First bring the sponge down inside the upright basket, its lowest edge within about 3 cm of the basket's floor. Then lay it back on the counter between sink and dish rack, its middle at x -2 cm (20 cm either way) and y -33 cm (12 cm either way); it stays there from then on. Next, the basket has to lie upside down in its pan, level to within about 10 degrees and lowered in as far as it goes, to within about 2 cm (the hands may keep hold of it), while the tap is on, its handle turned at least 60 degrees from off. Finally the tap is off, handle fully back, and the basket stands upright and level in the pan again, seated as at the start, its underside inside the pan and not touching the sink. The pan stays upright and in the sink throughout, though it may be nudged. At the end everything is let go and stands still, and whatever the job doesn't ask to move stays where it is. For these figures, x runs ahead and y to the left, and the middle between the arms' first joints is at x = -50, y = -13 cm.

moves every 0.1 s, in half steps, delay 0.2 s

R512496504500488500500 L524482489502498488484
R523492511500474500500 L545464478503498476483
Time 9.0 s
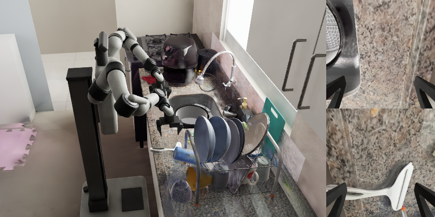C534 R508776588501600498599499511089e461688530 L496777680501600500401501486089e436691728

R527492508500474500500 L550462474501498474491
R525492509500474500500 L552458473502500472483
R527490510500470502500e509480511 L554458477502498470483e524488489
R527488510500474500500e508480513 L548460474501500474491e524484487
R527486510500474500500 L548458474503498474483
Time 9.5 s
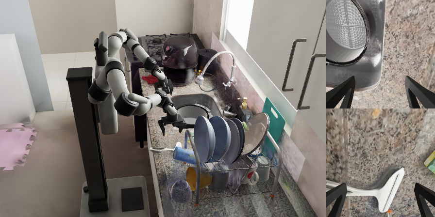C534 R512776590501600499595500530089e461687530 L506770677520598503403520484059e439692727

R524490515500470502500 L553458479504496472483
R527492510500474500500 L548464474501498476491
R529490510500474498500 L548462476501498474484e530500486
R529488510500470500500 L552460473502498472483e533500482
R527488508500474500500 L550460476503498474491
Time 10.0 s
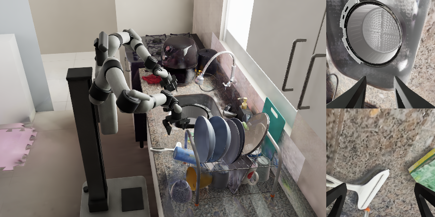C534 R518774593500600500585500553089e463685532 L519759669545589505412545483028e447692724

R529488508500474500500 L553466483503498478483
R529490510498470500500 L561466484501498478483
R527490510498474498500 L558468492501496480494
R523492511500474500500 L557480497500498488500e525488481
R527492510500472500500 L568486505501498492500e525480479
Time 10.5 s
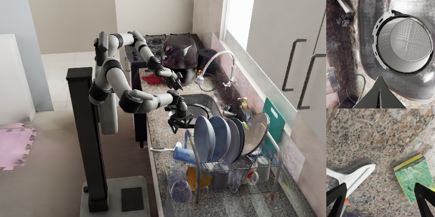C534 R524772595500600500571500571089e466686533 L531751665560579508422561484000e453693721

R529492508498474500500 L574480508501500492500
R525504509498476502500 L568486503
R527510512500476500500 L571494512
R527512512500476500500 L574490518
R532526514500472500500 L549490529
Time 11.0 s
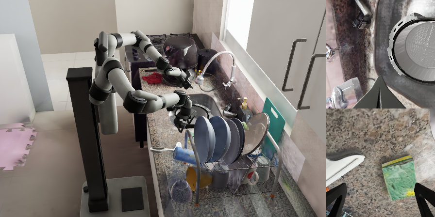C534 R531771597500600501552499585089e471690537 L549749668564576509426565483000e458691717

R542540518498470500500 L527494542
R541554522498470500500 L504496563
R539558525500470500500 L489496579
R524534519502482500500 L481498582
R509512511502494502500 L481498580
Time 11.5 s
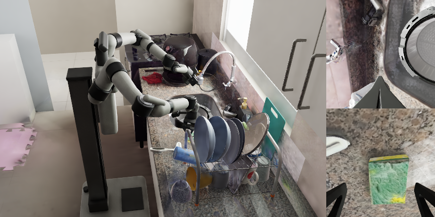C534 R540782600500600500529500596089e478698542 L555748677565576508426565484000e456689718

R503498506 L486498577
R506494501 L488498577
R504496503 L493500580
R504496503 L496500578
R504496503 L499502581
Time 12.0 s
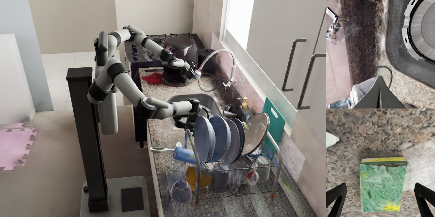C534 R540784601499600500527500596089e481701544 L552747693566575508426566484000e446685723

L501502585
L505502581
L508502578
L511502572
L513502570
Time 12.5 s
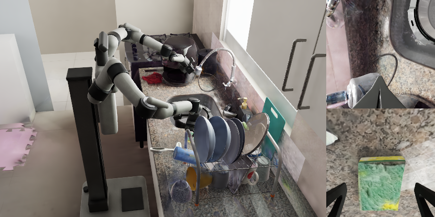C534 R541784601499600501527500596089e481701545 L553747709565575507426566484000e441684726

L515502569
L515502567
L479500534
L443500501
L439498486
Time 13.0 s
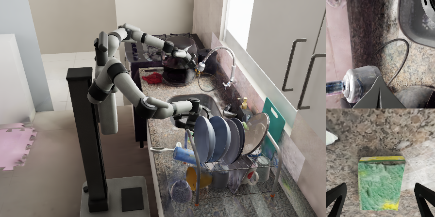C534 R541784601499600501527500596089e481701545 L557747724565575509426566483000e439684727

L438494494
L435490491
L429494485
L452494496
L460492499
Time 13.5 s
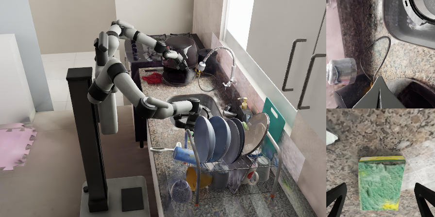C534 R541784601499600501527500596089e481701545 L541747720565576508426565484000e429679728

L462494497
L461498493
L470496498
L474496499
L480498499
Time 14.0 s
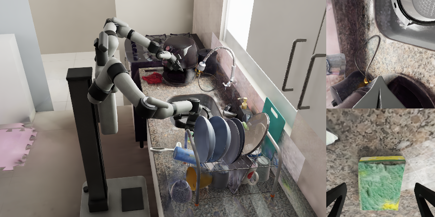C534 R541783601499600501527500596089e481701545 L532746717565576508426565484000e422675727

L484498500
L486498502
L486500502
L486500502
L486498500
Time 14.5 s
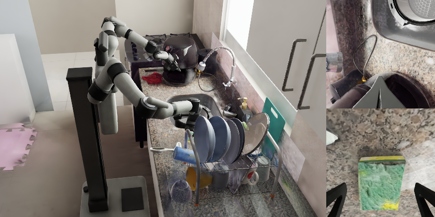C534 R541783601499600501527500596089e481701545 L528746716565576508426565484000e418673726

L488498500
L492498503
L496500503
L497500504
L497500504
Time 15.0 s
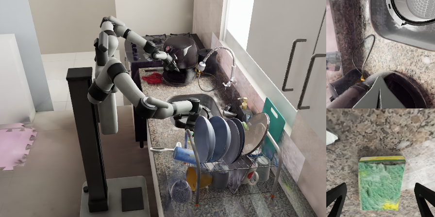C534 R541783601499600501527500596089e481702545 L526746716565576509426565483000e417672726

L497500504
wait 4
R504516499500502498500
R508532499500504498500
R506536499
R500534502
R502528502
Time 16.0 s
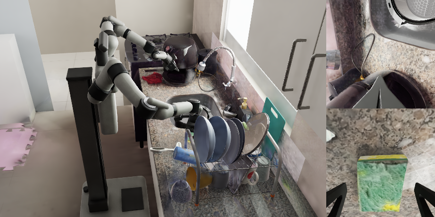C534 R542787600499600500527500596089e481703545 L526746716565576509426565483000e417672726

R502530502
R500520500500502500469
R500510502500502500469
R502502500500502500482
R502502500500502500495
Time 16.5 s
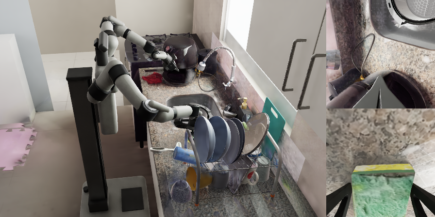C534 R541792601499600500528500596063e482706546 L526746716565576509426565483000e417672726

R502502500500502500495
R502502502500500500495
R502500500500500500505
hold
hold
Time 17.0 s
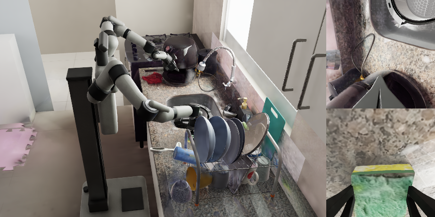C534 R542792601499600500528500596063e482706547 L526746716565576509426565483000e417672726

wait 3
R500470500
R500440500
R500418502
R502418498
R500452498
R498482498
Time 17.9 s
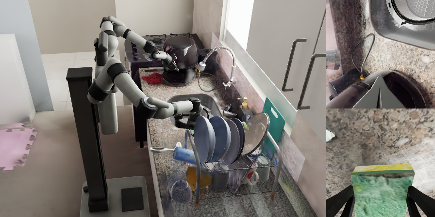C534 R542782601499600500528500596063e481701546 L526746716565576509426565483000e417672726

R494498501
R492502501
R492502501
R492502503
R494500501
hold
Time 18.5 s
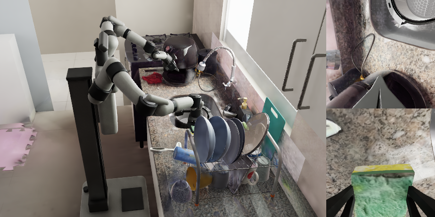C534 R543777601500600500528500596063e481698545 L526746716565576509426565483000e417672726

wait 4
R500496530505514505500
R502492559513528508500
R506490577515534510500
R501490583515532510500
R506488579515532510500
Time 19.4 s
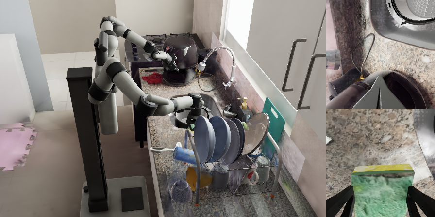C534 R543776607496600505541497591063e482699546 L526746716565576509426565483000e417672726

R508486580517532510500
R508486580517534510500
R506488577515534510500
R506486579515532510500
R507484584517532508500
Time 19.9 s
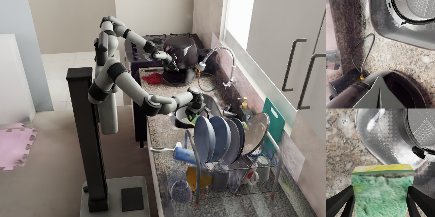C534 R543774625489598519566492575063e486703552 L526746716565576509426565483000e417672726

R507488584517534508500
R507494584515534510500
R505496555509518505500
R507500555511518506500
R512506560513530508500
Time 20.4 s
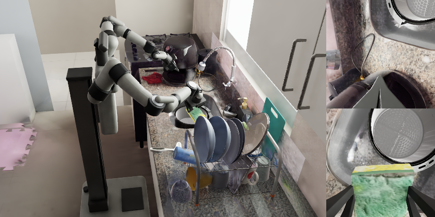C534 R544772644488593534584492553063e490708560 L526746716565576509426565483000e417672726

R507508551509524505500
R500508561509518505500
R510514564511526508500
R511512556509524507500
R502518561509520507500
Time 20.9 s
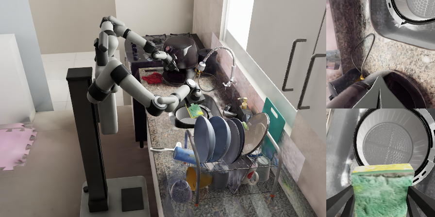C534 R545774657491590543593492536063e492714567 L526746716565576509426565483000e417672726

R508518560509524507500
R506518559511524508500
R501512538507514505500
R506510529504512503500
R511510526504514503500
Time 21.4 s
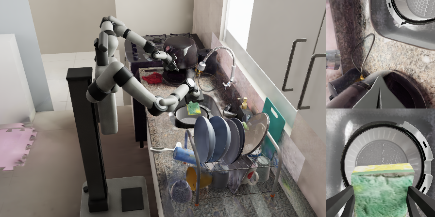C534 R545778671493585552598496519063e493722578 L526746716565576509426565483000e417672726

R508506529504512503500
R503508525504510503500
R506506517504510503500
R508506513502508502500
R507506511502508502500
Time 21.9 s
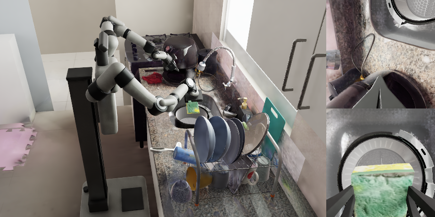C534 R546780677496583555599498511063e492725583 L526746716565576509426565483000e417672726

R507504511502508500500
R507504511502506500500
R505504511500506502500
R507502507500506500500
R508500503
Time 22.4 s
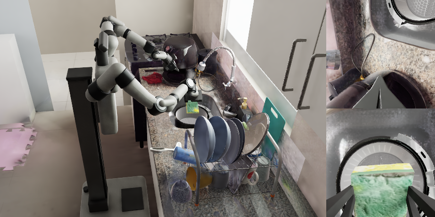C534 R546781680496582557600500507063e492727585 L526746716565576509426565483000e417672726

R508502499
R506500499
R506500499
R506500499
hold
hold
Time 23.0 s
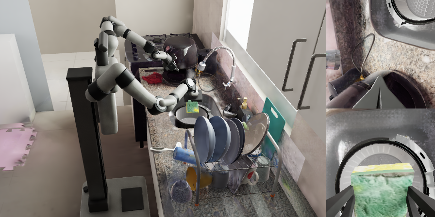C534 R547781681497582557600500505063e492727587 L526746716565576509426565483000e417672726

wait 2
R502530500
R502560502
R498560502
R496560503
R499562506
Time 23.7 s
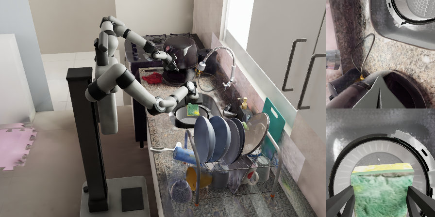C534 R547790680497582557600502503063e491730589 L526746716565576509426565483000e417672726

R499550506
R496558501
R499562504
R499550506
R493544507
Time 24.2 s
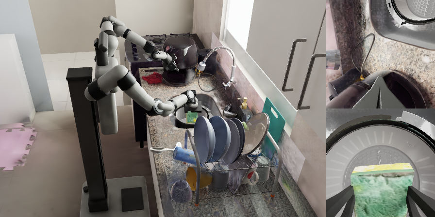C534 R548803680498582557600500503063e489734592 L526746716565576509426565483000e417672726

R499540506
R499540506
R497538506
R495522507
R497504508
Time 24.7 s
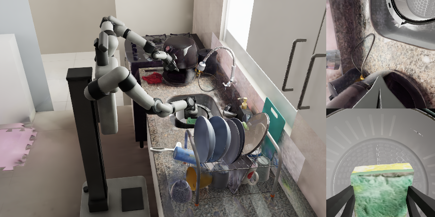C534 R548816680498582557600501503063e487736598 L526746716565576509426565483000e417672726

R499496506
R501496504
R502462502
R502426500
R502404500
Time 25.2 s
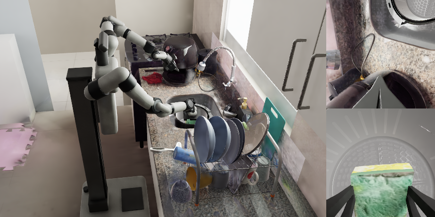C534 R547816681497582557600501504063e487736599 L526746716565576509426565483000e417672726

R505408493
R499418490
R497416494
R496448497
R496484497
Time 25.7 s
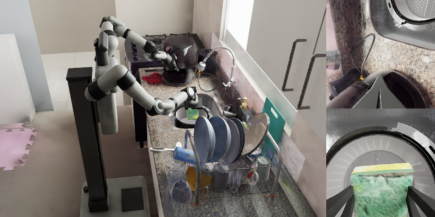C534 R548794681499582558600499503063e490732591 L526746716565576509426565483000e417672726

R492506497
R490508497
R490506497
R490506497
R494506497
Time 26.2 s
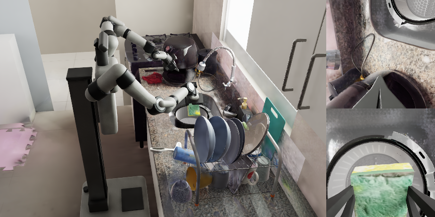C534 R549788682500582558600498504063e491729589 L526746716565576509426565483000e417672726

R496502499
hold
hold
hold
hold
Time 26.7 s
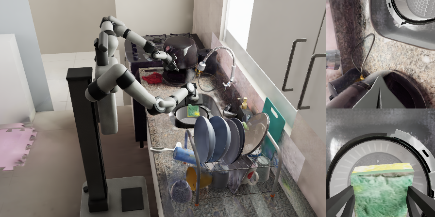C534 R548789681498582557600499504063e491729589 L526746716565576509426565483000e417672726

R500470500
R500440500
R504420501
R508442501
R509458475494500497500
R511458451490502501500
R514464457492502497500
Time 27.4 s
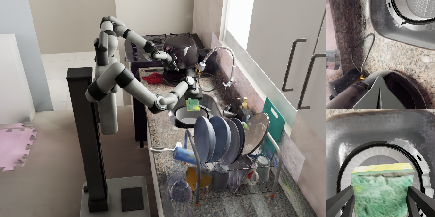C534 R546777680497583556600501505063e493724585 L526746716565576509426565483000e417672726

R514480453490500497500
R512498437486500498500
R515504419482500498500
R515498446488502496500
R513498449490500497500
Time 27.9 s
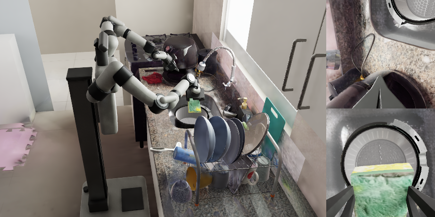C534 R548774668497587548600501505063e494719579 L526746716565576509426565483000e417672726

R510500441488500498500
R514498425484500498500
R515498446488500496500
R513498449488500496500 L514500486495492493500
R512500439486498496500 L528500471489486489500
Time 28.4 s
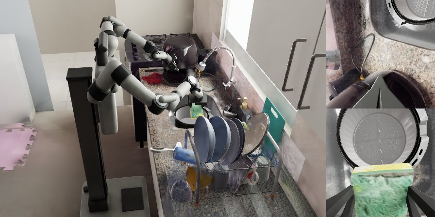C534 R551775652497592538600501503063e493714571 L526746716565576509426565483000e417672726

R516498427482498496500 L536502454488488486500
R518496442487500494500 L527502463491494491500
R515496450489500494500 L525502467491492493500
R514498439486498496500 L531498466487486488500
R516498425484498496500 L538498457486486486500
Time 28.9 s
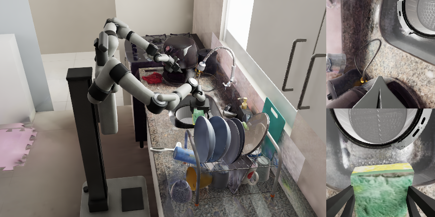C534 R552776638498596528600502503063e492709565 L531746711570571511434569471000e423676727

R518496442489500494500 L524504469491492493500e537514497
R518498444488498496500 L524504469491492493500
R514500439484496496500 L532498470489486489500
R518498428482498496500 L542496459488486484500
R518496440488502496500 L526506469491492493500
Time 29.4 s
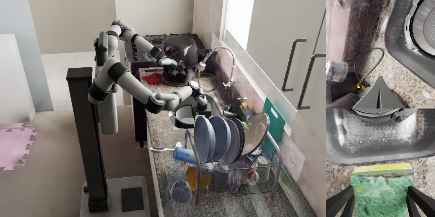C534 R553777623497599516600502505063e490705560 L539745702576564513447572456000e433681727

R518500442488500496500 L524508471491490493500
R517504436484498496500 L534500468487484488500
R516506427482498496500 L538502457486484486500e543622510
R518524438486500496500 L543510453484482486500e542716500
R516544456490500497500 L545526448480478485500e547740466
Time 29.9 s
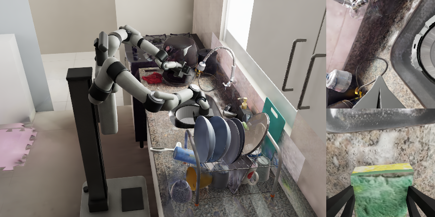C534 R555779607498600504600502504063e488702557 L548743696581557517461573444000e443695725

R509536479 L522552457478484495500e532676458
R501540496 L527546449476488495500
R507542507 L550510458484484486500
R510530503 L547494468488488486500
R506524503 L544508472485488490500
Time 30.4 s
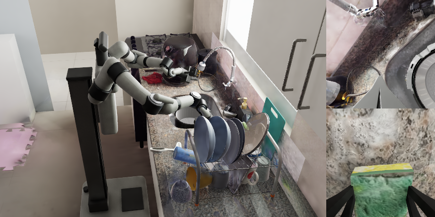C534 R556787600498600500600502503063e488704556 L556747687584550522477569431000e451728719

R510518501 L557510477485482488500e537562420
R512510502 L546508474487488490500
R510504503 L546508470485490490500
R508500501 L563508480486484486500e533536418
R508500501 L553506479487488488500
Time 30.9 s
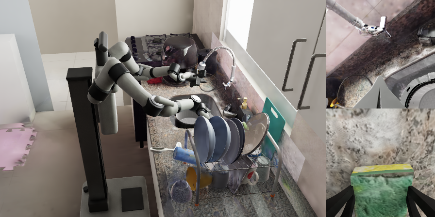C534 R556793600498600500600502503063e488707557 L568747682585544527492563423000e460742702

R508500503501498496528 L551510468485490490500
R508500501501498496528 L564510476485486488500
R506498501500500498518 L554506477487488488500
R506496501 L552502473487488488500
R504496501 L561506478486484486500
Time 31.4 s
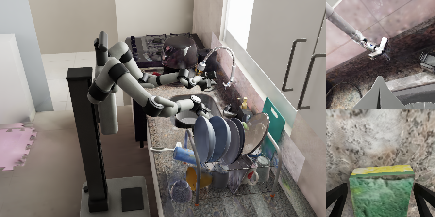C534 R557793601499600500600501504089e488708557 L584750677586538534509554416000e468746683

L550508476487488490500
R502470500 L523498477493496495500
R502450500 L505496493e501506466
R502440502 L502496502e496510469
R499464496 L501506494
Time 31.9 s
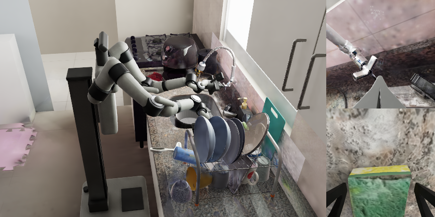C534 R557791601500600500600500504089e488707557 L593750674585535539519548414000e473745669

R492476497 L501500492
R488478498 L502496498
R492474501 Le494508469
R496474499 Le493510463
R492482499 L499502492
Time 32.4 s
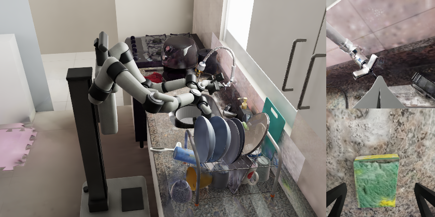C534 R558781601501600500600499505089e488702556 L593751674585535539520548415000e473747666

R490488499 L499504496
R492488499
R492490501 L499500504e494506469
R492488501 Le493506465
R492488501
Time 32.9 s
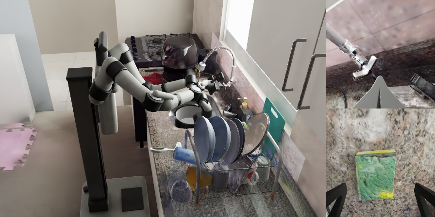C534 R559777601501600500600499505089e487699555 L593751674585535539520548415000e472747661

R494492499
R492498499 L499498504
R492500501 L499498504e496502483
R492500501 Le496502483
R492500501
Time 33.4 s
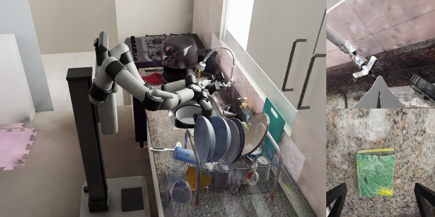C534 R559775601501600499600499505089e487698555 L593751674585535539519548414000e471748658

R492500501
R496500499
hold
hold
hold
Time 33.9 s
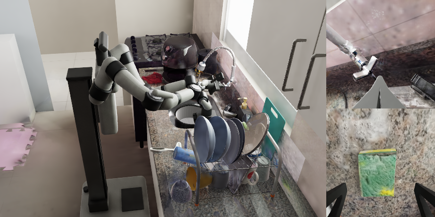C534 R558775601501600500600499504089e487698555 L593751673585535539519547414000e471748657

hold
R488498496503486492490 L510498517
R477494491504472486490 L518496535
R470498484504464482483 L523494539
R472498480504466482490 L525496527
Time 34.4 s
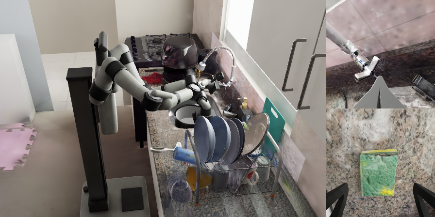C534 R556774601503600501599496510082e485697552 L594751676585535539520546414000e472748657

R474496480504466482484 L521500523
R472498482504466482490 L517500520
R472498482502466482484 L506500519e502496498
R472498482502466482490 L493504519e494510499
R474496484505464480484 L486510514
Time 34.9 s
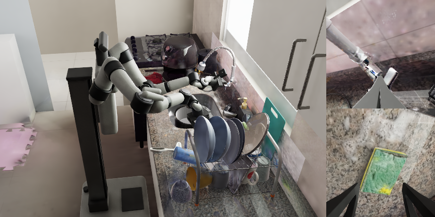C534 R549772599517598510590481539054e475692540 L598749683585535539520547414000e475744659

R474496484505464480490 L486510512
R472498482504466482484 L484516514
R470500486504466482490 L484520512
R471500488504466482484 L486528512
R471502490504464482490 L488534513
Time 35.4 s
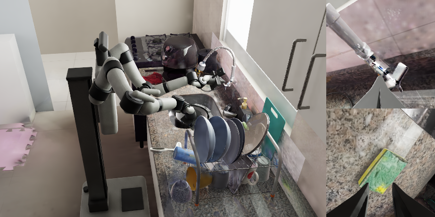C534 R542770596528594521570465562027e465687533 L596750686586534538520546414000e473746659

R471502490504464482488 L491536507
R471504492504466484493 L493538505
R471504494504466484492 L496542501
R470506496504464484500 L498548500
R470508496504464484500 L498548498499500506500
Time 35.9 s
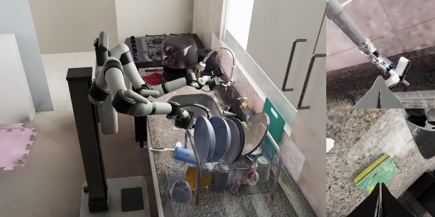C534 R536769594535587535539452579000e458683529 L595751688587531539522547414000e471748660

R470510496504464484500 L499542496
R472512496504464484500 L501536496
R472512496504466484500 L503532494
R474516495504466484500 L505530491
R473516494504466486500 L505526491e506492485
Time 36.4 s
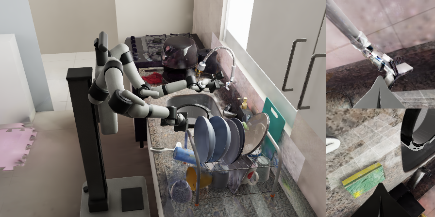C534 R530769594535580549508445583000e455683528 L596756688586532539521548415000e471748660

R473518494502466486500 L503520490e502496484
R474518495502464484500 L501516490
R472518496504464486500 L495514491
R474518497504466486500 L491512489
R474516499504466484500 L483514488
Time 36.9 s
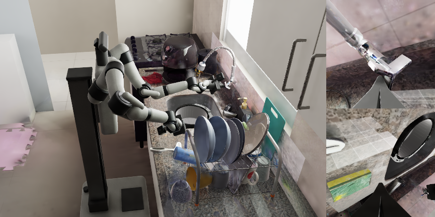C534 R525771594531572562474444578000e455685528 L597758688586533540522548415000e472748658

R476516499504466484500 L478514483
R484514498501480492500 L475512478
R494510497500494498500 L472510480
R500504498 L481506489
R501502496 L485502492
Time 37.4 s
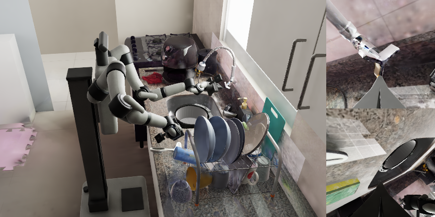C534 R519774594522568570452445568000e455687527 L593760684586534539520546414000e469751656

L485498492
L487496488
Re497512494 L489500492
Re497512492 L489502492
R488508498 L491500493
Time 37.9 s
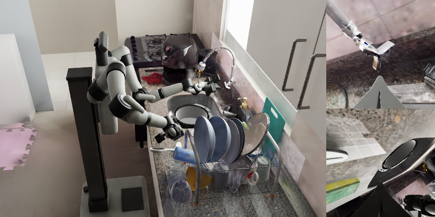C534 R520774594523567571450446568000e455687527 L589758682586534539520546414000e466754655

R488512498 L491500493
L491500493
R504498501 L493502493
L495504495
L496504499
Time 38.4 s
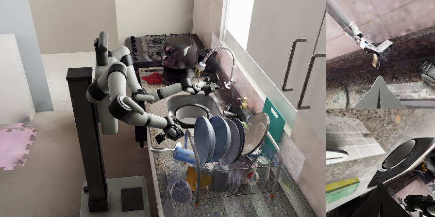C534 R520774594522567571450445567000e455689526 L588757680586534539520546414000e465755655

L498504498
L498504498
L498504498
hold
hold
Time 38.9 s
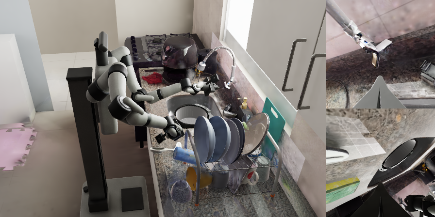C534 R520774594522567571450445568000e455689526 L587757680586535539520547414000e464755656

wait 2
L482502502505512509500
L463502503510524517500
L454504512513528522500
L452510514515528524500
L454506510515530522500
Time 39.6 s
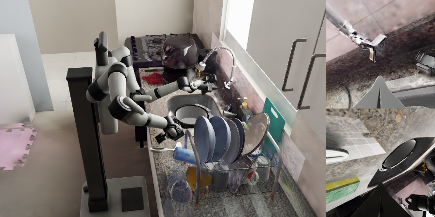C534 R520774594522567571450446568000e455689526 L581758679586542529503552415000e460758665

L456498510515530520500
L454500510515528520500
L454500510515528522500
L454500512515530522500
L456498510515530520500
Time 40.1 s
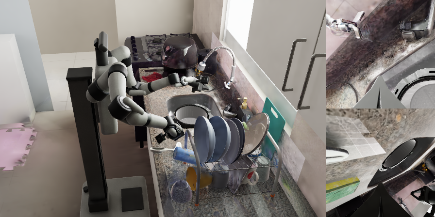C534 R520774594522567571450446568000e455689526 L569761680581557512470558425000e453757688

L455502508513530522500
L453504502513532524500
L455500504513532522500
L455500502513532522500
L457508506513530522500e478444562
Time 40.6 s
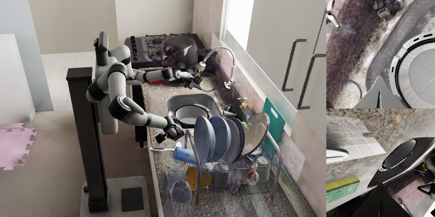C534 R520774594522567571450446568000e455689526 L559761683571570501444557441000e448749706

L459510507513530522500e478444556
L458514509513532522500
L459518505513532522500
L460524509513530520514
L461530507513530522506
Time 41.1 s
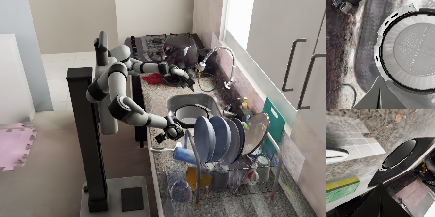C534 R520774594522567571450446568000e455689526 L548765683554584492420548465000e442737719

L465534507513530522506
L465542507513530524500e495456522
L466550510511530524500e498460518
L466552512513530524500
L468552512513530522505
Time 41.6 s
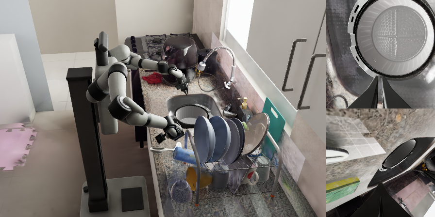C534 R520774594522567571450446568000e455689526 L537775684532594490405532497005e439729725

L467554508511530522505
L483530508508518513500
L485526506507516511500
L486528502506520513500
L481536504508518515500e514488498
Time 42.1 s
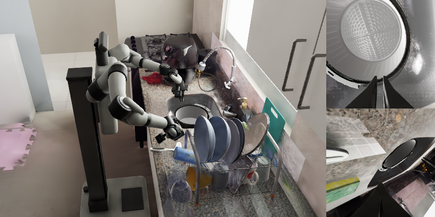C534 R520774594522567571450446568000e455689526 L531786686516598493403517518008e440726726

L492518497503510508500e512486498
L500504498502510502505
L502506500502510502505
L496514497503510504500
L495514495503510506500
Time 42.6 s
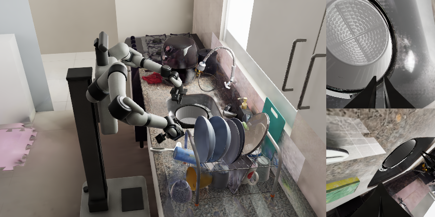C534 R520774594522567571450446568000e455689526 L527792688506600497405507530011e442724726

L497510494501508504500
L501506496500506502500e510488499
L497508496499506504500e510484499
L501504496500506502500
L502502498502506502500
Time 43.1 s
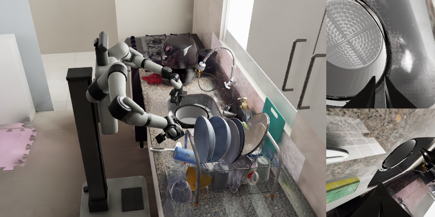C534 R520774594522567571450446568000e455689526 L525796688502600500406502535012e443723725

L499504494500506502500
L501502492
L503498494
L503498494
L503498494
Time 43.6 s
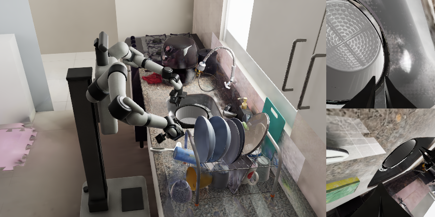C534 R520774594522567571450446568000e455689526 L525797688500600500407500537012e444722725

L503498494
L503498496
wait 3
L498514500503500506500
L496524501504500513500
L496528499504500515500
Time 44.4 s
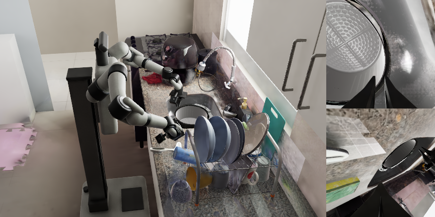C534 R520774594522567571450446568000e455689526 L525797688500600500408499538012e444723725

L499516496503500508500
L501512496503502506500e519486492
L498512500503502506500e521480493
L502508502503500504500
L506504499502500502500
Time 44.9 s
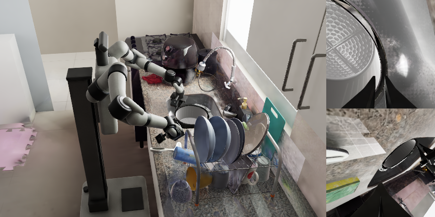C534 R520774594522567571450446568000e455689526 L523803688488599505409487538012e449724722

L503508496501500504500
L496514499501500506500
L496514499503500506500e517486492
L498508500e517478494
L504498497
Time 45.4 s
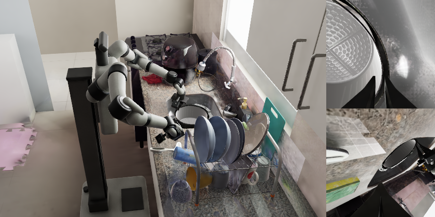C534 R520774594522567571450446568000e455689526 L524805689485599506409484538012e451724720

L508496499
hold
hold
hold
hold
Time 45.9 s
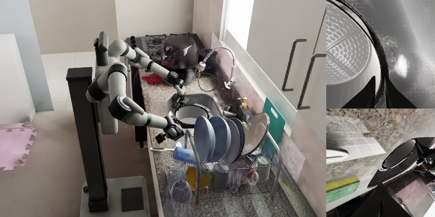C534 R520774594522567571450446568000e455689526 L524805689484598508409483539012e453721719

hold
L500504500
L500508500
L498508500
L498510500
L498512502e508488497
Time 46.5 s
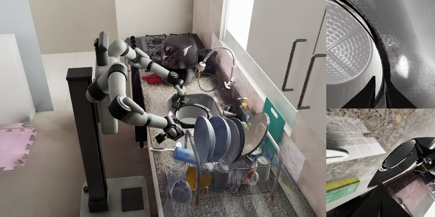C534 R520774594522567571450446568000e455689526 L524805688485599507409483538012e454721719

L498512502e509486495
L500508500
L502508502
L500510500
L500510498497502492500
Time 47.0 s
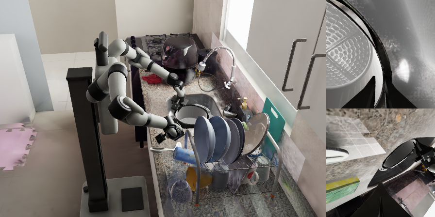C534 R520774594522567571450446568000e455689526 L524808689484599507409483538012e454720719

L504510497494502485500
L500514502492500481500
L497514506493500479500
L493512507496500487500
L489512507
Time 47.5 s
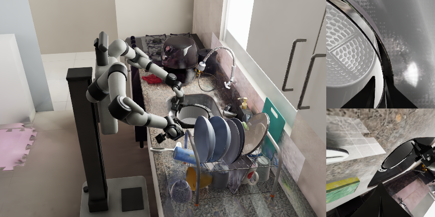C534 R520774594522567571450446568000e455689526 L526809688495600502408495538012e452721720

L489510505
L490510503
L490510503
L490510503
L490510503
L490510503
R502524518 L492506503500500500488
R503548537 L494502501500500500488
R504558549 L500498502
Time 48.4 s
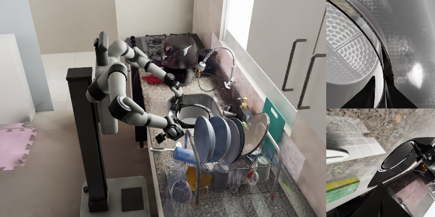C534 R520775594522568570451446568000e456690526 L526810688500600500408500538004e450720721

R502534529 L499500504
R503512508 L497500504
R504502497 L497500504
R504500497 L497500504
R504500497 L497500504
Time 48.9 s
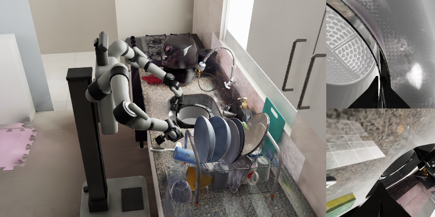C534 R519783601521567571451444567000e459696527 L526810688500600500408500538004e450720722

R504502497 L497500504
R504502497 L497492506499500496497
R503500496 L499484506497500492497
L501472504497500490497
L502466502497500492498
L506446499497500494498
L510432497
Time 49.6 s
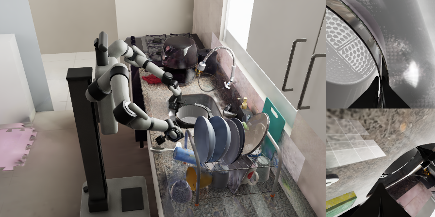C534 R520783601521567571450445567000e459696527 L524808689503600499408503538004e448718724

Re497512494 L512422500
Re495512493 L510422499
R492506503 L510418501
R488510502 L514412502
L514414502
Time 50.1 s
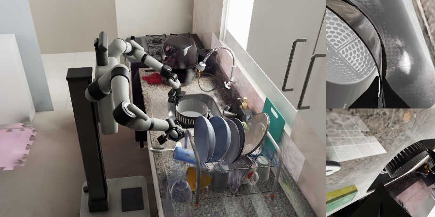C534 R522782600523567571450446568000e459697527 L523794688503600497407504538004e445710726

L514414500
L510418499
L510422499
L510444501
L508454499
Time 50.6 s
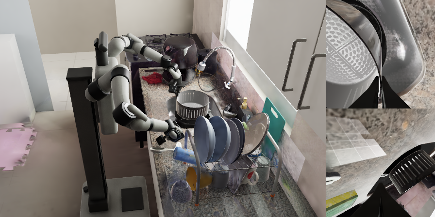C534 R521783600522567571450445568000e459697527 L524776688504600497407504537004e443701728

L506458497
L508454497
Re495510493 L512456500
Re495512493 L508464499
R494506497 L506470497
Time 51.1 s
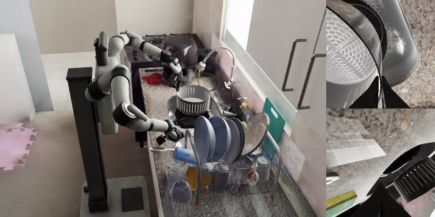C534 R521782601522567571450446567000e459698526 L524768689504600497407505537004e442696729

R494506497 L506472497
R504498499 L508474497
L508474497
L506474497
L508474497
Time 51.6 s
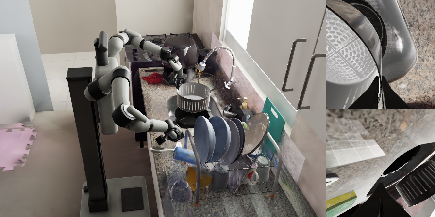C534 R520783601522567571450445567000e458699526 L524764689504600497407505537004e441694729

L508478497
L508484497e503484496
L506486497e503484496
L511484495
L510490497
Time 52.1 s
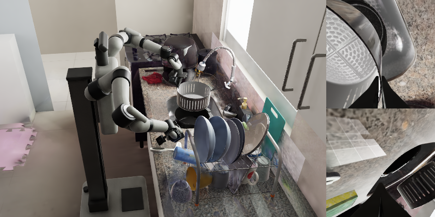C534 R521783600522567571450445568000e458699526 L524762688504600498407504538004e441692728

L509490495
L508490497
L506492497
L504496499
hold
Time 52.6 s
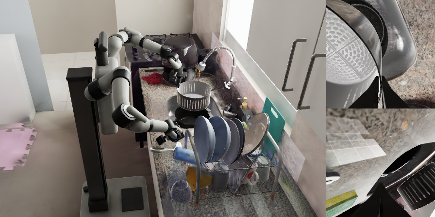C534 R521783600522567571450445567000e458699526 L525760688505600498408506538004e441691728

hold
L487502478500516500498
L474502456500530500498
L464506449502536500498
L462506449502536500498
L464508453502536500498
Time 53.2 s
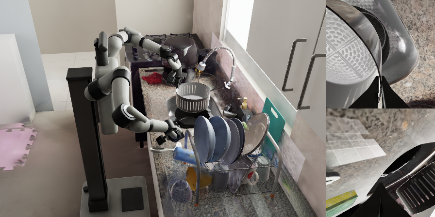C534 R521783600522567571450446568000e458699526 L521760681505600496415507552004e441691728

L466508453502536500498
L464508451500536502498
L462508449500536502498
L461508446502538500498
L461510446502538502498e515498490
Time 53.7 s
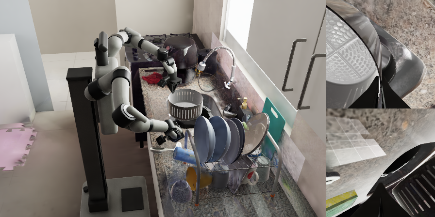C534 R521783600522567571450446568000e458699526 L515761671504600495433507574004e441692728

L462512449502536502498e518496488
L470510452500534500498
L484522470500522498498
L485540480500512500498
L487548490
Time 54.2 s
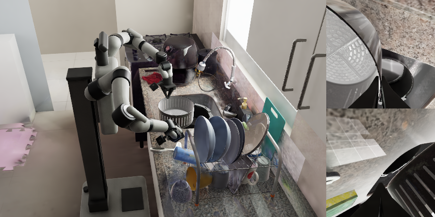C534 R521783600522567571450446568000e458699526 L507763658504600494459507591004e445693726

L489546494
L492536497
L496528499e507504495
L494520499e504498497
L494508499
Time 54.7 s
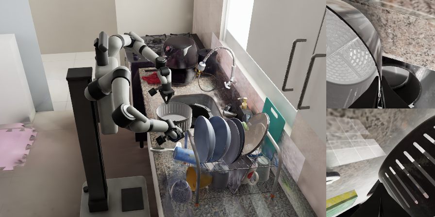C534 R521783600522567571450446568000e458699526 L506771656503600493462507592004e447697726

L496506501502500502520
L494506501502500502520
L494508501502500502515
L492510503
L496506503
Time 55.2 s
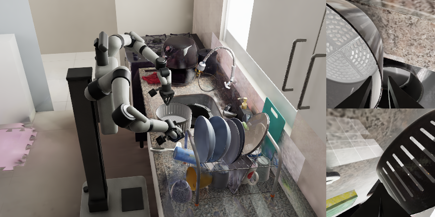C534 R521783600522567571450446568000e458699526 L506772656503600493462507592021e447696725

L496504503
L498504502
L498504502
L498502502
L498476502
L500448502500500498500
L500454516491508489494
L501470526485516480494
L495496538483518478490
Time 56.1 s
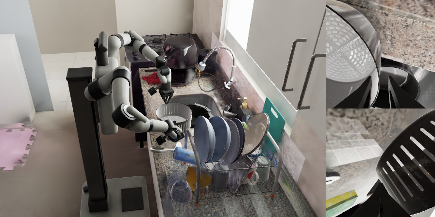C534 R521783600522567571450446568000e458699526 L505768657503600493463508593021e445694726

L493504537483520476494
L496508532481520475489
L498512530481520477493e459478505
L503522521481520477500e473490503
L506528515481522477500
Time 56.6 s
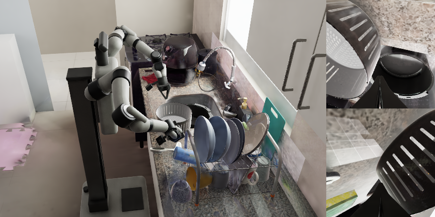C534 R521783600522567571450446568000e458699526 L505767664522594475484529594000e434688729

L515536512481520475500
L513542508481520477500
L509524505487510488500
L512518504489510489500
L516516500486514484500
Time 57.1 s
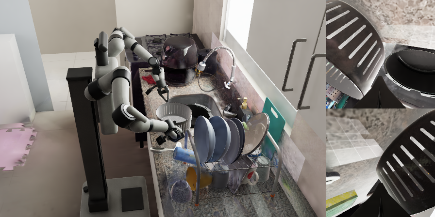C534 R521783600522567571450446568000e458699526 L507775666533583455508545589000e431691730

L514524500486512484500
L504516499493506493500
L506508497493506493500
L512506498491508491500
L512508502493506491500
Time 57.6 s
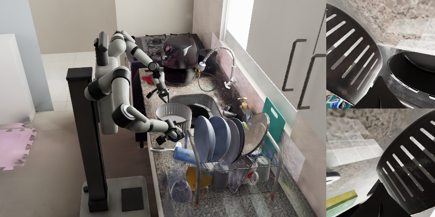C534 R521783600522567571450446568000e458699526 L509779666537576446520550584000e432696731

L506508497493506493500
L508504497493506491500
L508506499495504493500
L506506499495506493500
L508502499495504493500
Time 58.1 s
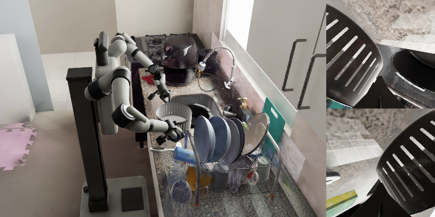C534 R521783600522567571450446568000e458699526 L511782667538570440528553580000e433700731

L506498499
L504496497
L504494499
L504494497
L504496499
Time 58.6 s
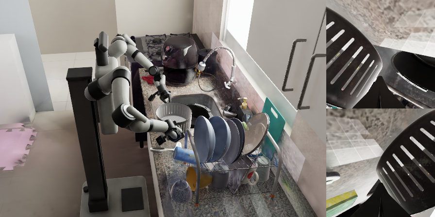C534 R521783600522567571450446568000e458699526 L511783667539568438530554579000e433701731

L504496499
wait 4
R499504510 L501504490
R498510518 L503510480
R497512526 L505514474
R496512530 L505516474
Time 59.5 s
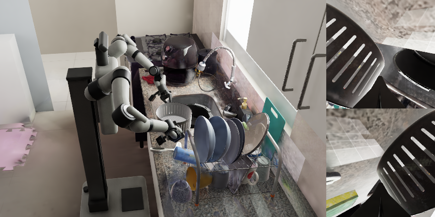C534 R521783600523568570451446568000e458699526 L512783665539567438531554578000e434702731

R498512530 L503516476
R496514528 L503516476
R494508527 L503510476
R492502527502498502500 L499504476498502502500
R490492533506496503500 L496494473494504501500
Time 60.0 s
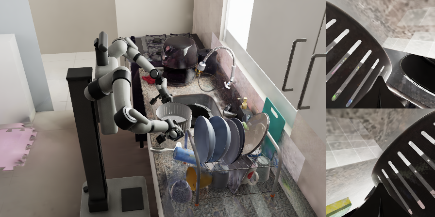C534 R520786606523568570450446568000e460703527 L514785659540567437532554578000e436706730

R489486539510494501500 L493486465492504501500
R486478543512494502500e500516500 L493480465492504499500
R483470548514492502500e500516498 L489472458490506501500
R480460548516494504500 L490460456486506502500
R480452546517496506500 L488450456483504504500
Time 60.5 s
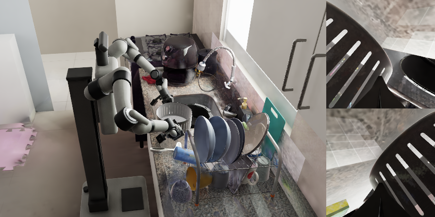C534 R521786607522569569450447569000e460704527 L515786658540568438531553579000e437707730

R486444547522502513500 L490442456479498507500
R487440549528506520500 L489442458474494513500
R489440549531510524500 L491446462467490518500
R490442547531512526500 L491444462465490522500e494500503
R488444545533512529500 L491444462463490521500
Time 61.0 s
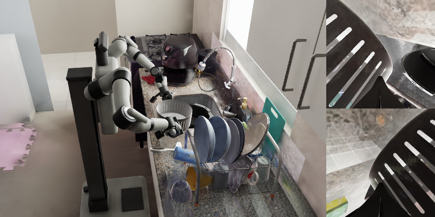C534 R520779608521565573463436568000e458701526 L514779659540565435518564575000e435704730

R486448543532512531500 L487446460463490521500
R489446539532512531500 L479452459462490525500
R493442539532512531500 L481448461462492525500
R490444541530510530500 L484450466462492525500
R490446543530510530500e502510498 L488448466463492523500
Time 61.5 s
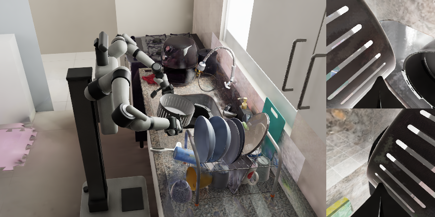C534 R520772608520558579489421560000e458698525 L516771660541557429495579561000e433701731

R490452541530510532500e502516498 L488452466465492524500
R484460542530508534500 L488456468464494526500
R476472543527506538500 L488464470466494528500
R482472544527508536500 L488468466468494528500
R484472544528506534500 L488472468468494528500
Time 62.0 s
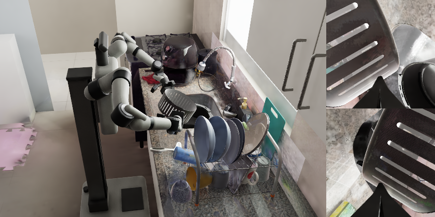C534 R522764610519550585519413546000e457698525 L516765661541548422470587538000e432699731

R486468545528506534500 L486474468468496528500
R488466547527506536500 L484474466468498530500
R488466545527506536500 L484474466468498530500
R488468543526504534500 L485472464468500528500
R488468543526502534500 L485472462468500528500
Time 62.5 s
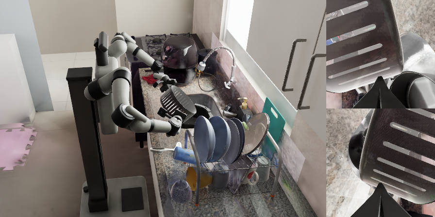C534 R522762611517542589553420528000e458699525 L518762663541541419443581512000e432699731

R488468545526502534500 L487472462468500528500
R488466545526502534500 L487470462468502528500
R486466545526502534500 L487470462468502528500
R488468545526502534500 L485470462468504528500
R488470543524500535500 L485470462468504528500
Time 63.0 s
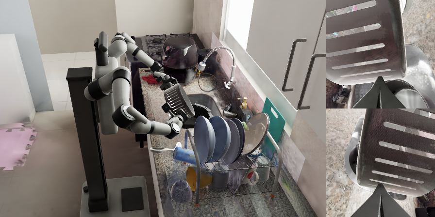C534 R523760613515535592575435513000e458700526 L518760665540535416425566492000e432699731

R488472543522500535500 L485468460468504528500
R487472541520502535500 L485470458470504528500
R482474542517500537500 L483474457474504531500
R478474541517498537500 L482476457475504533500
R479472540515500536500 L480474455478504531500
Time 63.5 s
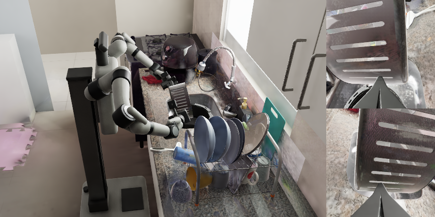C534 R524759614514529595593464497000e458699526 L519758665539528412411537472000e432699731

R479474540513500536500 L480474453478502531500
R477474539513500536500 L480474453478504531500
R478474541515500536500 L480474453476504531500
R476474541515498538500 L480472451476504531500
R477476539513494522500 L478474451481508518500
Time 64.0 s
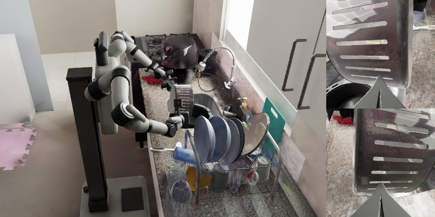C534 R524758614514528595599496487000e457697526 L519758665539528412408505461000e431696731

R479474540511492506500 L480472451487512504500
R478476541510490499500 L480474453490512499500
R478476541510490499500 L480474453490514499500
R478476541510490499500 L482474453488514498500
R479476540510490501500 L482476453488514498500
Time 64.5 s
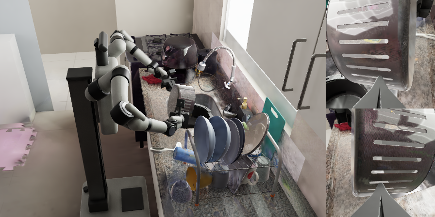C534 R524758614513528595599505485000e457695525 L519758665539529412409495458000e430695731

R478476541510490501500 L482476453490512497500
R478478541510490499500 L482476453490512497500
R478478541512490500500 L484476453490512497500
R478478541512490500500 L484476453490512497500
R476478541512494516500 L482476453484508512500
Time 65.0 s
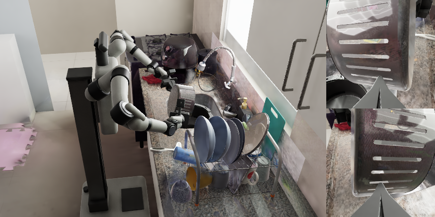C534 R524758614513529595599505485000e457695525 L518758665539528412409495458000e430695731

R477478539512500532500 L480478451480504528500
R475478539511500540500 L479476449479502534500
R477476539511500538500 L479474449479502534500
R474476541511500536500 L479474449479502534500
R472478543511500538500 L479476449477502533500
R474478543511502538500 L479476449477502533500
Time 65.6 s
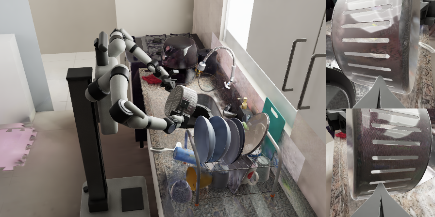C534 R523758614514531594590535475000e456693525 L518759665539532414420465451000e429692731

R476476543511502538500 L481476447477502533500
R476480541509502538500 L481476447481500534500
R476482541505504537500 L483478445484498532500
R478484541501504534500 L483480445488498533500
R476484543501504534500 L483484445489496535500
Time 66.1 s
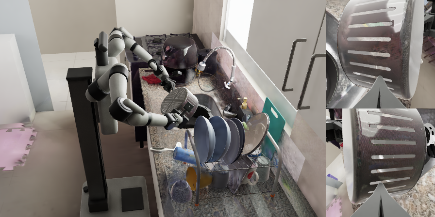C534 R522760613513537592571561465000e456690526 L516760664537537415441439447000e430690730

R476486543499506534500 L481486445492496533500
R478488543499508534500 L481486443492496533500
R478488543500508532500 L482488441492494531500
R478490543500506530500 L484488441492494529500
R482494542497504522500 L486492442495498524500
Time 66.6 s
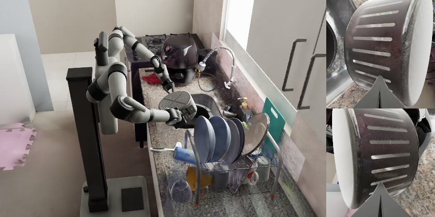C534 R521762613514549586548573451000e457689527 L516762663537550421467428439000e432689730

R486498543496500518500 L487496444496502518500
R484500544496498514500 L491500444498502514500
R486502545496498512500 L493500447500502512500
R488504543496498512500 L495500447501502510500
R488506543497498510500 L497502447499502510500
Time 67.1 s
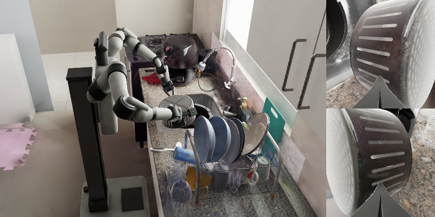C534 R522767612515564576531570435000e460691528 L516767662534564431487431429000e436691729

R492510545497496508500 L501508450499504508500
R496516544497494506500 L504512452501506506500
R500518544497494504500 L508514455501508504500
R502520543497494504500 L510516457499508504500
R503520537498492502500 L509514465500508502500
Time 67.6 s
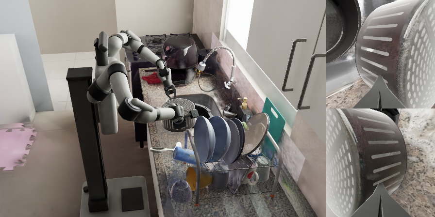C534 R524772611515572567527562427000e464694530 L518773662532573440493439421000e441694727

R502518531496492501500e527508522 L506514469502508500500e530500484
R502512518496496501500e520496519 L503510480502504500500e522488485
R500500500500500500500 L500500500500500500500
R500500500 L500500500
R500496502 L503492496
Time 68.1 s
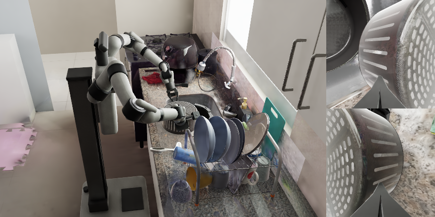C534 R527778612515577562528557423000e468696533 L521778663531578445493444417000e446696725

R497500504 L497492490
R499498504 L499494494
R499498504 L499496496e495510505
L499496496e495510505
L497498496
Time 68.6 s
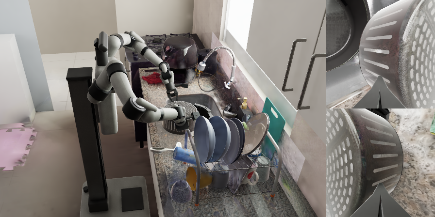C534 R527778611515577562528557423000e468695534 L521778662531578445493444417000e446695725

L493502495
L495500495
L496500497
hold
hold
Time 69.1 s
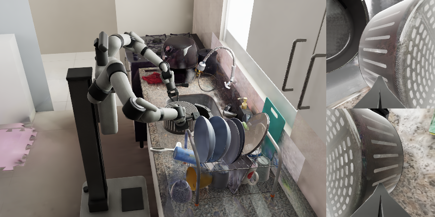C534 R527778611515577562527557423000e468695533 L522777662531577445493444417000e446696725

hold
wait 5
R504498499493492495500 L501496504507506495500
R509494493487484488500 L503490508513514490500
R511490493488476482500 L505484509514520486500
R509490493490476481500 L511480510512522483500
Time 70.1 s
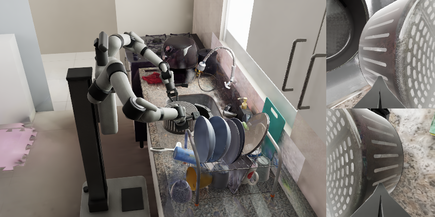C534 R527777611515577562530556423000e468695534 L521777662530578446490446417000e446696725

R504488499494480483500 L508482503508518485500
R499486504498482488500 L508482497504516486500e501476494
R496486516501486492500 L506480483497512490500e503480492
R493484523504490497500 L509478475495508493500
R490482531508490499500 L509478463491506495500
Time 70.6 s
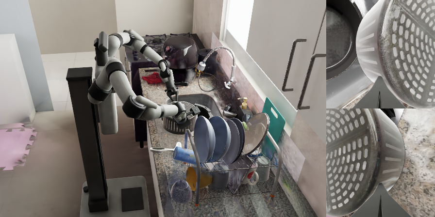C534 R527775612514578561550548427000e469693534 L520775663528579446470454417000e445693725

R487480541510490501500 L504476452489506494500
R487482541510492501500 L504478454488506496500
R486478545510492501500 L504472452488508496500
R483470552510490501500 L503466448488508496500
R484458556508490501500 L504454452490508497500
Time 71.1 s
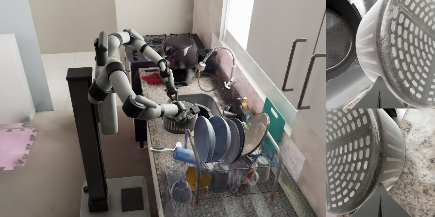C534 R527774612513578561551547428000e468692534 L520774663529579446470454417000e445691725

R486448561506490501500 L506442456494510497500
R486456563508488501500 L506450456492508497500
R484470558510488501500 L506464454488506496500
R479482554512490502500 L501474450486506498500
R479484554512490504500 L501474448486508496500
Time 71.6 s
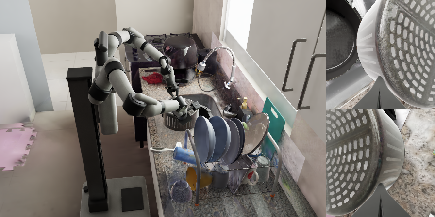C534 R529769613514580558552544427000e469691535 L521770664528581448469457416000e445689724

R479484554512490504500 L501474448486508496500
R479484554512490504500 L501474448486508496500
R477484551512490504500 L501474448486508496500
R477484551512490504500 L501474448486508496500
R491484580510490503500 L516474472488508496500
R504484605508488503500 L531474496492510497500
R514480625508486501500 L543476514494510497500
R512478623506486501500 L545476508492512497500
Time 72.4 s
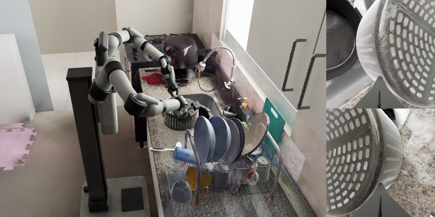C534 R530770616514581557552543426000e471692537 L522770666528581448468457415000e445689724

R512480619506486501500 L546476502490512497500
R512478619506486501500e554500578 L544476500493512495500
R510482620506488503500e549492583 L542480500493512495500
R512480625506488501500 L542486500492512497500
R503480613508488501500 L538486489490510497500
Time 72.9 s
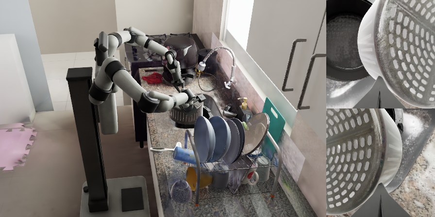C534 R539771633512585552555538426000e484697552 L532770685526584453466462414000e448689723

R496490606508488501500 L533494482490510497500
R496494602508490501500e526492574 L531496476488512496500
R495494600508490501500e522486576 L530498474488510496500
R487480585510490499500 L522492459486510496500
R489476583512492500500 L522488457488510496500
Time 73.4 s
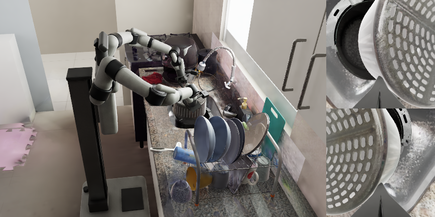C534 R544775646511587548556535425000e491697566 L537773697525586456466466413000e451690722

R487484579512492502500 L522490455486510496500
R485486581510492501500e509486552 L522492455486510496500
R484484577510492501500e506480549 L521492448486510496500
R484478573512490502500 L523488447487510494500
R486474573514492500500 L523486447487510494500
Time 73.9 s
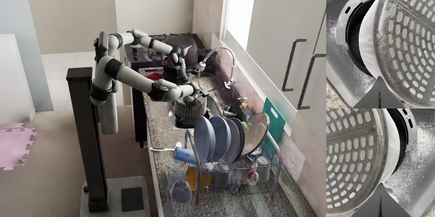C534 R545777650511587547556533424000e493696573 L539775702524587457466467412000e453692721

R483478570512492502500 L524484445487510494500
R483480568512492502500e503486537 L524486443487510494500
R483482568512492502500e503484539 L522486442485510494500
R483478568512492502500 L522484440485510494500
R481476566514492502500 L524482441485510494500
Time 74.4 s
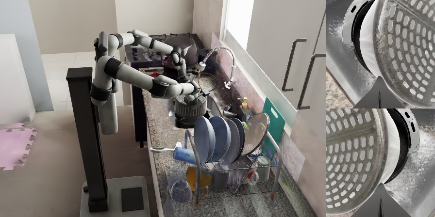C534 R547778653511588547557533424000e493694578 L539776704524588458466468412000e454692721

R478476562514492502500 L523482436485510494500
R478478560514492502500 L521480434485510494500
R478478560514492502500 L521480434485510494500
R478476560514492502500 L521480434485510494500
R478478560514492502500 L521480434485510494500
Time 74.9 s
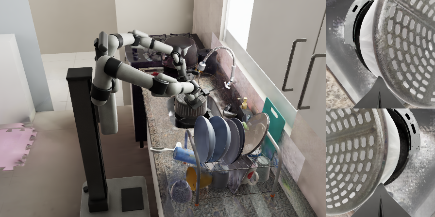C534 R547777654512588547557533425000e493693580 L540776705524588458466468412000e454693721

R478478560514492502500 L521480434485510494500
R478478560514492502500 L521480434485510494500
R482500556510488499500 L527500431489514492500
R489522553506484497500 L531518432493518491500
R487534553503484496500 L530530429495518491500
R481536554502486500500 L525530431495516493500
R478532560502490500500 L521534434497512496500
R476532561502492500500 L521536434497508496500
R476536561502494500500 L521540436497506496500
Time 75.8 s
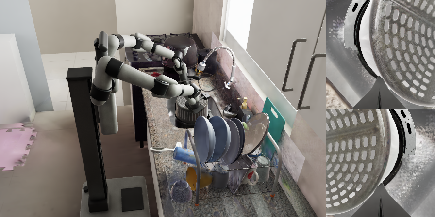C534 R549787653512590542561526426000e494697584 L542785704523590463460474412000e457698719

R478536562504496501500 L519542436495504495500
R476518561506496501500 L519522436491506495500
R478512562508496501500 L519516436491506495500
R482510562508496499500e497508538 L523516436491506495500
R482512562508496499500e495508540 L523516436491504495500
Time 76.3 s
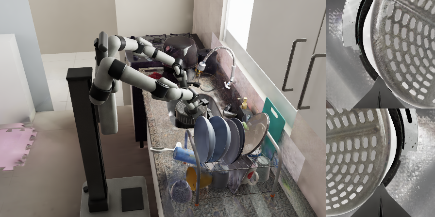C534 R549798653513592536560521423000e494704590 L542796704523592469463479410000e460703717

R478500562510494503500 L521508436489506494500
R479496564514494504500 L524500439489506494500
R477498564514494502500 L527498437487506494500
R478498562512494502500 L527498437487506492500
R478498562510492501500 L525496437487506492500
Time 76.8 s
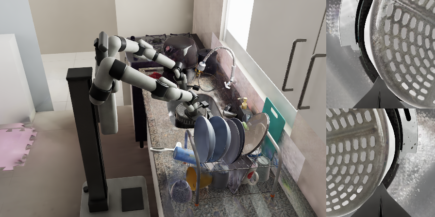C534 R550802653515593534559519421000e494705593 L542802704523593471464481409000e461707716

R478496562510492501500 L525494437487508492500
R476496561512492502500 L527494437487508494500
R476498561512492504500 L527494437487508494500
R478498562512492504500e496500530 L527494435487508494500
R478492562512492502500 L525490435487508492500
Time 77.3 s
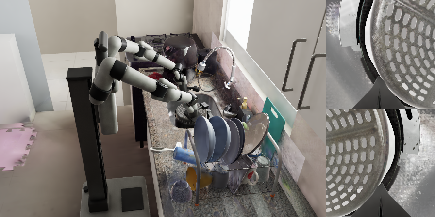C534 R549805653516593534559519421000e494707594 L541804705523593472464481408000e462708715

R478488562512494502500 L525486435485508492500
R476488561512494504500 L525484435485508492500
R474488561512494504500 L525484435485508494500
R474488561514494504500 L523484434485508494500
R474488561514494504500 L523484434485508494500
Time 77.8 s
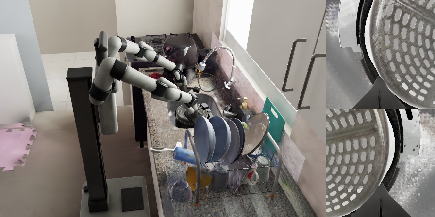C534 R550806653516593533559518421000e493706595 L542805705524593472464482408000e462708715

R474488561512494504500 L523484434485508494500
R474488561512494504500 L523484434485508494500
R472466561516492504500 L523460432483508494500
R472442561519492507500 L523438430479508493500
R474416561524492505500 L521412430473510492500
R478400562526490505500 L523396432471512492500
R476392557526488505500 L515390429471514494500
R475386553527488506500 L512390425471514494500
R467388534528492504500 L500392407471512494500
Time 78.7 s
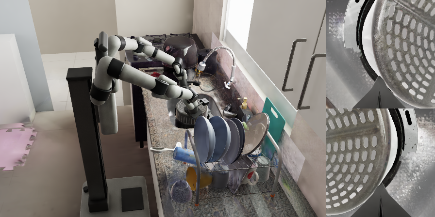C534 R548792652513590541560525424000e493697586 L542790704524590464463474411000e458700718

R459394519528492504500 L488398393471510494500
R454406498528494504500 L476410376473510494500
R449414487528496504500 L467420367472508496500
R450436485528498504514 L465446368472506498514
R455454490526498503506 L466464374474506497506
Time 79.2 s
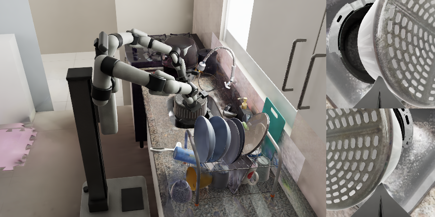C534 R543775643511586550560534428000e489685571 L538771695527585454461466414000e451691722

R456466496526498503505 L469474381474504497505
R454470496526496501500 L466480378472504498500
R457472490524496499506 L465484382474504497506
R459476488522496501506 L463486382474504497506
R461480489524496501507e464500453 L462490388474504499507
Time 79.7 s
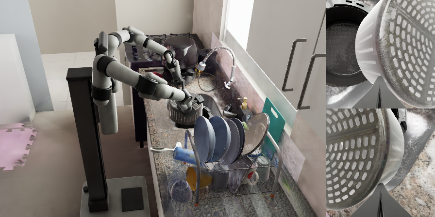C534 R533771625512579559555544429000e479679553 L529767677530579446464457417000e445688725

R461484487524496499507e464504453 L462492392474502499507
R469486502520496499507 L470492407478504499507
R476498511516494500507 L480498427482504498507e501524504
R480504517516494500507 L487506444484502496507
R484510514512494500507 L491510458488502496507
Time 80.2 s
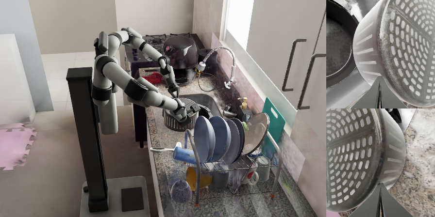C534 R528772613514574565552550431000e470678543 L522770665532574441466450420000e443690726

R490512511508496499506 L495510475492502497507
R499510506504498501506 L503506490496500499507
R504510497500502500506 L506506499498496500506
R507516493499510506500 L508512503497490506505
R508522489498516512500 L509518509496482512500
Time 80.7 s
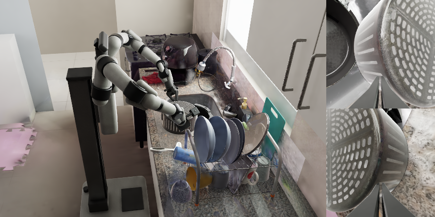C534 R527775611515571568552553433004e469680541 L521775663533572439467449421003e442694727

R505526493500520518500 L507522505492478515500
R503526494501522522500 L508520501489476519500
R498522502503520523500 L506518497490478517500
R495520505504516519500 L507512491490482515500
R492510517504508513500 L507502481491488509500
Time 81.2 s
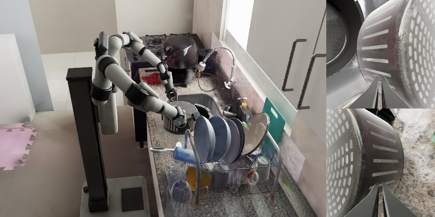C534 R529779611517571568531562428005e471683542 L520779663533572439488439422004e444696726

R487504524507500511500 L506494471490496503500
R481498534507494507500e505522495 L503486462488502500500
R476494545509492505500e505522495 L501482450486504500500
R472488547511492506500 L499474445484506498500
R469480550513490506500 L499466443482506498500
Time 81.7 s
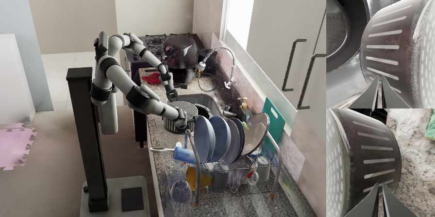C534 R529780611517571568524564427005e472685541 L521780663533572439496436423004e444698726

R473460551517490506500 L499446443478506497500
R475440553523490507500 L501426446474506497500e498476500
R478448556522490505500 L501438448478508495505
R482462556516490502500e502506498 L503456450485508494505
R478478556514488502500e508510501 L497472449486508496505
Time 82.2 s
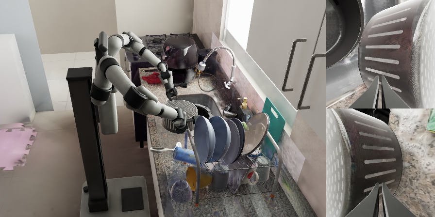C534 R528776610516569571521568429004e470685539 L521775662534569436497432426003e443696727

R477482553512488502500 L495476447486508498505
R477484553512488502500 L495476445484508498505
R477484553512488504500 L495474445484508498505
R477484553512488504500 L495474445484508498505
R479482554512488502500 L495474445486508498505
R477484553512488502500 L497474447486508498500
R477470553517478490500 L495460445484518486505
R474454555523468479500 L491448444481528473505
R475446553526466475500 L489440446478532467505
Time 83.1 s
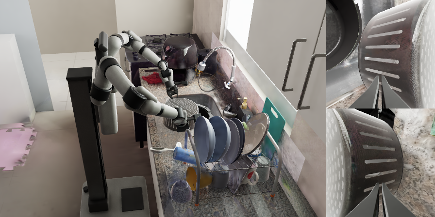C534 R528774611515567573526568432004e468684538 L521773663534567435493432427003e442694727

R475442553528466473500 L495436447478532465505
R475444553526466471500 L497434449481530463500
R471448551526466471500 L494436451481530463500
R469454552524466471500 L494442453481528461500
R469460552522468471500 L494446455483528461500
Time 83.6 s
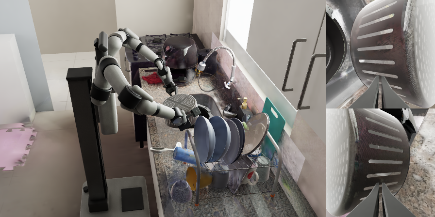C534 R528765611515553583555565448004e464682535 L520766662535554424460435435004e437691728

R469466554520470468500 L492452455485528462500
R467472554520470468500 L492454457487526460500
R467474554520470468500 L492456457487524460500
R465476554520470468500 L490458456487526460500
R465476554519470466500 L489460458487526458500
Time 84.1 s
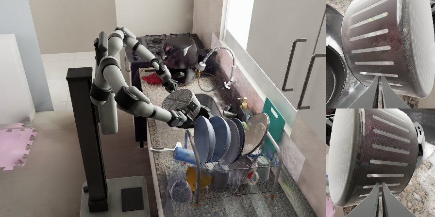C534 R528760612515540590579549465004e461682533 L520761664538542417432451445004e433690729

R465478552517472466500 L489462458487524458500
R467480552515472466500 L489464458491522458500
R467484550513472463500 L490466456495524459500
R467488548509474463500 L490468456500524458500
R467490548505474462500 L493470459502522458500
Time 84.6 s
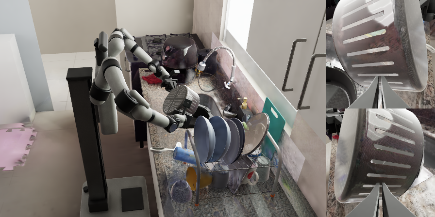C534 R527756613515529594595523478004e461685532 L518759664538531413414476454004e431692730

R470490546503474462500 L496468457502520458500
R470494546503474462500 L500468458504518456500
R470496544503476464500e516526502 L500468458504518456500
R472494545503476464500e516526502 L500468458502520456500
R472490543503478462500 L498466455502522456500
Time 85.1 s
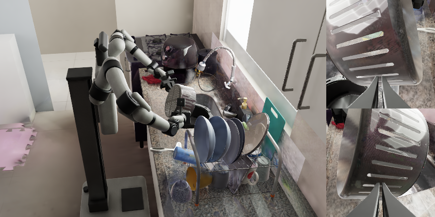C534 R526756614514528595599493487004e463687533 L517759665538531413408506462004e431694730

R472490541503478460500 L496468453502520458500
R476488541503478460500 L494468453504520458500
R476486543505476462500 L496470455504520458500
R474488543501478464500 L496470455506520458500
R474490543499478462500 L494472455505518460500
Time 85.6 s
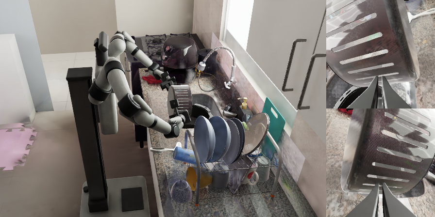C534 R525757613515528595592461497004e464690532 L517759665538531413411538475005e432697730

R472490541497478463500 L490474452507518463500
R474486541499478464500 L490476452509520463500
R477488539497478463500 L489476450511520463500
R479488540495478463500 L489476450511520465500
R481486540495478463500 L489474450509522465500
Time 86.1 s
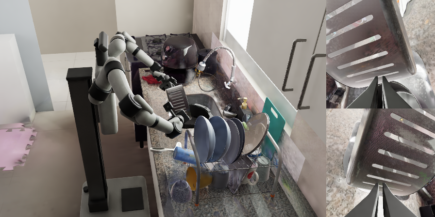C534 R524760613515533593576436511005e465691533 L517761664539535415425565492005e433697730

R480482542497478465500 L492470453509522465500
R480482542497478465500 L494470451510522467500
R481482540497478465500e499508496 L492470451510522467500
R482480542497476465500e499512494 L492470451509522465500
R481484540498476467500 L490470450508524467500
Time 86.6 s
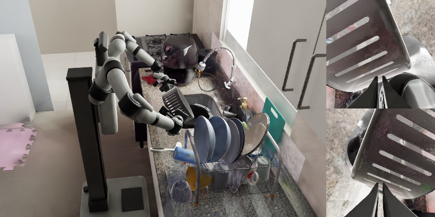C534 R523762611516543589551419529005e464689533 L517763664540543419444581516005e433697731

R475492539498476469500 L490470450508524469500
R474490541496476469500 L494466451508524467500
R478486541496474467500 L496466453508524467500e502512502
R478484541498474467500e499514494 L494468451508526467500e502514502
R480480544505480480500e501516494 L488474452498518482500
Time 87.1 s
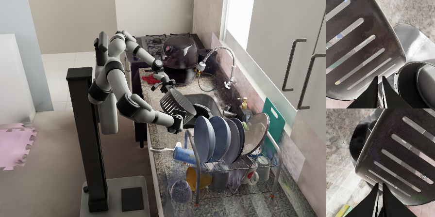C534 R523764610518550585521414546005e463689531 L517764663541550423469586540005e433696731

R478480543511488495500 L482480453490512497500
R476482543512490502500 L484474453486510498500
R478480543512490500500 L486472454486510498500
R478480545512490500500 L486472454486510498500
R478480543512490500500 L486472454486510498500
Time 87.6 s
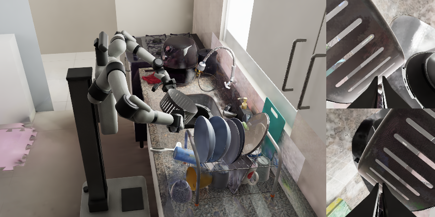C534 R524764610519552583508415551004e462690530 L518763663542552425480585548005e433697731

R478480543512490500500 L486474454486510498500
R480480544512490500500 L486474454486510498500
R480484544504484488500 L486478452498516488500
R478486541497478475500 L486482452507522479500
R478488541496474471500 L487484450511526475500
R480486542496472471500 L487484450511526475500
R483488540494472471500e503514496 L487484448511526475500
R482488542494472469500e501516494 L489484450511528475500
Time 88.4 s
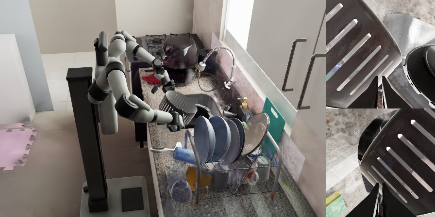C534 R523766610519557580490421560004e461689530 L517765662542557429495579561005e433697731

R481492540496474473500 L487486448511528477500
R477498537495474475500 L487484446511528479500
R479498536495474477500 L487490446509528481500
R479500536497476479500 L487494448506526483500
R477512535502480486500 L481508447501520490500
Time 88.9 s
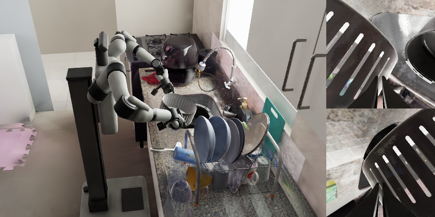C534 R523769609520565573461437567004e461690529 L517768662542565436520562576005e433697731

R477522535505486491500 L479520449497516496500
R475526537508490497500 L478526451492512499500
R475528537510492499500e508540499 L480524453490508501500
R481522536510492499500e508540497 L483518457490506499500
R479518536510492499500 L485516462490506499500
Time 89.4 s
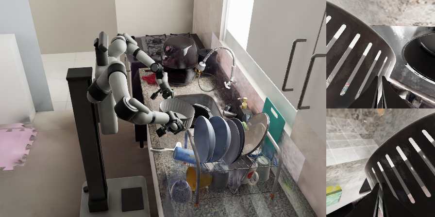C534 R520777607521569569452446569004e461692529 L515776660541569440529553580005e435701731

R482512528508494499500 L486514468490506501500
R491508523506496499500 L487512474492506501500
R496508514502496498500 L490508483496504501500
R498514502500498498500 L489514492497502504500
R501516492498500498500 L490518503501502504500e496514501
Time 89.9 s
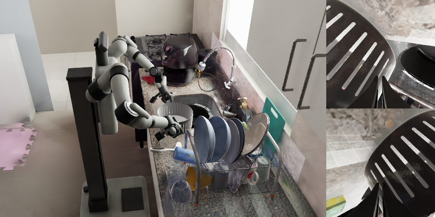C534 R519782607522569569451446569004e461697528 L514781660542568440530552580005e435704731

R504516482496502499500 L492520513503500504500
R503482462495506505500 L488482533503496508500
R502448442495508509500 L483444552502492512500
R502448440488516513500 L490440547512486516500
R498466457482522514500 L495454526520484519500
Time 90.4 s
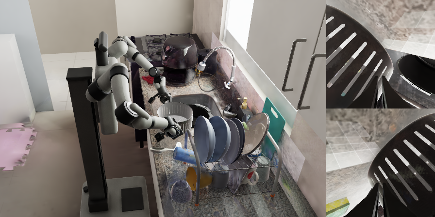C534 R519782604521571568454446570005e460696528 L511782662539570440525554580005e433704731

R492480471480524515500 L492464503519484523500
R486484472480524515500 L492466501521482523500
R491484464478524515500 L489470505521482523500
R492482469480524515500 L490468499519484523500
R492484471480524515500 L492468497519484523500
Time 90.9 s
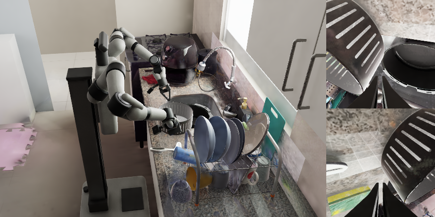C534 R517774595522584550479454587005e454684527 L509771667532587462499541591005e431691731

R488484470480524515500 L491466491521484523500
R488482470480524515500 L492466485521484523505
R490482470480524515500 L495466477519482523505e532480484
R495490479487514508500 L498472471515484520514e537482481
R499496490 L504474472514488514512
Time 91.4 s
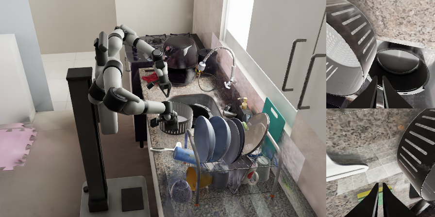C534 R514770589517594529505470595005e450679527 L505764664516597483477521595009e436687729

R501502494 L505478478513488512507
R501502496 L500490486507494507500
R501502494 L504492488505496505511
R501502494 L501492490507494507511
R501502496 L502490486505494507507
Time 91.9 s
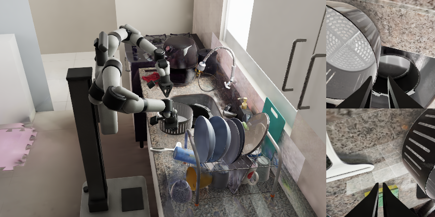C534 R514769588516595527506471596005e450678527 L505760659508599493468510594022e442685726

R501502496 L503492490503496506500
L503496494505496507500
L503494492505494505500
L503492490503496504500
L501494492503496504500e512484487
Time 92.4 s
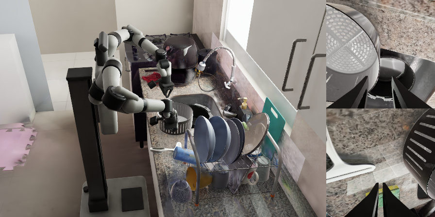C534 R514769588516595527507472596005e449678527 L505758657502600498463503593030e446686724

L504498497e507484491
L506496499
L506496499
L508496499
L506496499
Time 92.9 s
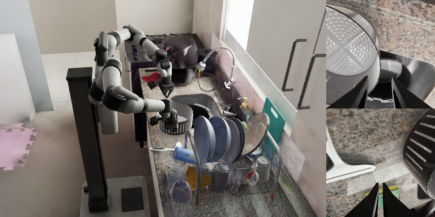C534 R514769588516595527507472596005e449678527 L504757656499600501461499592030e448684722

L506498499
L504498499
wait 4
L506522501500502500496
L512544504
L511558506500500500493
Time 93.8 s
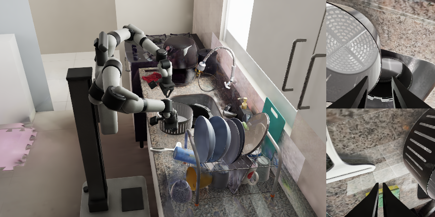C534 R514769588516595527507472596005e449678527 L506757656500600500461500592029e448685722

L506558503
L504542501500502500495
L500532500
L496528499
L496528501
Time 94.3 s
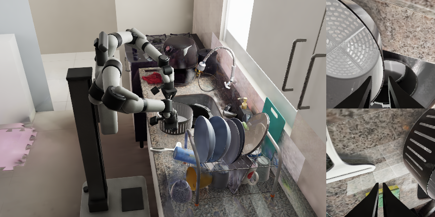C534 R514769588516595527507472596005e449678527 L509768657501600500461501592020e451690722

L498520502500500502481
L498510502500500500481
L498504500500500500494
L496504501
L497504504
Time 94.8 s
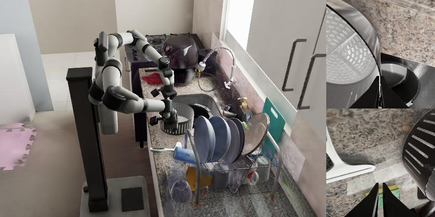C534 R514769588516595527507472596005e449678527 L509771657501600499461501592002e451692722

L498504502
L498504502
L498504502
L498504502
L498504502
L498502502
L498502502
L498486502498500500499
L498468500494500497499
L501454504492500497499
L504446499491500495499
L510458497493500493499
L509474495497500496499
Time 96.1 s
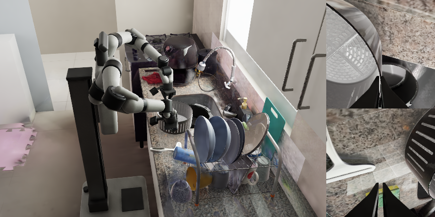C534 R514769588516595527507472596005e449678527 L507768658500600496460503592002e449690723

L505484495
L505486495
L506486497
L506486497
L506488497
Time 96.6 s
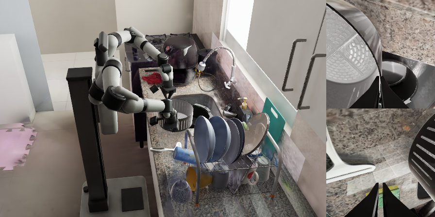C534 R514769588516595527507472596005e449678527 L507766658501600495460505592002e448688723

L503492496
L500496498
hold
hold
hold
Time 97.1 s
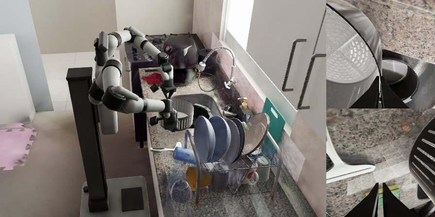C534 R514769588516595527507472596005e449678527 L508764657502600495461506592002e447687723

hold
L509498521500486500499
L519496541500470500499
L529496556500460498499
L529496554500460498499
L527496552498460498499
L529496554500460498499
L529498556500460498499
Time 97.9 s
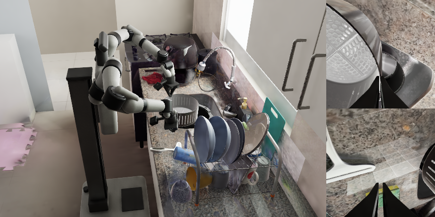C534 R514769588516595527507472596005e449678527 L512763666503600495439506579002e444686724

L529498554500460498499
L527510552500464498499
L528522550500466498499
L522546543500470500499
L521560539500474500499
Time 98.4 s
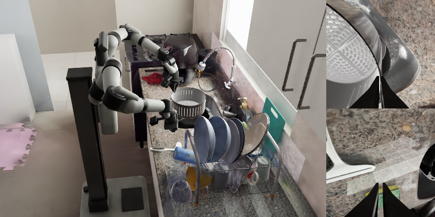C534 R514769588516595527507472596005e449678527 L518763678505600497418506556002e442685725

L520570531500480500499
L519572525500484500499
L512552516500490500499
L505548507
L507554507
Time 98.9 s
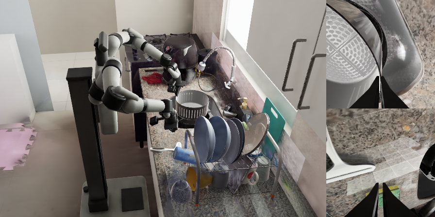C534 R514769588516595527507472596005e449678527 L523777687504600497408505539002e445692725

L502566500
L496572499
L496570499
L498568498
L498562498
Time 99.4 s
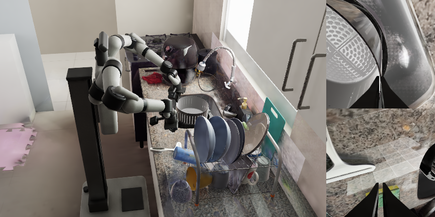C534 R514769588516595527507472596005e449678527 L523790688505600497408505538002e448699725

L496556497
L497544496
L499536496
L500530498
L501522496
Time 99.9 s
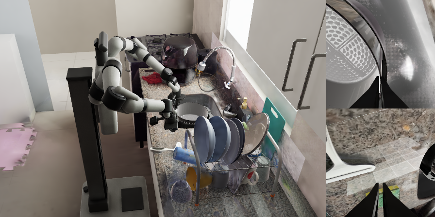C534 R514769588516595527507472596005e449678527 L523803688505600497407505537002e450706723

L499518496
L500516498
L500518500
L500514500
L500512498
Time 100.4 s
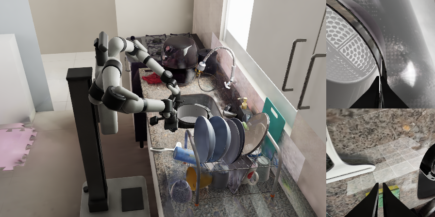C534 R514769588516595527507472596005e449678527 L523807688505600497407505538002e451708723

L498514498
L498516498
L498516500
L498514500
L498510500
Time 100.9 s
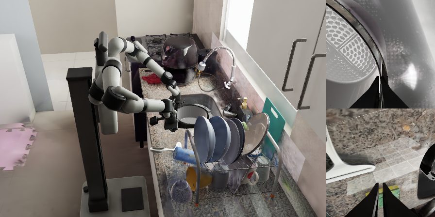C534 R514769588516595527507472596005e449678527 L523809688505600497408506538002e451710722

L498508500
L498506500
L498506500
L498506498
L500504498
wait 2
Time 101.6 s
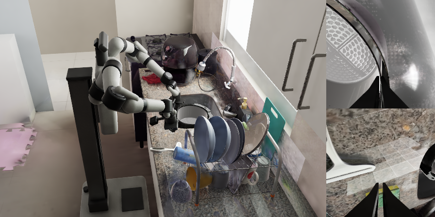C534 R514769588516595527507472596005e449678527 L523809688506600498408506538002e451710722

hold
L502502500500498500514
L504502499500498500510
L500502498500500500508
hold
L498488502
L498474502
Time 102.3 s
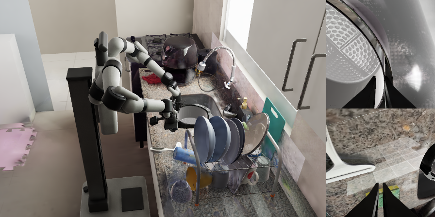C534 R514769588516595527507472596005e449678527 L524809688507600497408507538011e452709722

L497460506
L499446508
L497416510
L492394511
L496386514502494500500
L500390514500492498500
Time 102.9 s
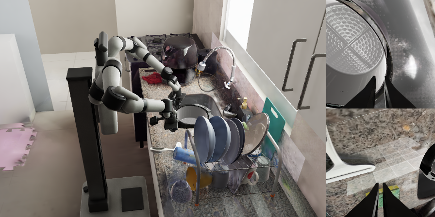C534 R514769588516595527507472596005e449678527 L524796687507600497408507539011e450703724

L507418507497486494500
L520436503493478489500
L529460496490472485500
L531472492489470480500
L534476490487470480500
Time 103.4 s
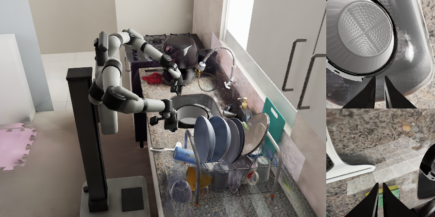C534 R514769588516595527507472596005e449678527 L529775687516599494405517526011e445692726

L530480490486470482500
L531482492487468480500
L532482486487470480500
L532482484484470482500
L533480482484472482500
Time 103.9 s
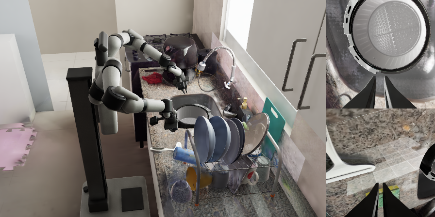C534 R514769588516595527507472596005e449678527 L538769685538592491407538497011e445695726

L531482482484472482500
L531484480484470482500
L531484480484470482500
L531484480486472482500
L529484480486472482500
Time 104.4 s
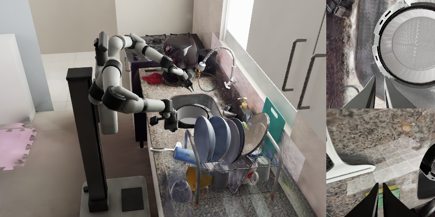C534 R514769588516595527507472596005e449678527 L547764682556583493419552471011e448701725

L529486480484472482500
L529486478484472482496
L529488480484472482500
L531488476482474481500
L531490478482472483500
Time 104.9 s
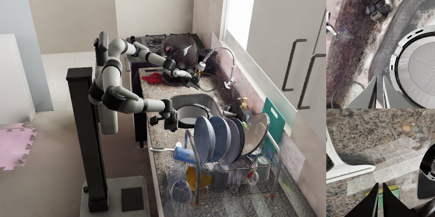C534 R514769588516595527507472596005e449678527 L557758679572569501442561446006e454715721

L533494482484472484496
L534496486484472484500
L537500495484472482500e515588429
L543500498485472480500e513588419
L543514496482472483500
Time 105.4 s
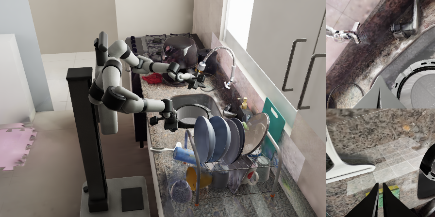C534 R514769588516595527507472596005e449678527 L567753676583554513470562427000e460733709

L545516496482472483500
L546504504484474482500
L540504503488480484500e513536421
L532506502490484487500e508532426
L517512494491492495500
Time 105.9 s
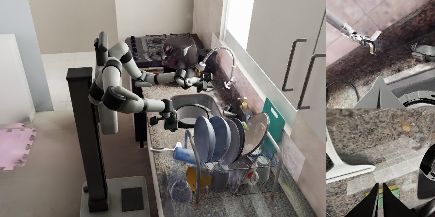C534 R514769588516595527507472596005e449678527 L579752678586540531504556417000e464747690

L513508496492494497500
L515500508495492493500
L517500506495492493500e504514452
L514504502497492496500e501514448
L511512493492496497500
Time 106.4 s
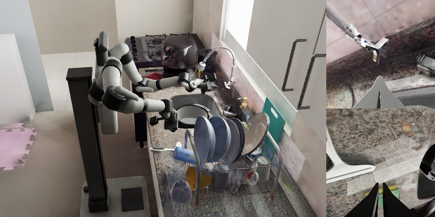C534 R514769588516595527507472596005e449678527 L584753679586536536514551415000e466751679

L511508495494496497500
L511502510497494496500
L512500504497496496500e501506460
L508500503e500508456
L503506492
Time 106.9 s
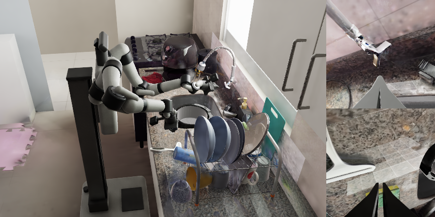C534 R514769588516595527507472596005e449678527 L586753680585533540521549415000e467752671

L501506494
hold
hold
L510502515
L520502529
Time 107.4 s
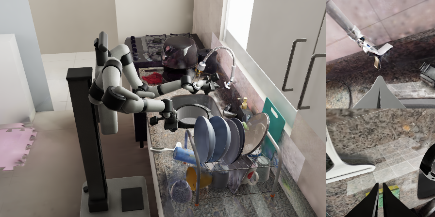C534 R514769588516595527507472596005e449678527 L587754679585534539520547414000e467753667

L524502535
L527492528e516486486
L523494523e513488480
L518498515
L516492502
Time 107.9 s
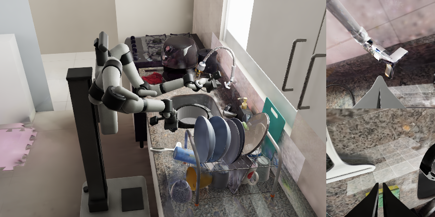C534 R514769588516595527507472596005e449678527 L591754687585534540521548415000e469751667

L514482500
L513476494
L513480490e513486480
L513486490e513486476
L514490484
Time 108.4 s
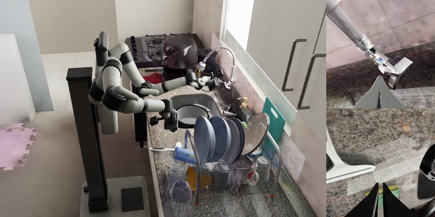C534 R514769588516595527507472596005e449678527 L595752687585534539520548414000e472747664

L517492482
L519492482
L519492480
L519494478
L519498480e513480478
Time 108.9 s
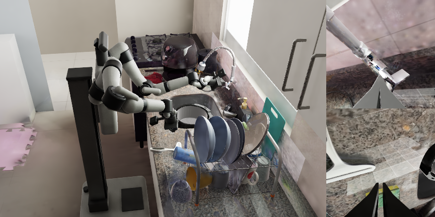C534 R514769588516595527507472596005e449678527 L598751685585535540521548414000e475744661

L519502480e511480475
L515506480
L513508481
L510510485
L510512485
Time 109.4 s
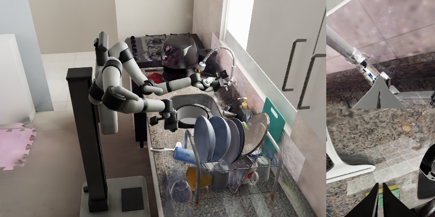C534 R514769588516595527507472596005e449678527 L601751683585534540521548415000e477741658

L508512487
L508514487
L504514488
L501512490
L497508490
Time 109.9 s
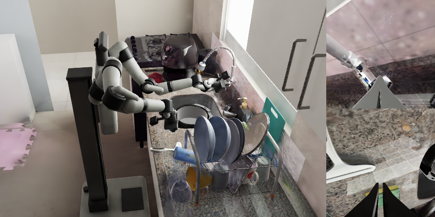C534 R514769588516595527507472596005e449678527 L603752682585533540521548415000e478739657

L496506487
L490504483
L487504476
L482504471
L478502471
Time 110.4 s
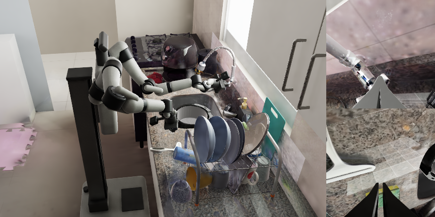C534 R514769588516595527507472596005e449678527 L601752680585533540521548415000e477740656

L484502482
L485500492
L480496495
L480496495
L482502502e487516492
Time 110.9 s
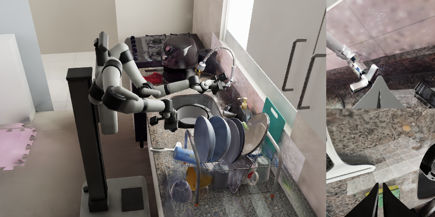C534 R514769588516595527507472596005e449678527 L597751675585535539520547414000e474744655

L484506502e489512492
L487504494
L491496491
L490496497
L488500498
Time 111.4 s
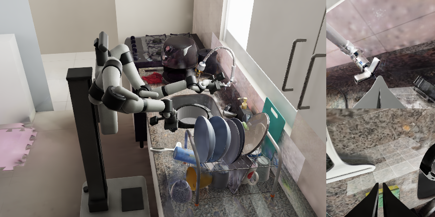C534 R514769588516595527507472596005e449678527 L594750675585534539520547414000e471747654

L492502497
L496504499
L498504500
L498504500
L498504500
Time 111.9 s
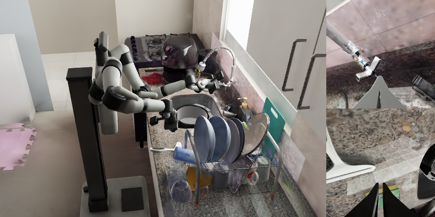C534 R513769588516595527507472596005e449678527 L593750674585535539520546414000e471748653

hold
hold
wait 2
R500500500500500500514 L477502503505510509514
R500500500500500500514 L455504504510522517509
R500500500500500500521 L444508515513526520516
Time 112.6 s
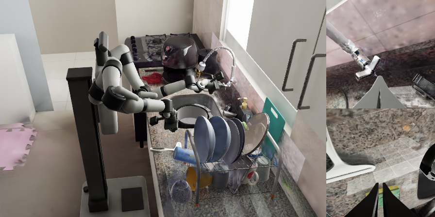C534 R513769588516595527507472596008e449678527 L592750674586536537518547414001e470749656

R500500500500500500515 L443516521515526522508
R500500500500500500522 L445512519515526522514
R500500500500500500515 L445508517515528522510
R500500500500500500522 L447498517515528520515
R500500500500500500515 L447500517515528520510
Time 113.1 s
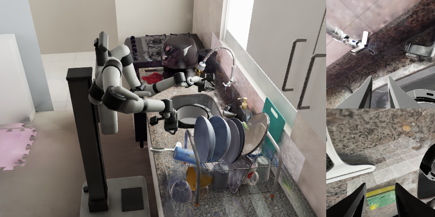C534 R513769588516595527507472596041e449678527 L578754675584550520487555418022e461756675

R502500500500500500508 L448502515515528520514
L446502513515528520510
L452502512513524520515
L458502513510520515511
L467500508508518513506
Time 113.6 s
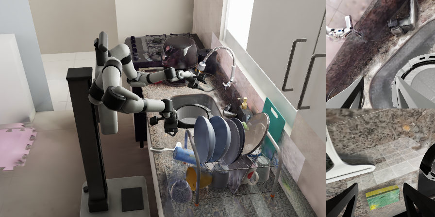C534 R513769588516595527507472596059e449678527 L564754678577563507458559431044e455750699

L481500506505512507500
L488498502505510505510
L486498500503510506510
L486500502503510506506
L490496501503510504500
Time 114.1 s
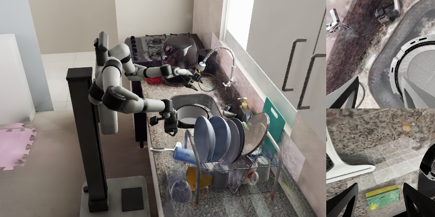C534 R513769588516595527507472596059e449678527 L557755679572570502445558440057e451744709

L492496499503508504500
L492496501504506503500
L492494501502506502500
L490498499501508504500
L494498499502506502500
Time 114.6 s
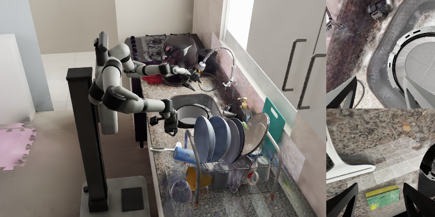C534 R514769588516595527507472596059e449678527 L554755680568573500439557445060e449741713

L500496500
L502496498
L504496499
L504496499
L504496499
L502496500
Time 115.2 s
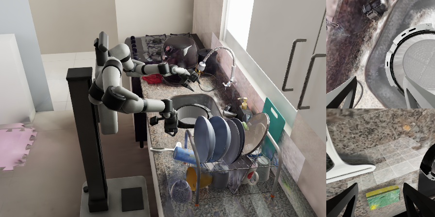C534 R514769588516595527507472596059e449678527 L553756679567574498436556447060e448740715

L502496500
hold
hold
hold
hold
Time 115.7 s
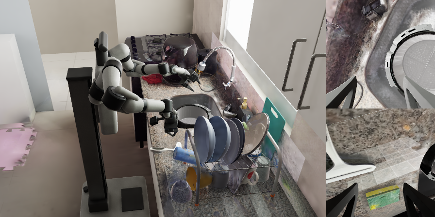C534 R514769588516595527507472596059e449678527 L553756679567574498436556447060e448740715

hold
hold
hold
hold
hold
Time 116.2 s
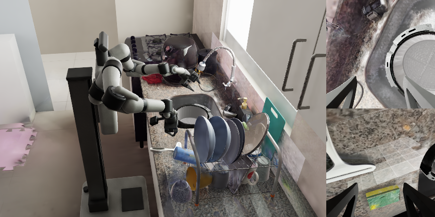C534 R514769588516595527507472596059e449678527 L553755679567574498436556447060e448740715

hold
hold
hold
hold
hold
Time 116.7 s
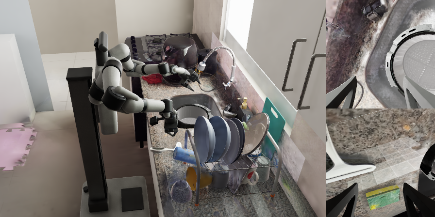C534 R514769588516595527507472596059e449678527 L553755679567574498436556447060e448740715

done
